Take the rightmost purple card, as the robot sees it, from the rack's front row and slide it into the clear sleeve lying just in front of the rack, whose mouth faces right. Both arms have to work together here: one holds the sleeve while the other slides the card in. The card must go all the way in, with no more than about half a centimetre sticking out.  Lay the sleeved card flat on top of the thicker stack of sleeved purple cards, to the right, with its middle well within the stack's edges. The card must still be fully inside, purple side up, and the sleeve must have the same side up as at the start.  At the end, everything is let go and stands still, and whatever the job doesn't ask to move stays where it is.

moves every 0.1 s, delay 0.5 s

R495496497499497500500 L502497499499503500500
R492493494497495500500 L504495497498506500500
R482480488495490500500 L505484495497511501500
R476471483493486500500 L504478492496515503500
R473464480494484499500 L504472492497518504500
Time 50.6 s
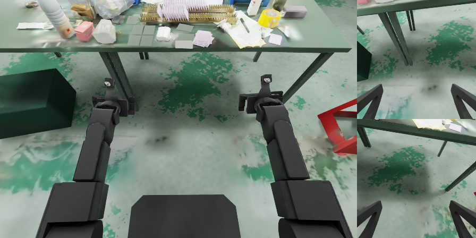C560 R577625350510552585599485498099e583604231 L442629349494554584599512500100e433604231

R472462481494483499500 L508473491496519503500
R470463480494482500500 L507472492496518503500
R471462482494482500500 L508470494496519503500
R470459484494483499500 L508467496497519503500
R470458486495483499500 L507468496497518503500
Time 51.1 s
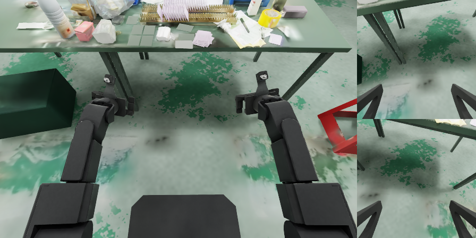C560 R567619343494563578598488518099e586603231 L446623345511560579597510479100e427602232

R470461485496483500500 L508471494496519503500
R474465484495484499500 L508472494496519503500
R481473489497488499500e523484523 L505473495497518504500
R488480496500493500500e527482519 L504478496497515503500
R498491495500495497500 L502485497497511503500
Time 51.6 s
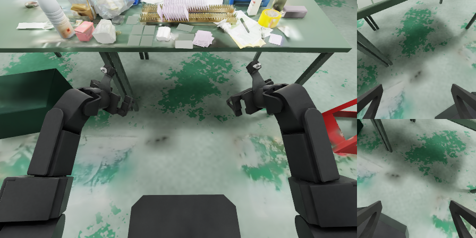C560 R549603331468576557586498552099e593599238 L453610339538569562582506444100e413594237

R498495497 L502489498498509503500
R498495498e518488506 L501492498498508502500
R499495499e523484508 L499494499497507502500e484482512
R504496499502499497500 L496496500497505503500e482480511
R500495500 L494497500498504504500
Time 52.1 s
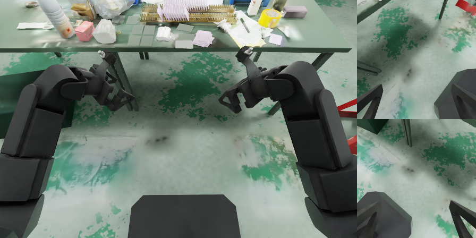C560 R542595327460579547577501564099e599595246 L457599336551572547565503424100e405587245

R497496499e513489506 L497498500498503502500
R499497500e518485508 L499498500498504501500
R503499499 L498497500498504501500e486482508
R503499501 L495496501499503502500e484480508
Re510491505 L491500501499502504500
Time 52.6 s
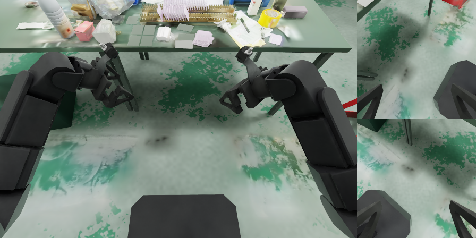C560 R542595327460579547577500564099e606590248 L459595334555574538555502417100e400581250

Re510491505 L496501501
R502500499 L497502501
L497502501
L497501502
L497501502
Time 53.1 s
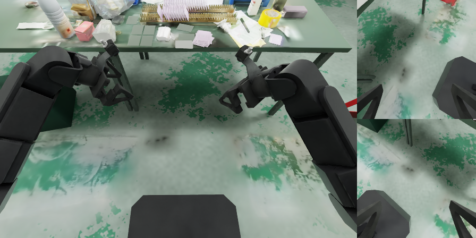C560 R541594327459578547577501564099e609588249 L460593333557575533550500413100e396576253

L497501502
L497501501
L498501500
hold
hold
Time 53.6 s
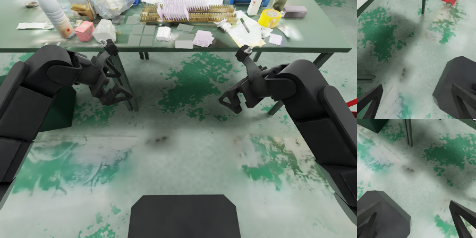C560 R542594327460579547576500565099e610586250 L460593334557576532550500413100e396576253

hold
B505500499
B510501499
B515501499
B518501500
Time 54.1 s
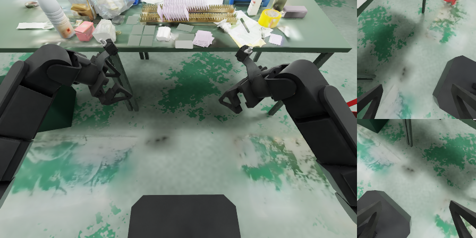C560 R542594327460579547576500565099e611586251 L460593334556576532550500413100e396575254

B520502500
B520502500
B520503500
B520503500
B520503500
B520503500
B521503500
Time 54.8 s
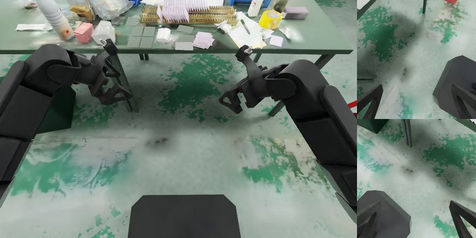C560 R539593328460579547576500565099e608585252 L457593335556576533551500414100e393575254

B521503500
B521502500
B520502500
B520502500
B520503500
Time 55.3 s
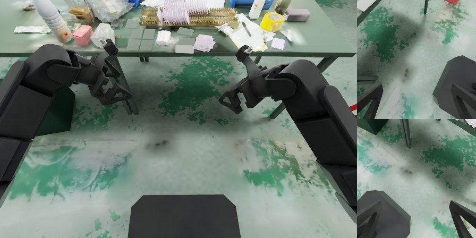C559 R540595329460579547576500565099e610587253 L458595336556576533550500414100e394577255

B520503500
B520503500
B520503500
B520503500
B520503500
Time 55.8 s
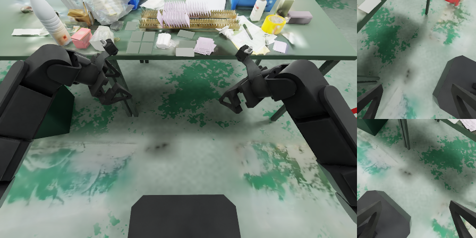C560 R543595331459579547575500566099e613587256 L461595337556576533551500414100e398577256

B520503500
B520503500
B520503500
B520503500
B521502500
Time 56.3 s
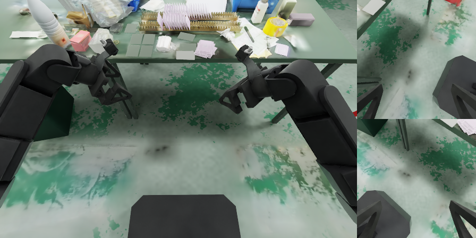C559 R540591333459579546575500566099e610583258 L457590339556576533551500414100e395572258

B521502500
B521502500
B520503500
B520503500
B520503500
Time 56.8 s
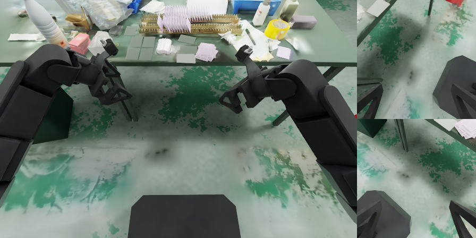C559 R538597330460579547576500564099e607589253 L456596337556576532549500413100e392578257

B520503500
B520503500
B520503500
B520503500
B520503500
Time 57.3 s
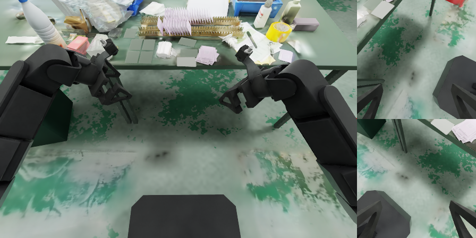C560 R538595333459579547576500565099e608587257 L456594339556576533551500414100e393576258

B520503500
B520503500
B520502500
B520502500
B521502500
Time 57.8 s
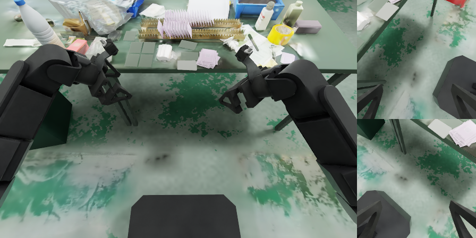C561 R540595329459579546575500566099e610586253 L458594335556576533551500414100e395576253

B521503500
B521503500
B520503500
B520503500
B520503500
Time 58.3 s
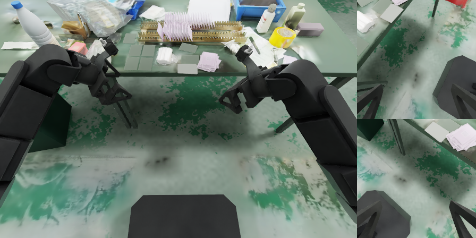C560 R543597329460579547576500565099e612589252 L461597336556576532550500413100e397579256

B520503500
B520503500
B520503500
B520503500
B520503500
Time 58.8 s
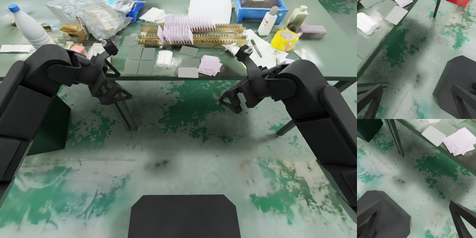C560 R541597332460579547577500564099e609589255 L459597340557576532549500413100e394579260

B520502500
B520502500
B520502500
B520503500
B521503500
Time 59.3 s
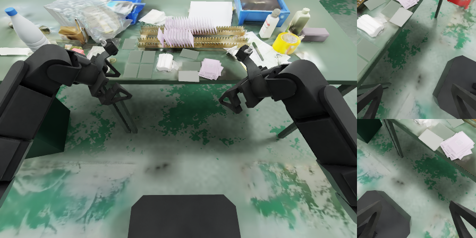C560 R540595330460579547576500565099e610587254 L458594336556576533550500414100e395576255

B521503500
B521503500
B520503500
B520503500
B520503500
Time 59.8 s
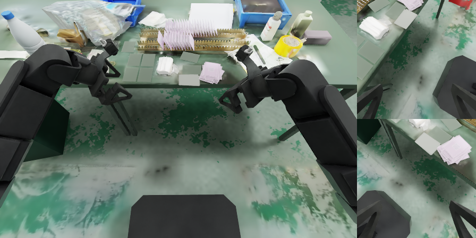C560 R543595333459579547576500566099e613587257 L461595339556576533551500414100e397577258

B520503500
B520503500
B520503500
B520502500
B520502500
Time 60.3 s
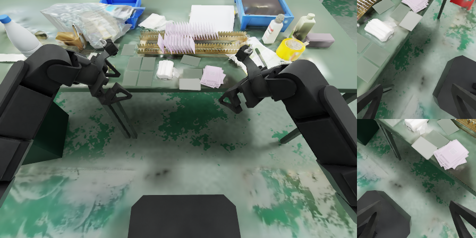C560 R537597327460579547576500565099e607589251 L455596333556576533550500414100e391578253

B520502500
B520503500
B520503500
B521503500
B521503500
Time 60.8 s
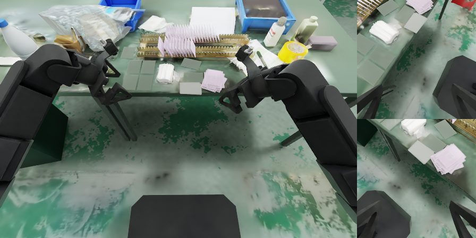C559 R539589330460579547576500565099e608581253 L457589337556576533550500413100e393570256

B521503500
B520503500
B520503500
B520503500
B520503500
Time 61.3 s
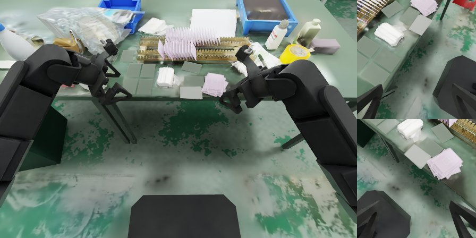C560 R538595330460579547576500565099e607587254 L456595337556576532550500413100e392576257

B520503500
B520503500
B520502500
B520502500
B520502500
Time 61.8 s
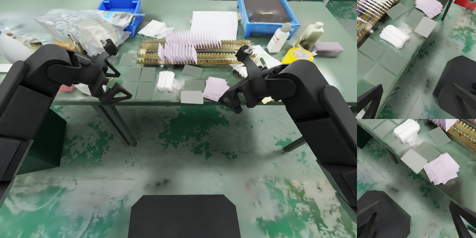C560 R541597334460579547576500565099e610589257 L458596340556576533550500414100e395578260

B520503500
B520503500
B520503500
B521503500
B521503500
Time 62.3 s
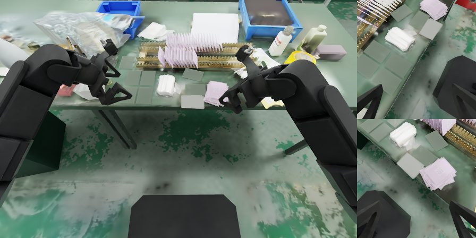C559 R538594332460579547576500565099e608586256 L456593339556576533550500413100e392575259

B521503500
B520503500
B520503500
B520503500
B520503500
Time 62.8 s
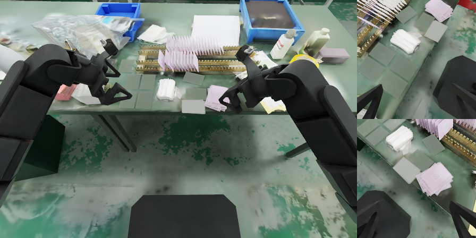C561 R538594329460579547576500565099e608586253 L456594335556576533550500414100e392575254

B520502500
B520502500
B520502500
B520503500
B520503500
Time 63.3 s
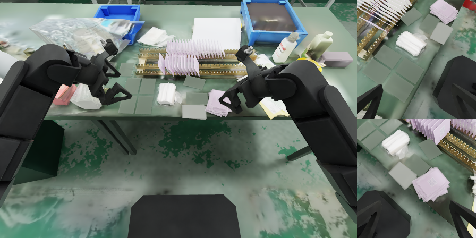C560 R538600330459579547575500566099e608592255 L456599336556576533551500414100e393581255

B520503500
B520503500
B520503500
B521503500
B521503500
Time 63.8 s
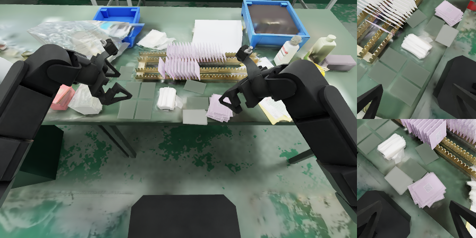C560 R539596331460579547576500565099e609588254 L457595338556576532550500413100e393577258

B521503500
B520503500
B515502500
B510502500
B505501500
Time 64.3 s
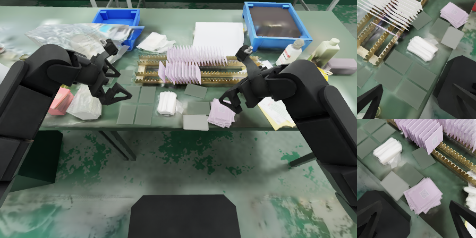C559 R539596330460579547576500565099e608588253 L457595337556576532550500413100e393577257

hold
hold
hold
Re510490505
Re519479511
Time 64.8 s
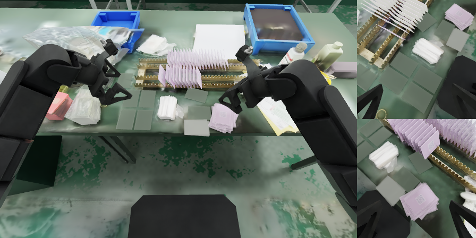C560 R538597326460579547576500565099e608588251 L456596333556576533550500413100e392578252

R502501499e525472514
Re523471515
R497500497e521469516
Re523464517
R504501500e523461519
R504501500e521459520
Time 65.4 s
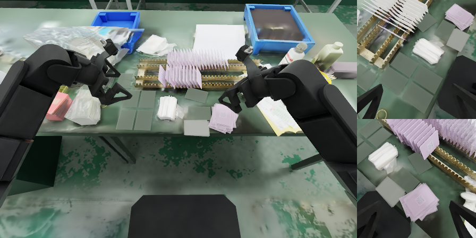C560 R538597327460579547576500565099e613582254 L456596333556576533550500413100e392578252

R503502499e517462518
R503503499
R504503499
R503502500
R503500501
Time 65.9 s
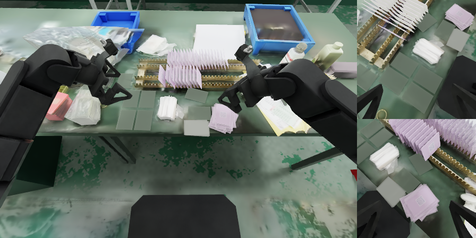C560 R537596327459578547575500566099e619572259 L456596333556576533550500413100e392578252

R502499502
hold
hold
hold
hold
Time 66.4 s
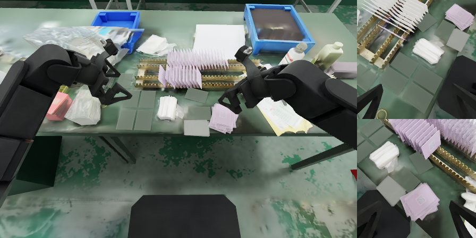C560 R538597326460579547576500565099e622565262 L456596333556576533550500413100e392578252

R498502501500503500500
R496504503500505500500
R488507505501509500500
R480511507501514500500
R471515504500514502500
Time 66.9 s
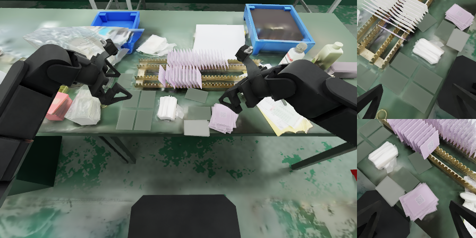C560 R538597327460579547577500564099e622565264 L456596333556576533550500413100e392578252

R471519503499514502500
R477521506499516500500
R478523508498517500500
R478524508498518500500
R479523509498518499500
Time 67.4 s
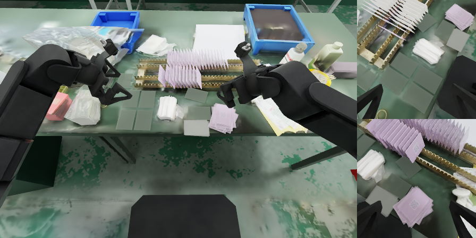C560 R536598331473577558589496546099e615570267 L456596333556576533550500413100e392578252

R478524508498517499500
R480522510499518499500
R480521511499518499500e455505520
R480519513499518498500e454503519
R482516515501517496500
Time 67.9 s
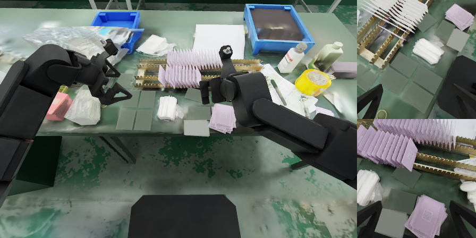C560 R527604336492576565599496516099e596581275 L456596333556576533550500413100e392578252

R481520512499518498500
R485524511499514498500
R488524514499511498500e460518487
R495527511498507499500e470521480
R498534505496505501500
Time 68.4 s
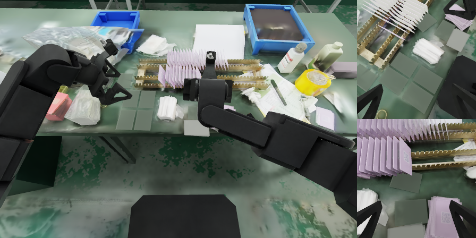C560 R519611341516574565598496480099e574586281 L456596333556576533550500413100e392578252

R502529501496503500500
R502521503497503500500
R497518502497501500500
R496518500496501501500
R497518499497501501500e488509489
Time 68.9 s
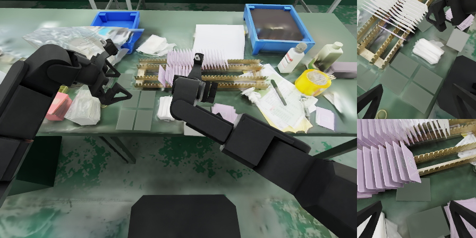C560 R515620348525572565595495469099e560590279 L456596333556576533550500413100e392578252

R498516499497502500500e489508490
R497515495497502500500
R497513498
R498514498
R497516497496501501500
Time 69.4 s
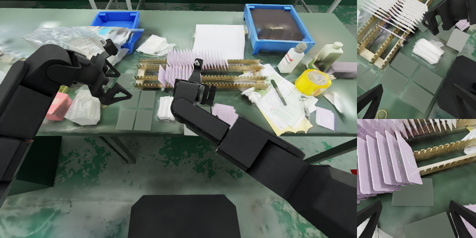C560 R516625351525573564595495469099e558593277 L456596333556576533550500413100e392578252

R496514495496501501500
R497510495497501501500
R496509495
R496509495
R496509495
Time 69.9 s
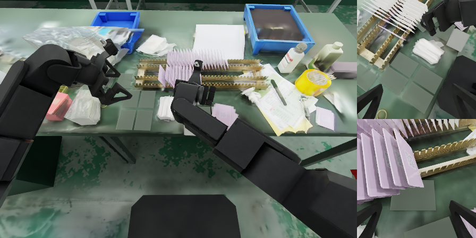C560 R516627352525572564595494469099e556594275 L456596333556576533550500413100e392578252

R496509495
R497507495
R499503498
hold
hold
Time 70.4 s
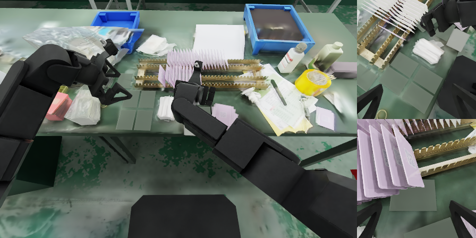C560 R516628352525573564595495468099e556594275 L456596333556576533550500413100e392578252

hold
hold
hold
hold
R500501501
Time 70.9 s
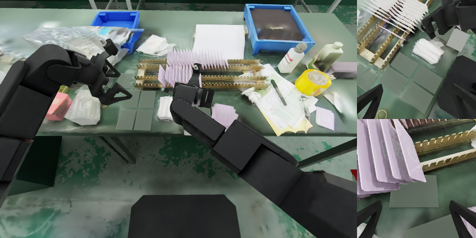C560 R515630351525574562595494468099e555595274 L456596333556576533550500413100e392578252

R500503502
R500505503
R500508504
R500510504
R500511503
R500511502
R501511501e499498503
R501511499e500498503
R502507502
R502505502
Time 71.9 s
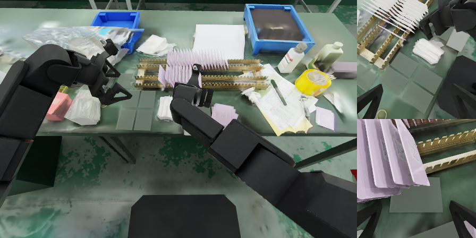C560 R515633353525574563595495468099e553595274 L456596333556576533550500413100e392578252

R502506501
R502505500
R503505500
R503504500
R503505500
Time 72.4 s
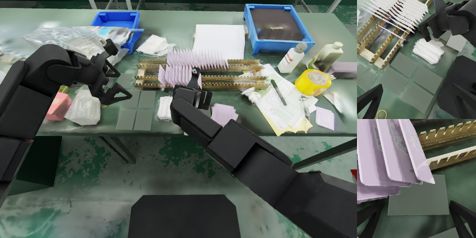C560 R514636353525574563595495468099e552595274 L456596333556576533550500413100e392578252

R503504500499501499495
R504505500499501499495
R504505499499501499490
R505504499499501499490
R504504498499501499490
R505504498499501499490
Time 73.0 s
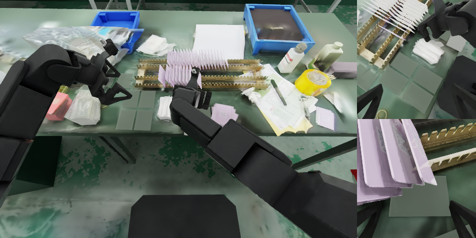C560 R514636354525573563595495468096e552595274 L456596333556576533550500413100e392578252

R505503499499501499490
R505503499499501499490
R505503499499500499495
R504503499500500499495
R504502500500500499495
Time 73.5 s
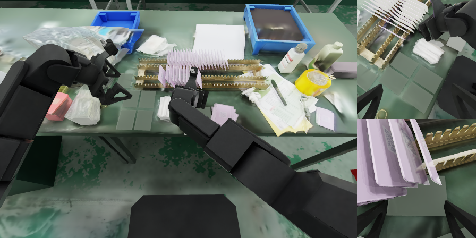C560 R513636354524574563595495469082e551594274 L455596333556576533550500414100e392578252

R504501501500500499505
R504498501e506495508
R504494502e508493510
R505493502
R503492501
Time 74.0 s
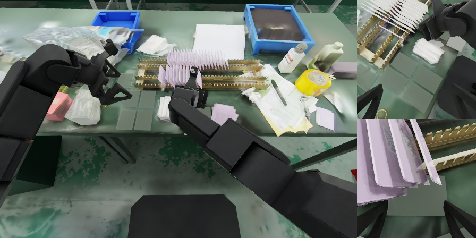C560 R513636354524574563595496468082e551594275 L456596333556576533550500413100e392578252

R502492502
R500492503
R500492503
R500492503
R500493503
R500493503
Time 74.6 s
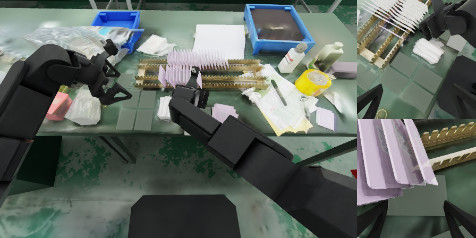C560 R514636353526575561594494468082e553593277 L456596333556576533550500413100e392578252

R498493503
R496493502
R493494501
R493494502
R494496501
R495497501
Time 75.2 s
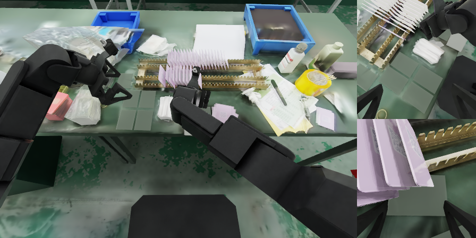C560 R516636354527575561594493467082e554593277 L456596333556576533550500413100e392578252

R495497501
R497498500
R498499500
hold
hold
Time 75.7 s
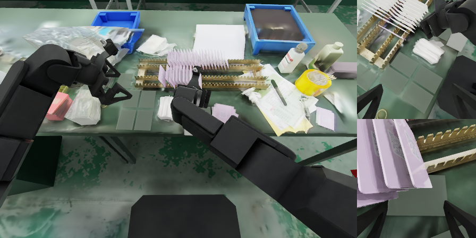C560 R516635354526574562594494468082e554593277 L456596333556576533550500413100e392578252

hold
R499500498499499500500
R499501497499497500500
R500499496500493500500
R504500493500491500500
R510503490500491499500
R509505488500490499500
R505502488500490500500
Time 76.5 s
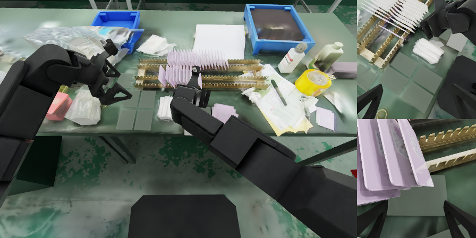C560 R514634353524574562595494470082e555593276 L456596333556576533550500413100e392578252

R504501488500491500500
R504498487499493500500
R504497486499495500500
R504492486500496500500
R504490485499496500500
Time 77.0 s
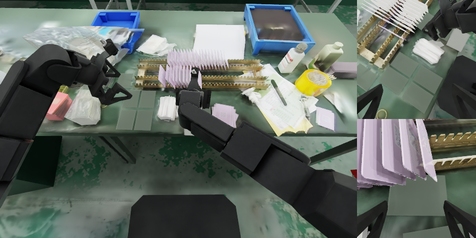C560 R514633350513574566599494487082e563594274 L456596333556576533550500413100e392578252

R509487483
R516486483
R525489480500499500500
R531492478
R526497482500499500500
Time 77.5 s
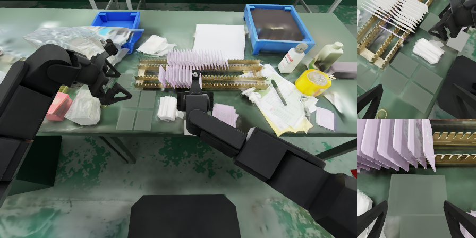C560 R514629343506575566600495497082e573594272 L456596333556576533550500413100e392578252

R524498483
R525498481500499500500e529495486
R525498484e528494488
R524502485
R518503485
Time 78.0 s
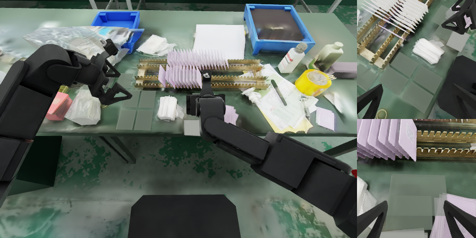C560 R524625336505574567600494498082e583593269 L456596333556576533550500413100e392578252

R518505485
R519504489499500500500
R515503493
R514504495
R512505496
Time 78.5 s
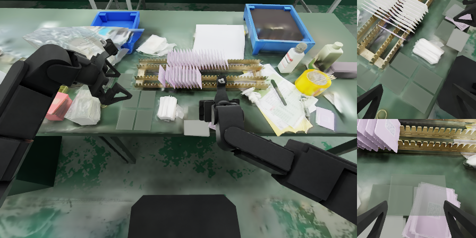C560 R533624328504574568600494500082e593591263 L456596333556576533550500413100e392578252

R512506495
R511505496
R510506498
R508507500
R507506500
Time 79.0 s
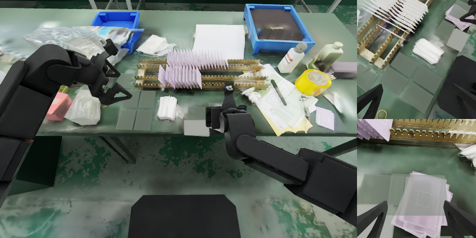C560 R537625325503574568600495501082e598591259 L456596333556576533550500413100e392578252

R508505499
R507504500
R507504500
R507504500
R507504500
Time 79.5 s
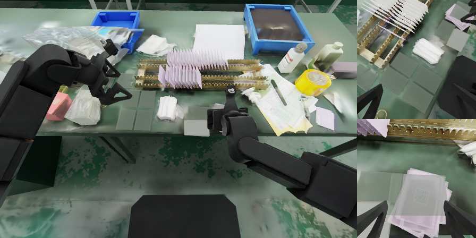C560 R538627325502573568600495502082e599591257 L456596333556576533550500413100e392578252

R507504500
R506503500
R505503500
R502502501
hold
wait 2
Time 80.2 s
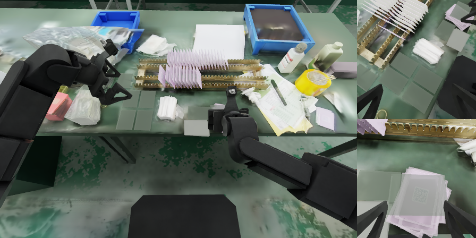C560 R539627325503574568600495501082e599592256 L456596333556576533550500413100e392578252

hold
R500501500
R500502500
R500504500
R500506500
R499505499
R498504499
R497502500
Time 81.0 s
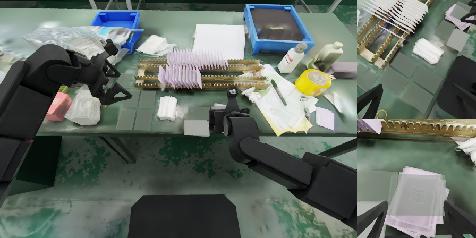C560 R540628325504574567600495500082e599592256 L456596333556576533550500413100e392578252

R497501500
R497500500500499500519
R497500500500499500519
R497500500500500501513
R497500500
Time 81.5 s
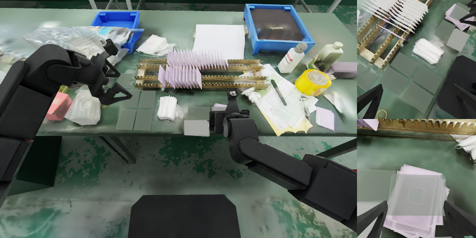C560 R540630325504574567600494500082e599592255 L456596333556576533550500413100e392578252

hold
hold
hold
hold
hold
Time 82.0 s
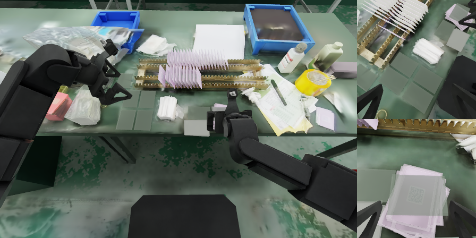C560 R540630325504574567600494501099e599592255 L456596333556576533550500413100e392578252

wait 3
R500497500
R500495501
R498485502501499499500
R497475504503499498500
R490465508507497496500
R485461508510496494500
R478472509511495493494
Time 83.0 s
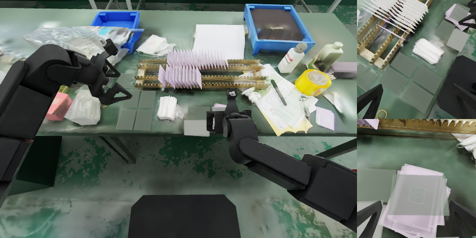C560 R540630324504575566600495500099e599591256 L456596333556576533550500413100e392578252

R472482511512495492494
R469494512512495490488
R473502515512496488488
R476504517512497487488
R475504518512498487488
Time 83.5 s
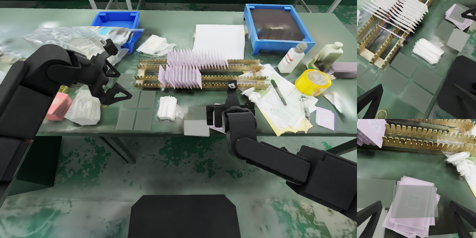C560 R538618328511566574599484499097e596590262 L456596333556576533550500413100e392578252

R475503519513498487488
R476504518512497488488
R484507517509498490488
R490509517507499492488
R496510518504500495488
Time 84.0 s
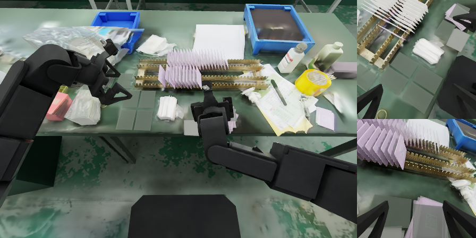C560 R523616335517542589594465499072e582592269 L456596333556576533550500413100e392578252

R499509516501500497488
R502504513501500498488
R502500512501500499488
R501498512501500500488
R501496513501500500488
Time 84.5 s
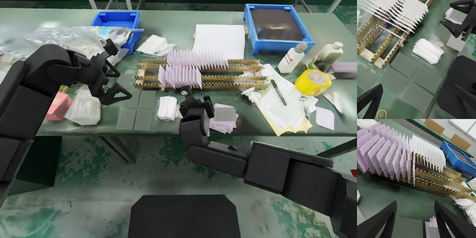C560 R516620342519530594589455496050e573594272 L456596333556576533550500413100e392578252

R501496513501500500488
R502495510501500500488
R501495510501500500488
R501495510501500500492
R502495509
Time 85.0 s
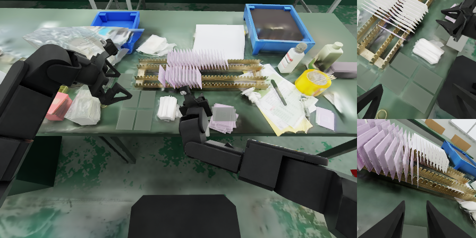C560 R517623346519529594589454496024e570594273 L456596333556576533550500413100e392578252

R500495507
R500495505
R500495504
R500495505
R500495505
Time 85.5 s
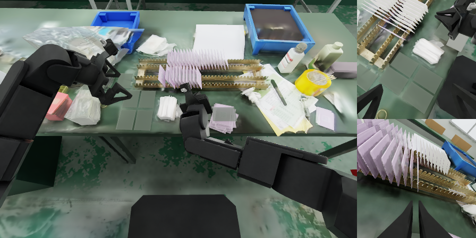C560 R518623348519529594589454496008e570593274 L456596333556576533550500413100e392578252

R500496504
R500498501
hold
hold
R500499501
R500500503
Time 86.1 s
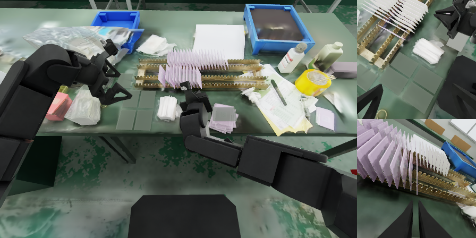C560 R517622349519528594589454496008e570593274 L456596333556576533550500413100e392578252

R501500506
R502500509
R502500510
R501500509
R501501506
R501501506
R501501507
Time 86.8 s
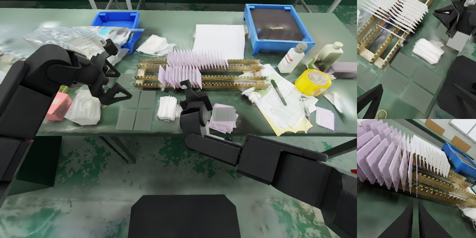C560 R518622351519528594589454496008e570592275 L456596333556576533550500413100e392578252

R501500507
R501500505
R500501504
R500501503
hold
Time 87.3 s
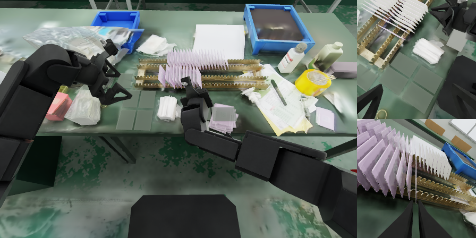C560 R518623354519528594589454496008e569592276 L456596333556576533550500413100e392578252

hold
hold
R500501502
R500501503
R501501506
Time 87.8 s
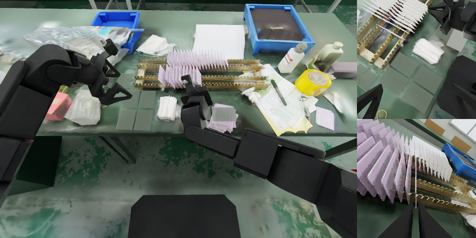C560 R518623356519528594589454496008e569591277 L456596333556576533550500413100e392578252

R502502509
R503502511
R502502511
R501501508
R502501505
R501501502
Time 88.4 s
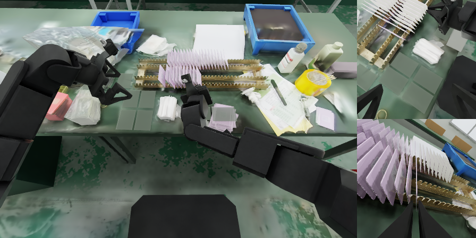C560 R519623359519528594589454496008e568591277 L456596333556576533550500413100e392578252

hold
R500501500500500500495
R500500500500500500495
hold
hold
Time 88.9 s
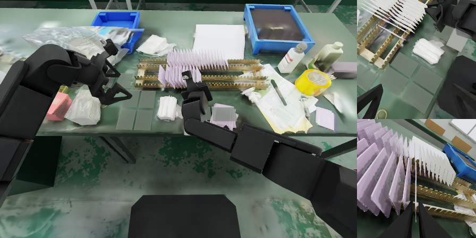C560 R519624361519528594589454496007e567590278 L456596333556576533550500413100e392578252

hold
hold
R500499500
R499497501
R499493502
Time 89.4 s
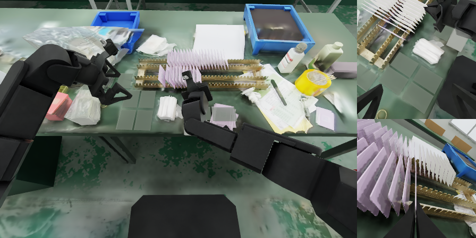C560 R519624362519528594589454496001e567590279 L456596333556576533550500413100e392578252

R498490502
R498488501
R498485500
R496486499
R497490497
R500495498
R502496498
R502497499
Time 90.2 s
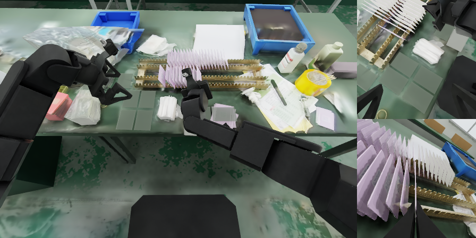C560 R518620362520530593589454495001e567589280 L456596333556576533550500413100e392578252

R502497499
R502498499
R502498499
R502499499
R501499499
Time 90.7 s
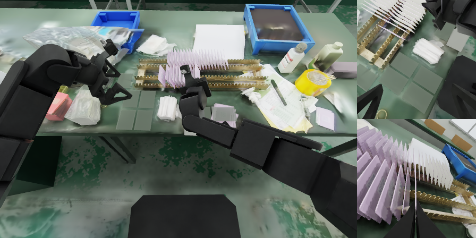C560 R517619362520530593589455496000e567589280 L456596333556576533550500413100e392578252

hold
hold
hold
hold
R501497500
R502494500
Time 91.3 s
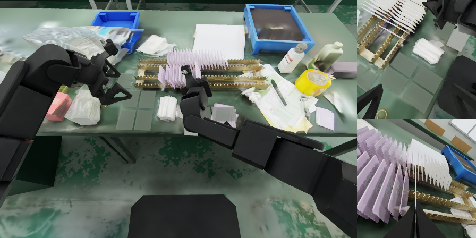C560 R518618362519529594589454496000e568588280 L456596333556576533550500413100e392578252

R505487499501498499500
R508481499502496497500 Le494493501
R515480496502492494500 Le493491501
R519481494503488491500 L496500499
R523482491504486490500 L496497502
R523482490504485489500 L499498501
R521481489504485489500
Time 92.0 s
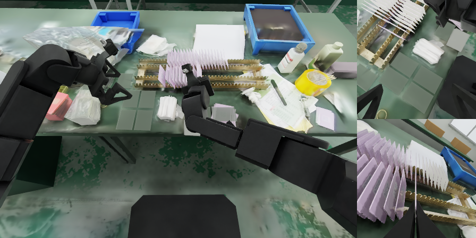C560 R520615361518527595588452497000e574586281 L456597333557575533550499414100e392578252

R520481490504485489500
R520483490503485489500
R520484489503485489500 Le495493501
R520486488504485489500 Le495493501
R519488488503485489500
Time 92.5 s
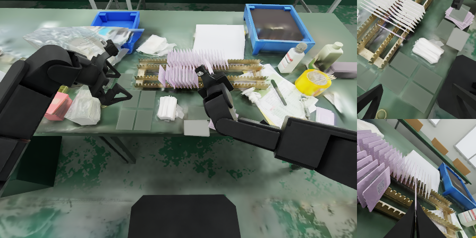C560 R531607357499520598575436514001e594577279 L455597333556576532550500414100e390576253

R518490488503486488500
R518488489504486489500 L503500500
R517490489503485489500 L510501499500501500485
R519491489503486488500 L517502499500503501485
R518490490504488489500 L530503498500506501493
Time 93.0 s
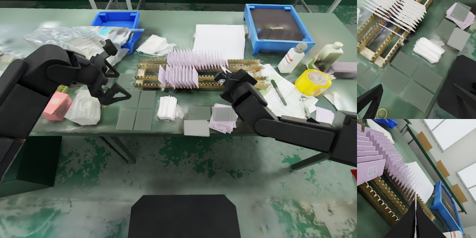C560 R542600351474517595551419529000e615562274 L455597333556577532551500414100e389574253

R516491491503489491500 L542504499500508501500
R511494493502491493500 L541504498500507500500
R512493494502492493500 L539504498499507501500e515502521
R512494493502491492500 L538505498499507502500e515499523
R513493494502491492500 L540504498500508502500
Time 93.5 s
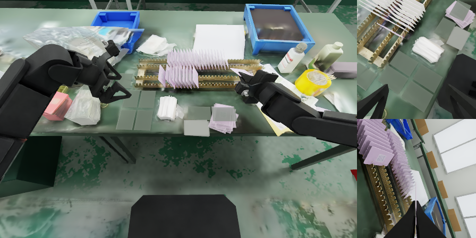C560 R551595346453518587526409533000e627549268 L460598333555578530547501412084e391575256

R514493494502491492500 L542506497499508502500
R513493494503491492500 L542508497499508502500
R514494494503492492500 L540507500499507502500
R514494494502491492500 L539508500498506502500e522496525
R515494494502491492500 L540509500498507502500e522493526
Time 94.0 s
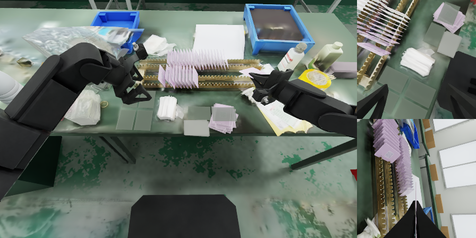C560 R556593342442522578507406533000e633540263 L477599331555580523536502407084e399577266

R516494496503492492500 L536508500499507503500
R517496496502492492500 L539509500498506503500
R517496496502492491500 L541511497498507503500
R520495499503493491500 L539509499498507502500e528493524
R522495499503493492500 L538508499498507502500e527489524
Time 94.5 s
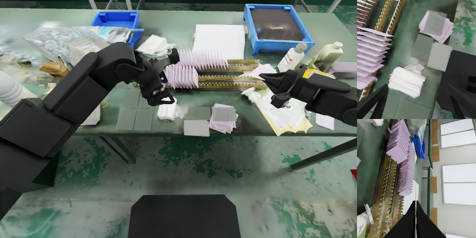C560 R561589337432527568490405528000e637533259 L494601330554583516525502403084e409578275

R522497499502493491500 L536508501499507504500
R522497499502494491500 L539508500498506503500
R522495499503493491500 L541511498498506503500
R522495498503492490500 L538514500499506503500
R521496500503494492500 L531513500499504503500e529491515
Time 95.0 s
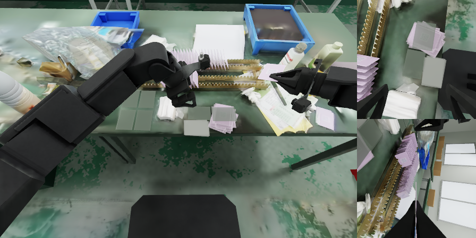C560 R566586332424533556473406520000e639526254 L511604329552585508513502401084e422576285

R522495499503494492500 L529518500498502502500e527494511
R522496498503492490500 L525523502
R519494502502496493500 L519521500499501502500
R515496505502499496500 L514521497
R511497503502498497500 L510522499
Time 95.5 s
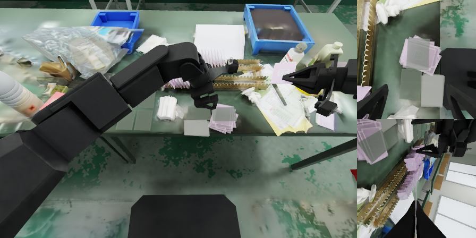C560 R573584328421544542455411508000e641521249 L530608329549587502502501400084e436573293

R512497504501499497500 L510523498
R511497506 L508515497
R509498507 L506515496
R507500506 L504516496
R507500506 L503518495
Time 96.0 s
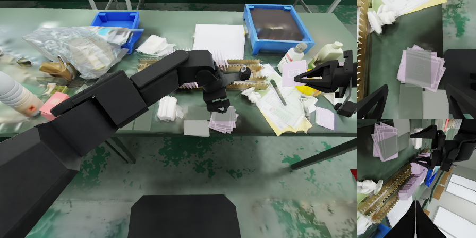C560 R577583325421550535447415501000e642519247 L536615330548587502501502400084e443572295

R507500506 L504517494
R507499506 L505516494
R505499505 L505515494
R502499503 L504515494
R501498502 L504513494
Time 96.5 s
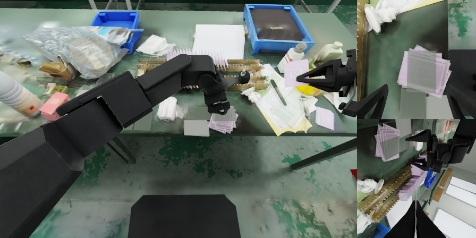C560 R578582325421551534446416500000e642519247 L537619331548588502501502400084e445572295

R500498502 L504511494
L505508494
L505507494
L505507494
L505507494
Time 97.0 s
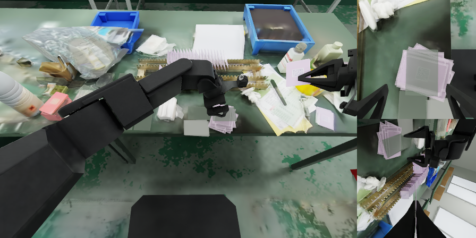C560 R580582326422551536445416501000e642519247 L537623331548588502501502400084e446573295

L503506495
L501504498
hold
hold
hold
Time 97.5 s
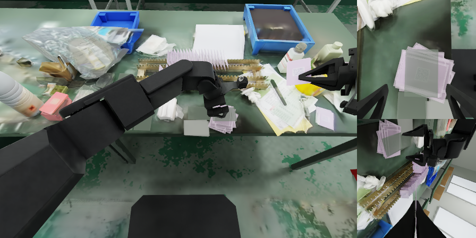C560 R580582326422551536445416501000e642519247 L538624330548588501501501400084e446573294

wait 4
L500496500500500500517
L500492500499500500517
L500481502500500499510
L501472504
R496503496 L504462506
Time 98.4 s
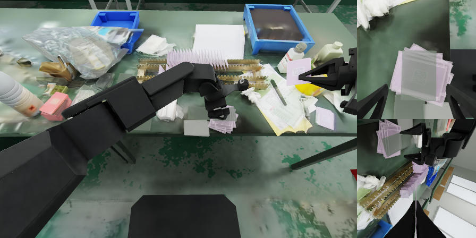C560 R580582326422551536445416501000e642519247 L538625329548588501501500400087e447574294

R491505493 L503455510
R481510484 L505451513503500498500
R470514474 L508450512503500498500
R473514473498496501500 L508463508503500498500
R474516470497497501500 L510464506503501497500
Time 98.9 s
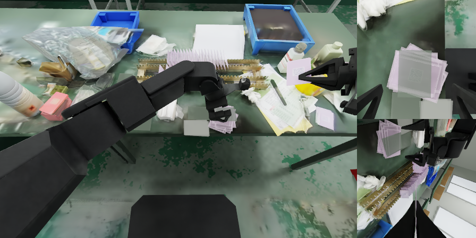C560 R580582327423551537445416501000e642519247 L538619328546589498501497400100e447572295

R473518471 L508463505e501477513
R474516469496497501500 L507465507e500474514
R472516469496496501500 L503471507504502500500
R470517472 L501481502
R472515473497497501500 L500489501
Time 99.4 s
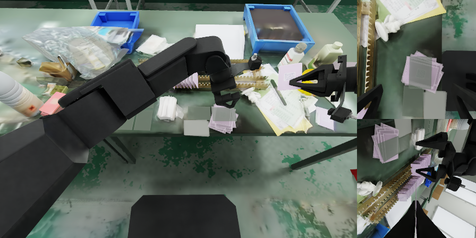C560 R572585322423550540445417499000e642520247 L540604331547588498502497400100e448566299

R467516476496496502500 L502491500e497485507
R462518482498497502500 L502491501e496483508
R454523482497496502500 L496492504504501501500
R453523482497495502500 L496492504
R457520486498496502500 L495493503
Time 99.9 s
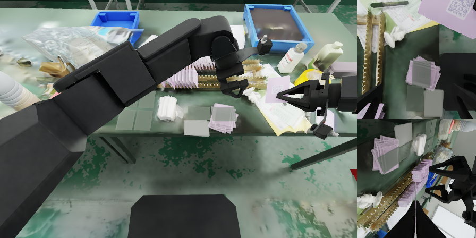C560 R563591314424552540444417500000e641523249 L542596333548588499502497400100e448560303

R462519486497497502500 L494496504e493488505
R471515485497496501500 L495497505e494487505
R475512486497496501500 L495498504
R478511488498498501500
R477511487498497502500 L502501497
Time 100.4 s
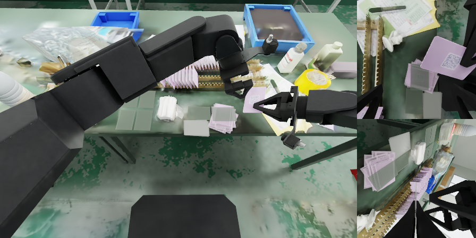C560 R549598313424551540444417500000e638529257 L544594332548588499500499400100e448557304

R482509486497497502500 L501501498
R487508488497498501500 L500502499
R488508489 Le500492503
R485508488498498501500 Le499491503
R485508487498498501500 L497500503
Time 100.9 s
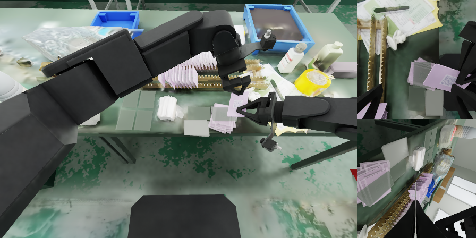C560 R540603313423551539445417499000e634535264 L542592334548588501501500400100e447554305

R488507487497498501500 L499497503
R488507488497497501500
R487507488498498501500
R489507488
R492506487497498500500
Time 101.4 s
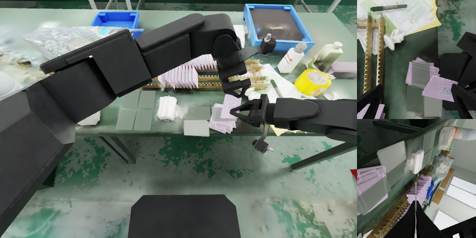C560 R536604313423551539445417500000e632537266 L542594333548588500501500400100e447553306

R494505488497498500500
R492503488498497501500
R492502489498497502500
R493503489498498501500
R494502491
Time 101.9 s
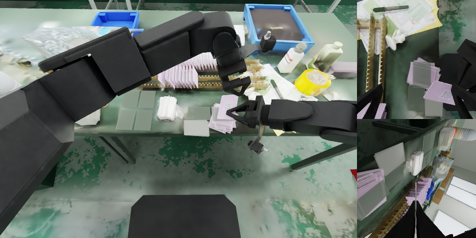C560 R535605313424551539444417500000e631538268 L542593333548588501501500400100e446552306

R495501493
R497501496
R499501498
hold
hold
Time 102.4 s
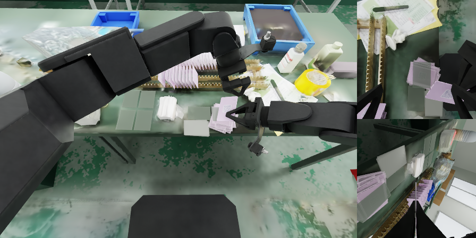C560 R533606310423552537445417500000e631539268 L542593333548588501501500400100e446552306

hold
hold
L501502500
L502503499
L504507500
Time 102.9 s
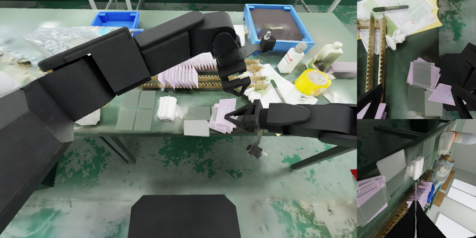C560 R533606310422552536445417501000e631539268 L543593333548588501501500400100e446552306

L507511500
L509515499
L510517499
L514516496
L515517493
R502499500 L512515494
R503498499 L510513495
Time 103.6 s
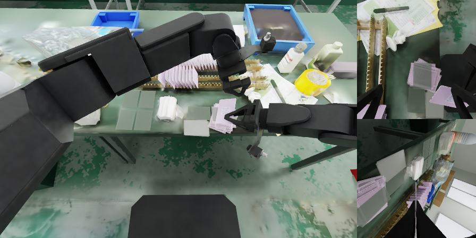C560 R533606310422551536445417501000e631539268 L543595334549587502502501400100e447552306

R508496498 L508509496
R513494497 L507507494
R518491496 L507506494
R522490496 L507506494
R522489494 L507506494
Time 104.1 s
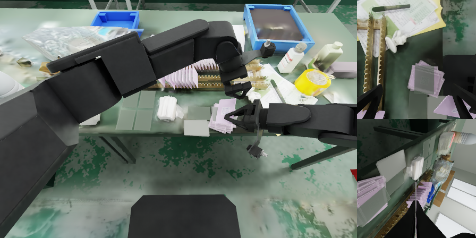C560 R533606310422551536445416500000e631539267 L545599335549587502502501400100e450553306

R522487495 L507507494
R523486497 L506505495
R523485500 L503503498e503496502
R524485503 Le501494502
R525483506503501499500 L498500501
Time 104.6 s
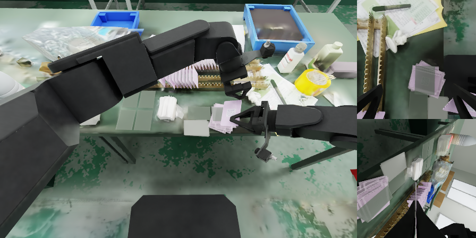C560 R537603306422551535446416501000e634535263 L546599335549587502502501400100e450553306

R526481512503502499500 L498497503
R526482515503503499500 L499498502
R525482519503503499500 L499499502
R526483522503503499500
R528484526504504499500
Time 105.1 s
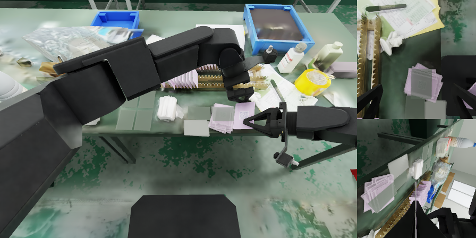C560 R545599302421552532446416502000e638530256 L548601333548587500501500400100e452554306

R529485528505506498500
R530485531505506497500 L499502498
R532484532505506498500 L500502497
R532485526504505498500 L501501498
R530487517502505498500
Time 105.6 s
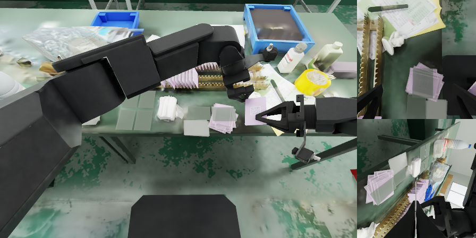C560 R551593303419551529447415501000e641524250 L548600334549587501502501400100e452553306

R533483516503505498500
R535480515503504498500
R538480518503504499500
R539479521503504499500
R539485528503505498500 L497504499500500500485
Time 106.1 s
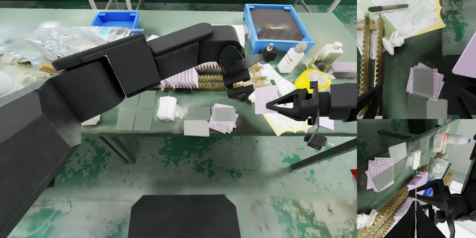C560 R559588309420551532446416501000e642521247 L548601333548588501501501400100e452553306

R537489533504505498500 L494508498500501500485e495499500
R533495536503505498500 L486517495499501500492e488505498
R529498538502504498500 L476524495
R519497532503503500500 L474530493500501501500
R516495526503503500500 L478532491
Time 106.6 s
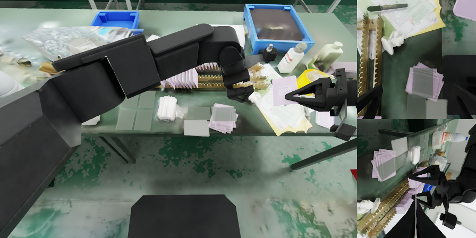C560 R569582313420551531446416500000e643518243 L548601333548588501501500400093e451554306

R514495516502503499500 L487519494
R511494513502503499500 L493516496
R507493510503502500500 L496515498
R507492510503502500500 L495520497
R507493510502502500500 L495515498
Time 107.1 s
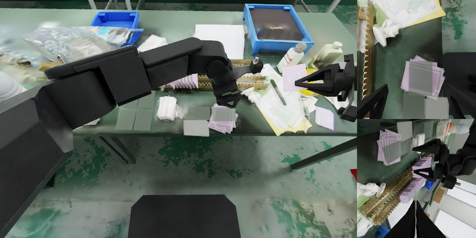C560 R577584323421552533446416501000e642519246 L540612330548587500500500400084e447557304

R507493510 L495513503
R505494508 L496511504
R503497504 L496513503
R501499501 L497513501
L498512501
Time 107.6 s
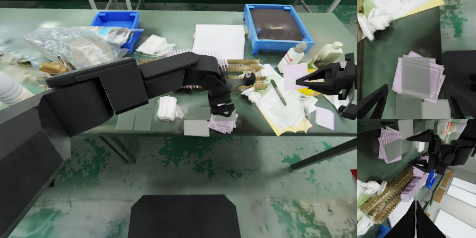C560 R579583324421552534445416501000e642519246 L540619328549587499498500400084e445561302

L499508501
L500507500
L501508500
L501507500
L502505499
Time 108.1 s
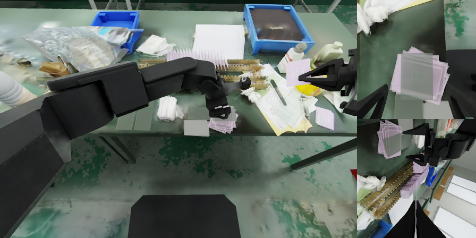C560 R580582326422551536445416501000e642519246 L538623329549587500499500400084e446562301

L503501499
L504501499
L504501499
L503501499
hold
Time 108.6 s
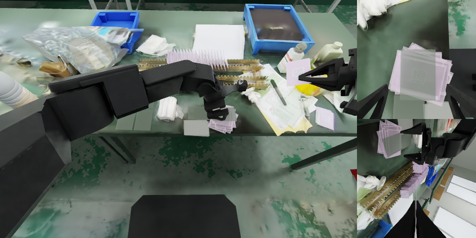C560 R580582326422551536445416501000e642519246 L538626329548588500500500400084e446563301

hold
hold
L500496501500501500517
L500492501500501500517
L500481505500500500510
L501471506
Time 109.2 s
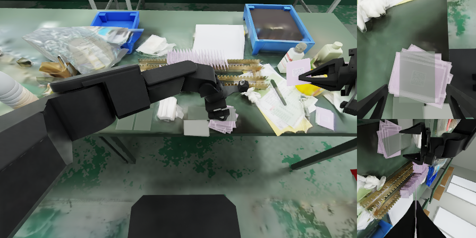C560 R580582326422551536445416501000e642519246 L538626329548588500499500400084e446563301

R495502499 L500460514
R489505497 L498454519503500498500
R476511493 L495456523503500498500
R463517487 L492459524
R465517484498496500500 L490471522
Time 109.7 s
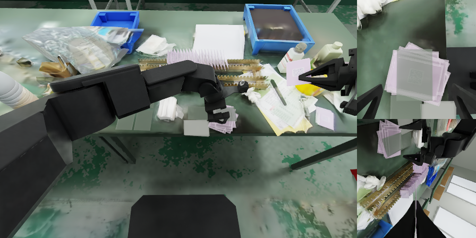C560 R580582326422551536445416501000e642519247 L538624328546589497498497400100e446561302

R465519481497496500500 L488473524
R467521483 L485474524
R466521481497496500500 L486474525501497501500e493487504
R463521480497496501500 L488478523502497500500e494490503
R464522482498498500500 L491484516501497499500
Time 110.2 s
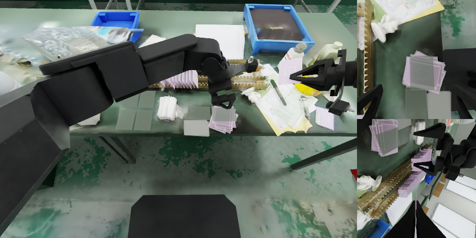C560 R572584327423550539446416500000e641521250 L539606334548587498495500400100e446553305

R467521481497496500500 L492488512
R464520482497496501500 L493490510
R465521486 L493493509
R472519484498497500500 L494494507
R470518484498496501500 L494494507
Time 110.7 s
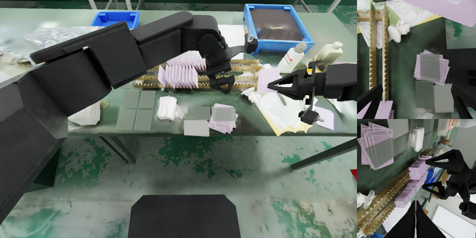C560 R559591325424551540445417501000e639526256 L536599340548588498496499400100e445549307

R470520489 L494494507
R462525488497497500500 L494494507
R461525487497497500500 L494495507
R470521490498498500500 L495497505
R475519490498498499500 L496499503
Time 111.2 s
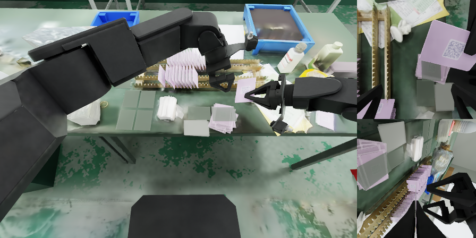C560 R547597323423550540445416500000e634533264 L536598341548588498497500400100e445548307

R481517492
R483516492
R489515493
R493514493
R499512494
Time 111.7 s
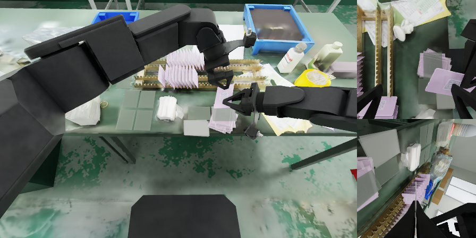C560 R530604322422550538446416500000e627540273 L535597343548588499498500400100e444547308

R500510494
R501510493 L501502499
R501510493 L502503500
R501510493 L505508499
R501510493 L508511499
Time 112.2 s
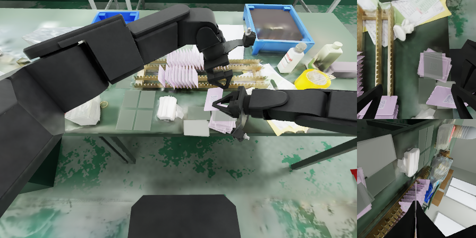C560 R525606321422550537446416500000e624543276 L534596343548588499498500400100e444547308

R500507495 L511514497
R500503498 L513513495
L516512491
L515513490
L513514490
L513515490
L513512490
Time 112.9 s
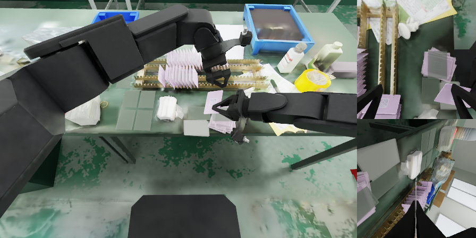C560 R525608320422551536445416500000e624544276 L535598346548588501500501400100e445547308

L513511489
L512511490
L511510490
L510509489
L510508490
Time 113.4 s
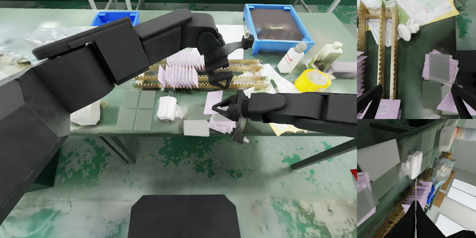C560 R525608320422551536445416500000e623544276 L536601346548588501500501400100e447548308

L511507489
L509506491
L504503496
hold
hold
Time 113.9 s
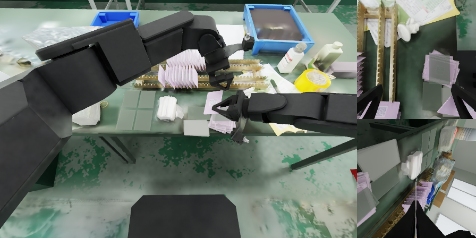C560 R525608320422551536445416500000e623544276 L537602345548588501500501400100e449548307

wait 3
R502499500
R503499500
R506497499
R510495498
R512492496
R516490495
R513488492
R512486491 L498500501
R512485491 L494502503
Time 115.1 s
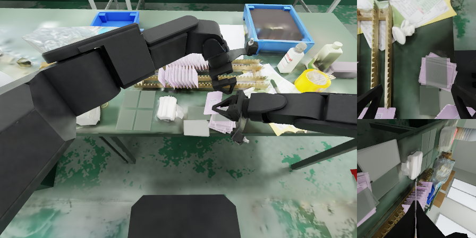C560 R525608319422552536445417501000e624543276 L539604343548588500498500400100e450549307

R513484492 L493502504
R514483494 L490504506
R515482495 L489504507500498502500
R512484497 L489504507500497502500
R510485499 L488505508500497502500
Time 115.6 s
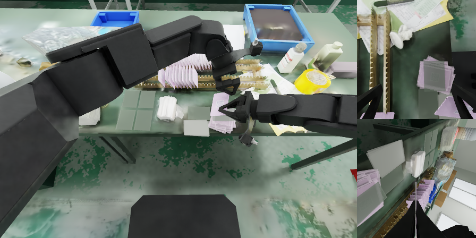C560 R531607317423553536444417502001e628541272 L543602341550587498496500400101e452549307

R507487500 L488505507500498502500
R505488500 L488505507
R504489501 L488505508500497502500
R504488501 L489505507500497502500
R504489501 L490504507
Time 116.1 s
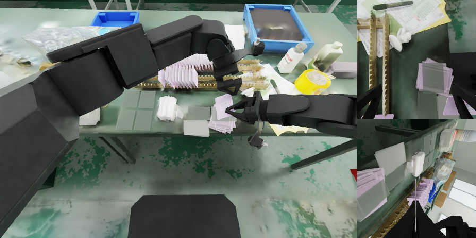C560 R535605315423553535444417502001e630538269 L543602341550586498496500400101e452549307

R504489501 L491504506
R503490501 L491504505
R501493500 L491505505
R500494500 L491504505
R499495501 L491504505
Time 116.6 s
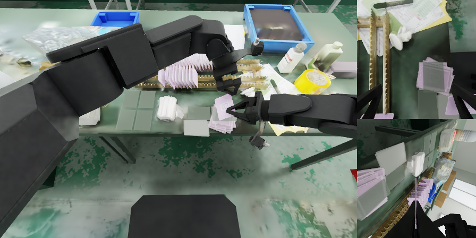C560 R535604315423553535444417502001e631538268 L543602341550587498496500400101e452549307

R498496501 L492504504
R498496501 L493504504
R499497500 L494504503
R499497500 L495504503
R499498501 L494503503
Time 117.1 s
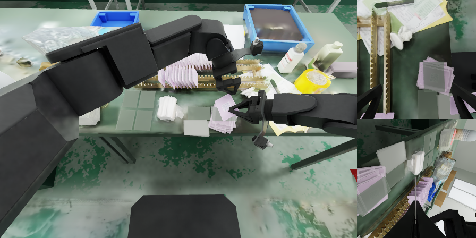C560 R536603315423553536444417502001e632537267 L542602342550587499497500400101e451549307

R499498501 L494503503
R499498501 L495503503
R499498501 L495504503
R499499501 L495504503
L495504503
L495504503
L495504503
L495504503
L495504503
R496500501 L495503503
R494501501 L495504503
R489503501 L495503503
R486506502 L495504502
R486505504 L496503501
R489506506
R499505506 L504500497
R506504506 L505499496
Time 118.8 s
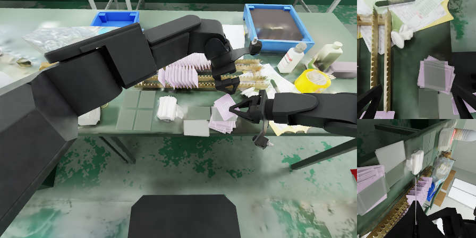C560 R535603315423553537444417501000e631537268 L541603343549587499498500400101e451549307

R513503506 L505499496
R516501507 L505499496
R521500508499503498500 L504499496
R523498511500503498500 L502500498
R524498514501504498500
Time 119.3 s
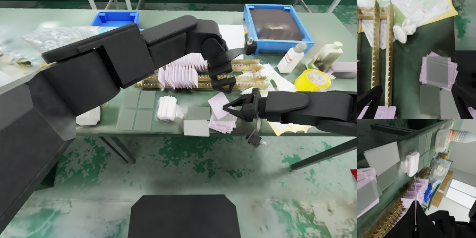C560 R531601315421551535446416499000e630537270 L539604344548588500499500400101e450549307

R523497517501505498500 L498502500
R521499518501505498500 L497502500
R521500519502505497500 L497502500
R521500520502505497500 L497503500
R521500521502505497500 L497503500
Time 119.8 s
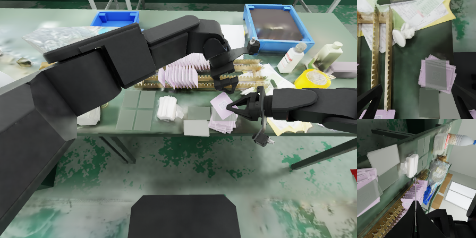C560 R534599314420551531447416499001e631535268 L541603343550587499498500400101e451549307

R520500521502506498500 L497503500
R520500522502506498500 L497503500
R521501523502506497500 L497503499
R520501522502506497500 L497504499
R519502521502507497500 L497503499
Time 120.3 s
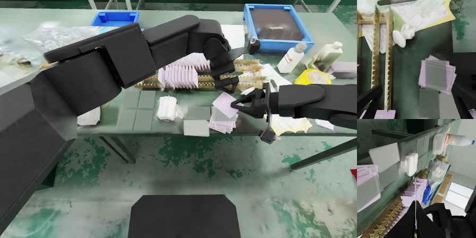C560 R536597315419551530447415499001e633534267 L541602343550587500499500400101e451549307

R518503520502507497500 L497503499
R517503519502506497500 L498503499
R517503519501506497500 L498503498
R516503518501506498500 L498503498
R515504516501505498500 L498502497
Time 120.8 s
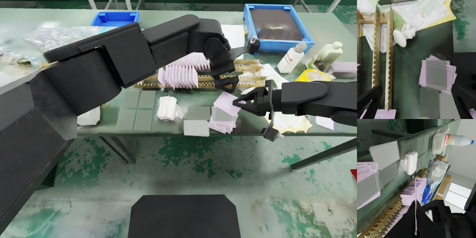C560 R538597316419550530447415499001e633533266 L541602343549587500499500400100e451549307

R514504515501505498500 L499502497
R513504512501505498500 L499502496
R512504510501504498500 L500502496
R511505509500503498500 L500501495
R510505508500503498500 L500501496
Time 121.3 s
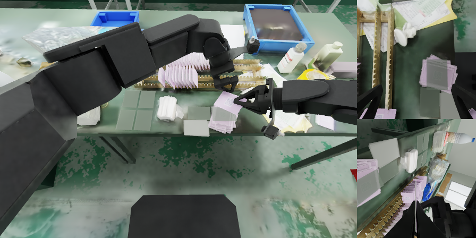C560 R539596318420550532447415499001e633533266 L540603344549587500500500400100e451549307

R509505507500503498500 L500501496
R508506506500503498500 L500501495
R508506505500503498500 L500501495
R507505504 L500501495
R506505503 L500502496
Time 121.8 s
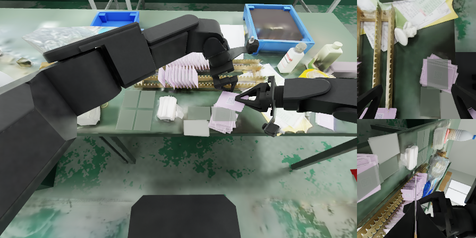C560 R540596320420550533447415499001e633532266 L540603344549587500500500400100e451549307

R506505503 L500502496
R506506502 L500501495
R505505502 L500501496
R504505501 L500501497
R503505500 L501500497
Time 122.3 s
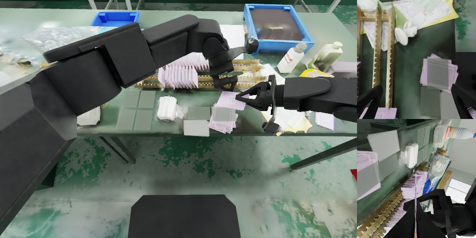C560 R540596321421550535447415499001e633532266 L540603344549587500500500400100e451549307

R503505499 L501500498
R502504498
R501503498
R500503497
R499502497
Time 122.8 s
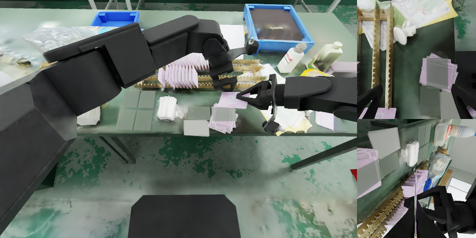C560 R541596322421550536446416499001e633532266 L540604344548588500499500400100e451549307

R499503497
R499502497
R499502497
R499502497
R499502498
R499502498
R499501498
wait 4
R500499500
R501499502
R503497505
R504496507
R504495509
R504493511
R506491511
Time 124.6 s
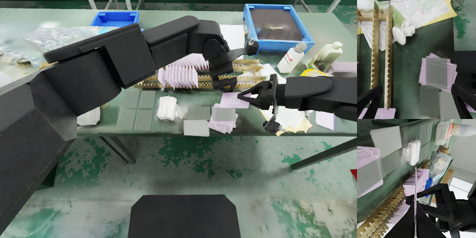C560 R542596322422551536445416500000e633532265 L540604343548588499499500400100e451549307

R508489511
R513486508
R518483506503502500500
R524479505503502500500
R524475502
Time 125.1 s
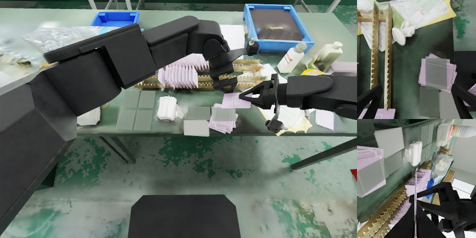C560 R544597322421552533445416501000e634531264 L540603343549587499499500400100e451549307

R520475502 L499504498500500500485
R519478502501497502500 L498507495500500500485
R522483508 L496515488500500500492
R524485513 L494520483
R525488513 L494524479
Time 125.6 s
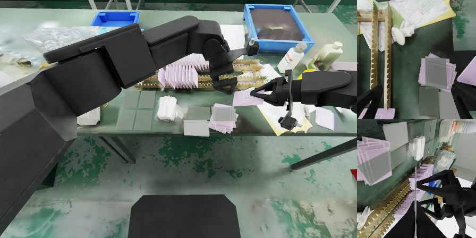C560 R556592324424553537444417503000e637527259 L540604343548588499498500400096e450550307

R524488512 L496523479
R513489509 L499512486
R506490507 L500510489
R499490503502497502500 L500511492
R500490504502498502500 L499514490
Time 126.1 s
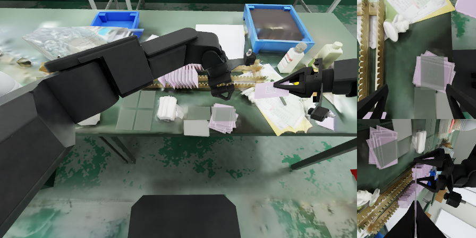C560 R569588327423553535444417502001e640523253 L538612337547588499499500400084e448555305

R497491503501498502500 L498510493
R493491501501498502500 L498506498
R489491500502497502500 L499505501
R488491500502497502500 L498508500
R489491499502497502500 L498509499
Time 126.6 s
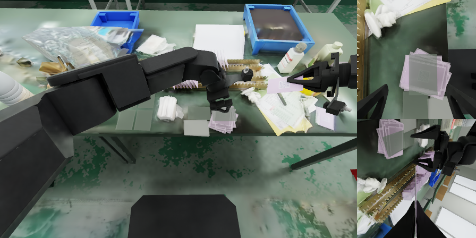C560 R577587330424553537444417503001e641522251 L539619330548588499498499400084e446560302

R488491499502496502500 L498509500
R489493499501497502500 L498508502
R491496499 L498509502
R491497498 L498507503
R494498498 L499504503
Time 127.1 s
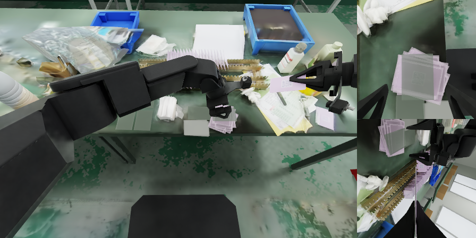C560 R578586330424553537444417503001e641522251 L539623328548588498497500400084e446563301

R496499499 L499501504
R498500500 L500501504
L500500503
L500500503
L500500502
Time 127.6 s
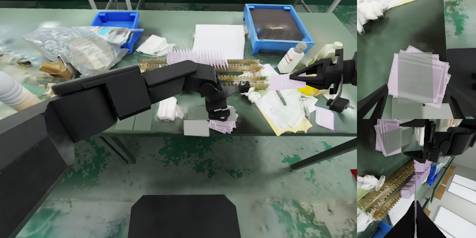C560 R577585330423552537445417501001e641521251 L539625328548588498497500400084e447564301

L500500502
L500500502
hold
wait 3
L500500501
L500502501
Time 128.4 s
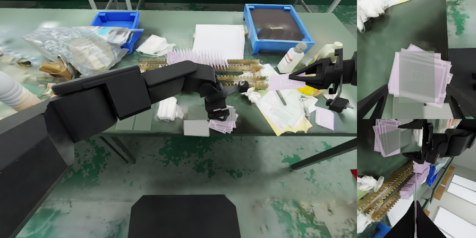C560 R576585330422552536445416501001e641522251 L538626329548588499498500400084e447564301

L500506501
L500508500
L501510498
L502510496
L504508494
L505508493
L507508493
L506507493
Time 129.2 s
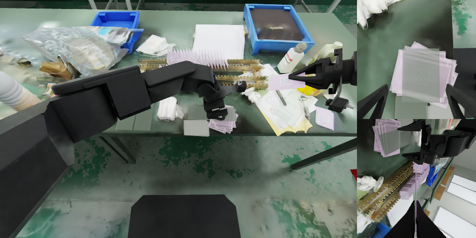C560 R576585330422552536445416501001e641522251 L537628331548588501499501400084e447564301

L505506493
L505503494
L506502494
L506502494
L505502494
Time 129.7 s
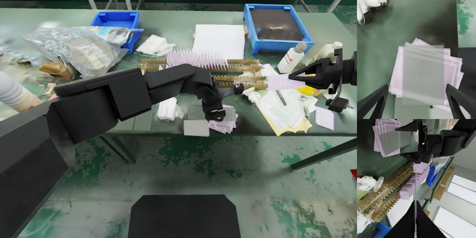C560 R576585330422552536445416501001e641522251 L537631331548588501500501400084e448564300

L505502494499501500494
L504502495499501500494
L502502497499500500488
L499502499500499500488
L499502500500499500488
L497502501500499500488
L497502502500499500488
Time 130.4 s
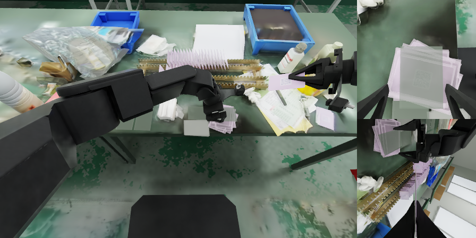C560 R576585330422552536445416501001e641522251 L538631329548588499498500400078e448565300

L497502502500499501489
L497502502500499501494
L497501502500499500494
L497501502500499500494
L497501502500499501504
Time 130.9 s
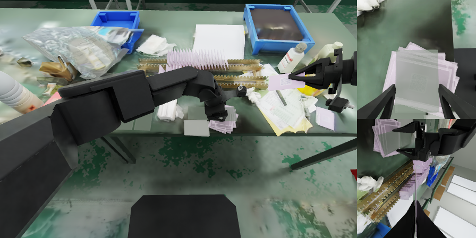C560 R576585330422552536445416501001e641522251 L539631329549587499498500400062e449565300

L497502502
L497501502
L497501502
L497501502
L497501502
L497501502
L497501502
L497501502
L497501502
L497501502
L497501502
L497499502
L497497503
R497502500499498500500 L496491503500500498500
R494503500497496500500 L495485504500500497500
R488508501495492500500 L492480503500499491500
R486510503494490500500 L488476503501499485500
R486513505493490499500 L482478502501499483500
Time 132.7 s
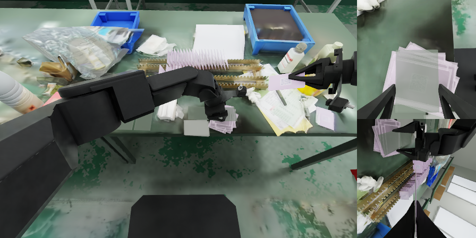C560 R576585330422552536445416501001e640522253 L539631329548588499498500400062e447565300

R485513505493490499500 L482481498500500482500
R486514504494493499500 L484479497501500481500
R488514503496496499500 L484478499501499482500
R496510502498498499500 L487483500501500489500
R497510501 L488485501501500491500
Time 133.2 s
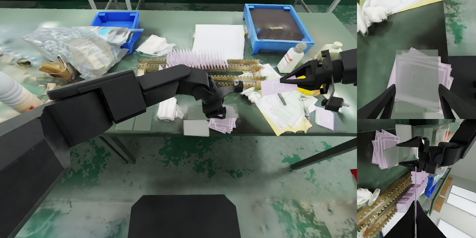C560 R569588329417553518446416500001e638524258 L537625329562578499499499400062e441566298

R496512501 L491481500501500488500
R494512499 L488485501501499489500
R494513498 L487491502501499494500
R496513497 L491491502501500496500
R496513496498500498500 L494488502502500495500
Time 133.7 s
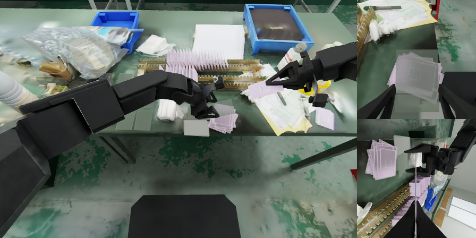C560 R562591330416553508447415499001e634527265 L533619327580559499500499400062e429570293

R495513496 L493489502502500496500e491502495
R495512495 L492492502
R495512495 L494493503
R497510495 L495492504
R499509495 L495492504
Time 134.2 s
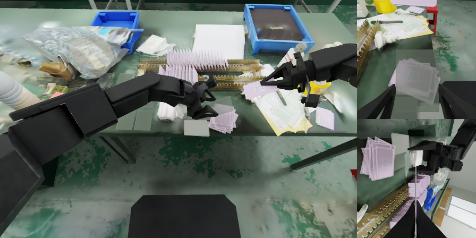C560 R559593331416553510447415499001e633529267 L531616326587549500500499400062e425571291

R500509495 L495492504
R500509495 L495494503
R500509495 L497496502
R500506497 L500497501
R500503499 L500498501
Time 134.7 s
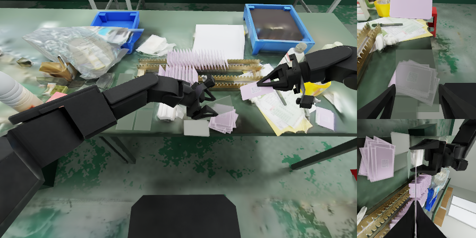C560 R558594331416553510447415499001e632529268 L530616326588548500500499400062e425572290

hold
hold
hold
hold
hold
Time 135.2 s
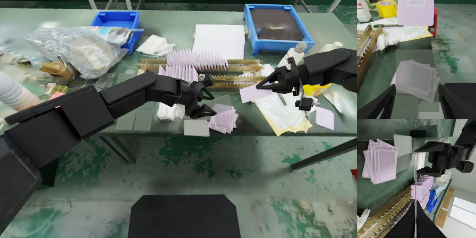C560 R558596330416554508446416500001e632530268 L529615326588548500500499400062e423572289

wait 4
R498500500
R497501500
R495503500
R493504499
R492504499499499500500
R491503499
R493502500
R494503499
R495503499499499500500
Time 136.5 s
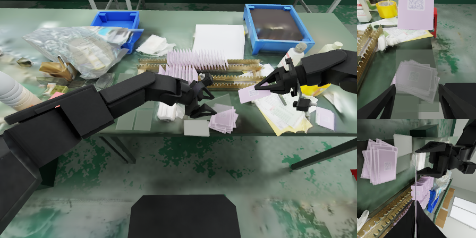C560 R556597330417554509445416500001e631530269 L529615326588548500500500400062e423571289

R494503499
R495502500
R498502500
R500501500
hold
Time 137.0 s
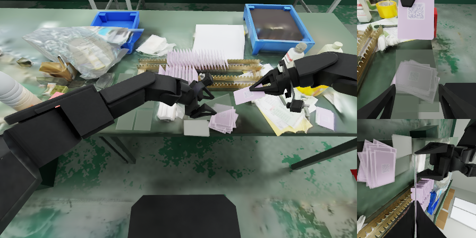C560 R553599330417555507445416501001e630532271 L529615326588548500500500400062e423571289

hold
hold
R499500501
R498501501
R496502501
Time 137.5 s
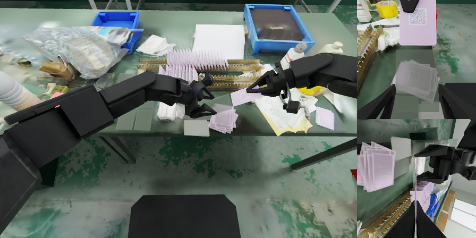C560 R551599329416554506446416500001e629532272 L529615326588548500500500400062e423571289

R495504501
R493506501
R493507500
R493508500
R493508501
R492509501
R492509501
R494507501
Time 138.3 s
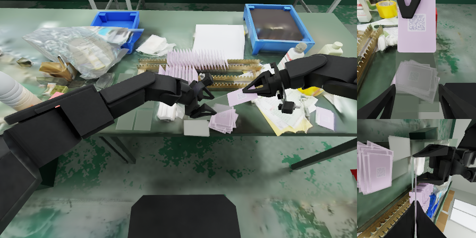C560 R548601330416554506446416500001e628534274 L529615326588548500500500400062e423571289

R496506501
R496505502
R495506502
R495505501
R496505501 L502499499
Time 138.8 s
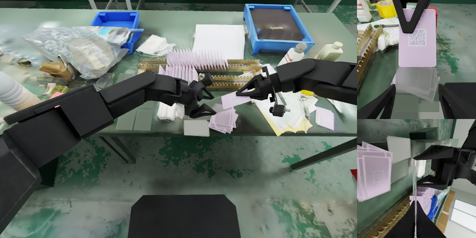C560 R544604329416554506446416500000e626536276 L528615326588548500500500400062e423571289

R496504500 L503499499
R499503502 L502499499
R501502502
R501501502
R502501502
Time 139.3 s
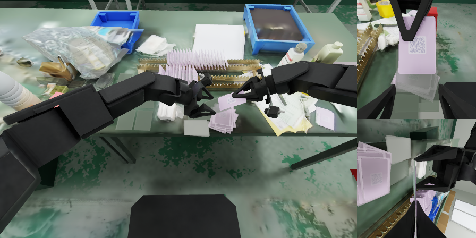C560 R541606329416554506445416501000e625537277 L528615326588548500500500400062e423571289

R502501502
R502501502
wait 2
R501501501500500500513
R501501501500500500513
R500500500500500500509
hold
R499499499
R499499499
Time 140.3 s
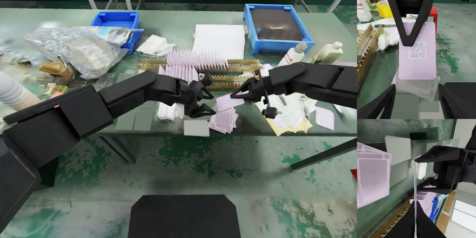C560 R541607330416555506445416501007e624538278 L528615326588548500500500400062e423571289

R502497499
R506495499
R513490500
R519486501
R526483503
R526480504
R520482503
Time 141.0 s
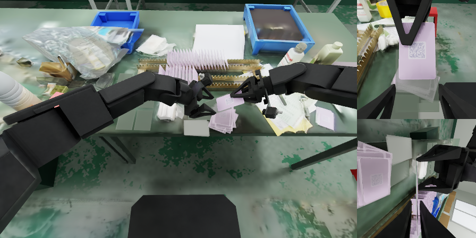C560 R541607329416555505445416501012e625537277 L528615326588548500500500400062e423571289

R515484503
R509488502499504501495
R505489502498507502495
R502490500495510503494
R502490498493513504500
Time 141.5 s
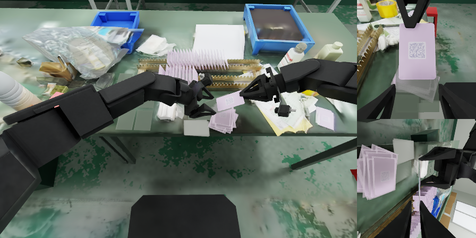C560 R550603329417555504445417501012e628534274 L528615326588548500500500400062e423571289

R502491496492514504500
R502493494491513505500
R501495493491513504500
R502495494491514504500
R501493493492513505500
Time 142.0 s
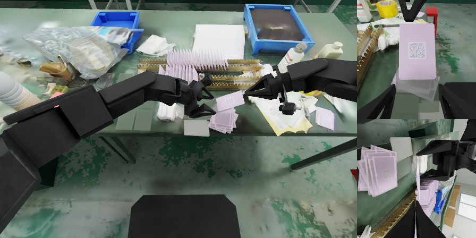C560 R551602330417554513449416519000e630533271 L528615326588548500500500400062e423571289

R502495493492513504500
R501495494491513504500
R501494494491513504500
R501494495493510503500
R502494494495508503500
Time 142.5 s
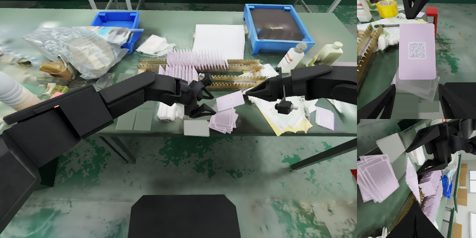C560 R551602329418552525462419544000e632533268 L528615326588548500500500400062e423571289

R502494497498505502500
R503494497
R503494499
R503494499
R503494499
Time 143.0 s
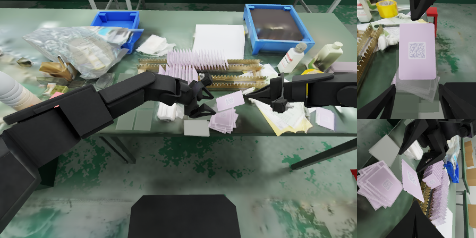C560 R551602327421552533476424561000e633533265 L528615326588548500500500400062e423571289

R503494499
R502496500
R501498500
hold
hold
hold
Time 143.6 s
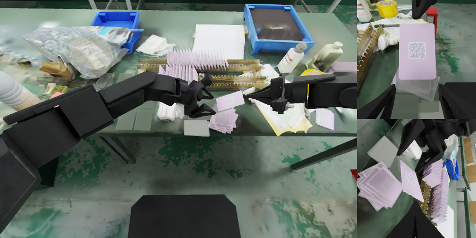C560 R552601327421551534477424561000e634533264 L528615326588548500500500400062e423571289

R499500500
R498501500
R495503500
R491506500
R488507499
R485508499
R482508499
R482509499
R482510499
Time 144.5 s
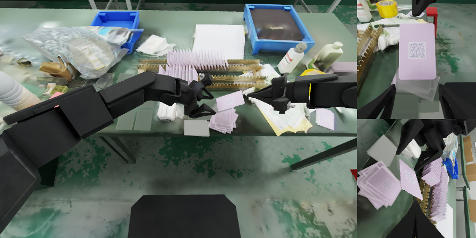C560 R552601327422552535477424561000e634533264 L528615326588548500500500400062e423571289

R482511498
R483511498
R486511499
R488509499
R489509499
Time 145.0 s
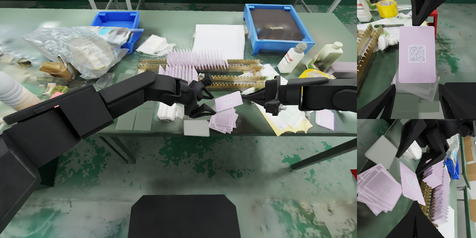C560 R547604327422552536478424561000e632535266 L528615326588548500500500400062e423571289

R490509500
R489510499
R491509500
R493509499
R494510500
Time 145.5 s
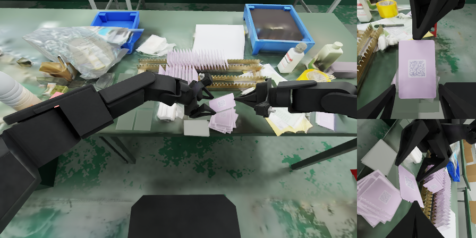C560 R543605327422551535478424561000e630538269 L528615326588548500500500400062e423571289

R495509500
R496509500
R498508501
R498508501
R498508501
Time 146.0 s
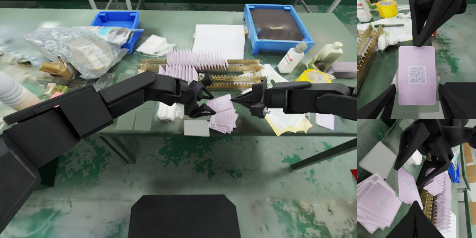C560 R540606327421550535478424561000e629539270 L528615326588548500500500400062e423571289

R498508501
R499507500
R500505500
R500504499
R500504500
R501503499
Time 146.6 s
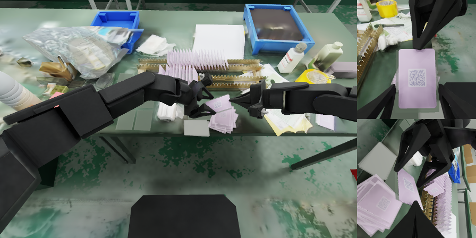C560 R539607327421551535478424561000e629540271 L528615326588548500500500400062e423571289

R501503499
R501502499
R501502499
R501502499
R501502499
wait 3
R504499500
R507497500
R515491500
R523486500
R535480500 L502501502500499502500
R539474499 L501505503500499506500
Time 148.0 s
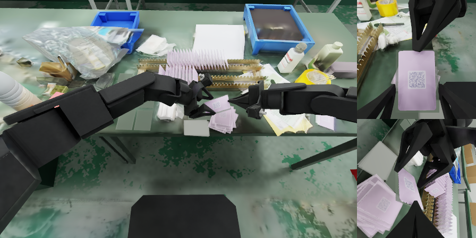C560 R539608327421551534478424560000e629540271 L528615326587549500500500400062e423571289

R522473503504500501500 L502504501500500504500
R519473501504500501540 L506505501500501507500
R521470497503499502540 L507509502500501513500
R523471499504500502540 L508508502500501511500
R526470500504500501540 L508510503500501512500
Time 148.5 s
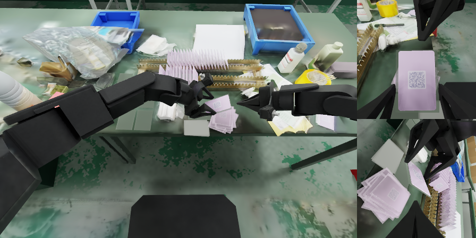C560 R550607324422553533476426563000e632536266 L528616327586551501501500400062e424571290

R523470498504499502540 L505516503500500516500
R520471503505501501540 L505513504500500512500
R515476503505501501526 L506512505499500512500
R508475503505499502512 L504518507499499518500
R506478504504499501500 L507518507500500519500
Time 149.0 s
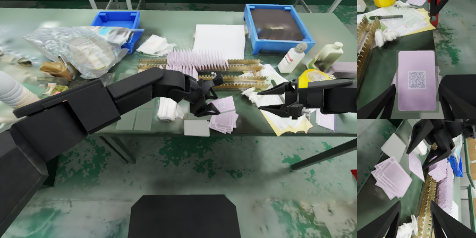C560 R562602321422554531476427564057e638529258 L532617327578563500499500400062e429569293

R503479507505500501500 L509515505500500517500
R498480508505500502500 L504517506500499514500
R497481506505500502500 L499518506500499510500
R497481506505500502500 L494515506500499507500
R497482506504499502500 L493513506500498505500
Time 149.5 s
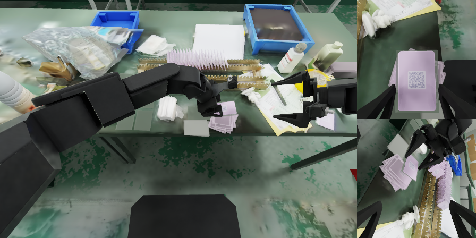C560 R570599320422554532476427564098e640526253 L538622327558582499498500400062e439567298

R498486504503499501500 L493512505500498503500
R497491502 L495512504500499503500
R498496499 L494514503500499503500
R499498499 L495516502500500503500
L494514501499500503500
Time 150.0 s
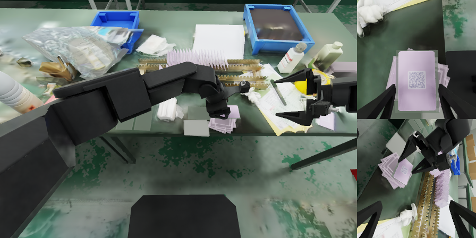C560 R570596322422552534477425562098e640525252 L540626328551586499498500400062e447565300

L494513501499499504500
L495512501499499503500
L495511501
L494510501500499503500
L494509501500499503500
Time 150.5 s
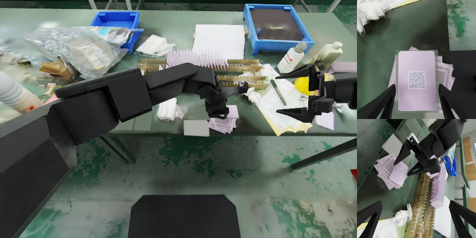C560 R569594321421552534477424561098e641524251 L539628329550586499498500400062e447565300

L494509500
L494509500
L495508501
L497505500
L498503499
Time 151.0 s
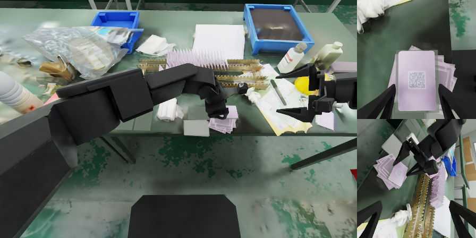C560 R569594321421551534477424561098e641524251 L540628329550587500498501400062e448565300

L499502499
L499502499
hold
hold
hold
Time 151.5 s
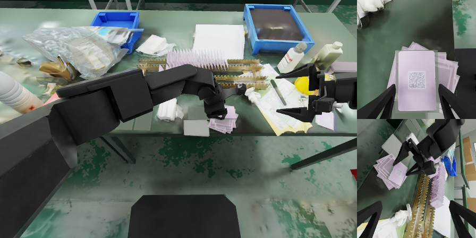C560 R569594321421551534477424561098e641524251 L538630329549587500499500400062e448565300

hold
L500500500500500500534
L500500500500500500534
L500500500500500500524
L500500500500500500505
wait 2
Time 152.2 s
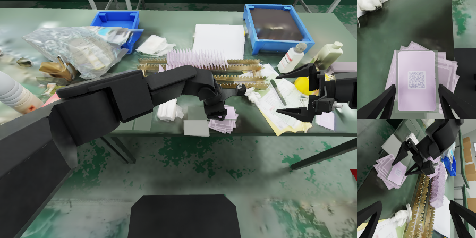C560 R569594321421551534477424561098e641524251 L538630329548587499499500400081e448565300

hold
L500498501
L500496501
L500489502
L499481502
L496471502
L494463502
L483458507502500498500
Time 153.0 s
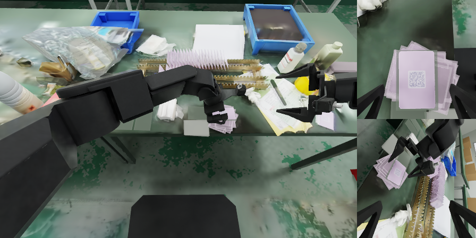C560 R569594321421551534477424561098e641524251 L538631329548588499499500400095e448565300

L477457507
L476459507503500498500
L476460506503500498500
L483467504
L487474504e483494498
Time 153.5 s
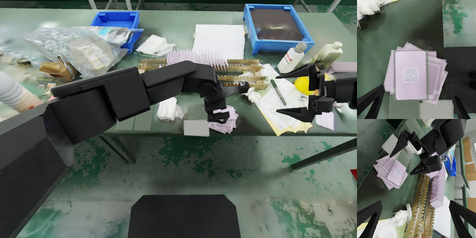C560 R569594321421551534477424561098e641524251 L535620327546589497498497400095e442563300

L493483503e491498498
L497489502
L497494501
L496495501
L496495501
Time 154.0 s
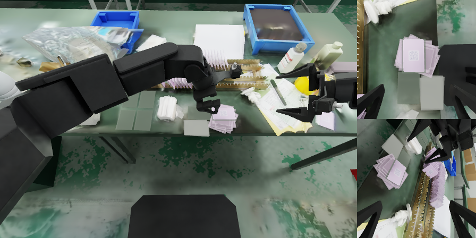C560 R569594321421551534477424561098e641524251 L527609328546589498498499400095e433559300

L497495501
L497496502
L499497501
L499498501
hold
hold
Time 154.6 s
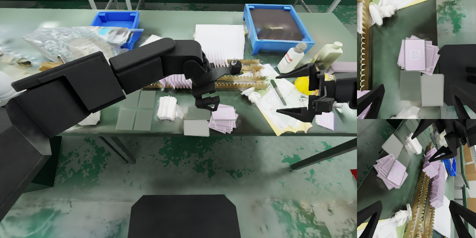C560 R569594321421551534477424561098e641524251 L526607329547588499498500400095e432559300

hold
hold
hold
hold
hold
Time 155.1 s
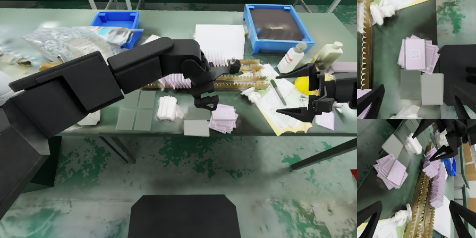C560 R569594321421551534477424561098e641524251 L526606329548588499498500400095e431559300

hold
hold
hold
hold
hold
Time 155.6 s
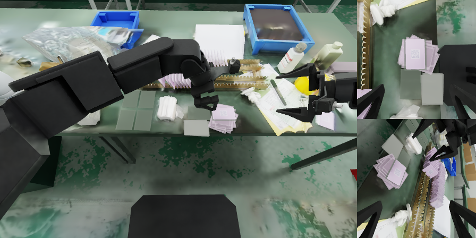C560 R569594321421551534477424561098e641524251 L526606329548588499498500400095e431559300

hold
hold
hold
hold
hold
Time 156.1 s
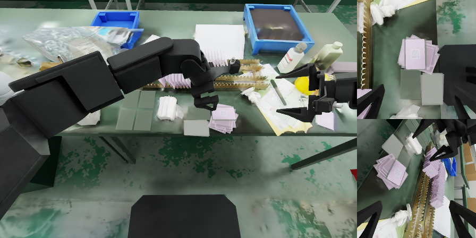C560 R569594321421551534477424561098e641524251 L526606329548588499498500400095e431559300

done
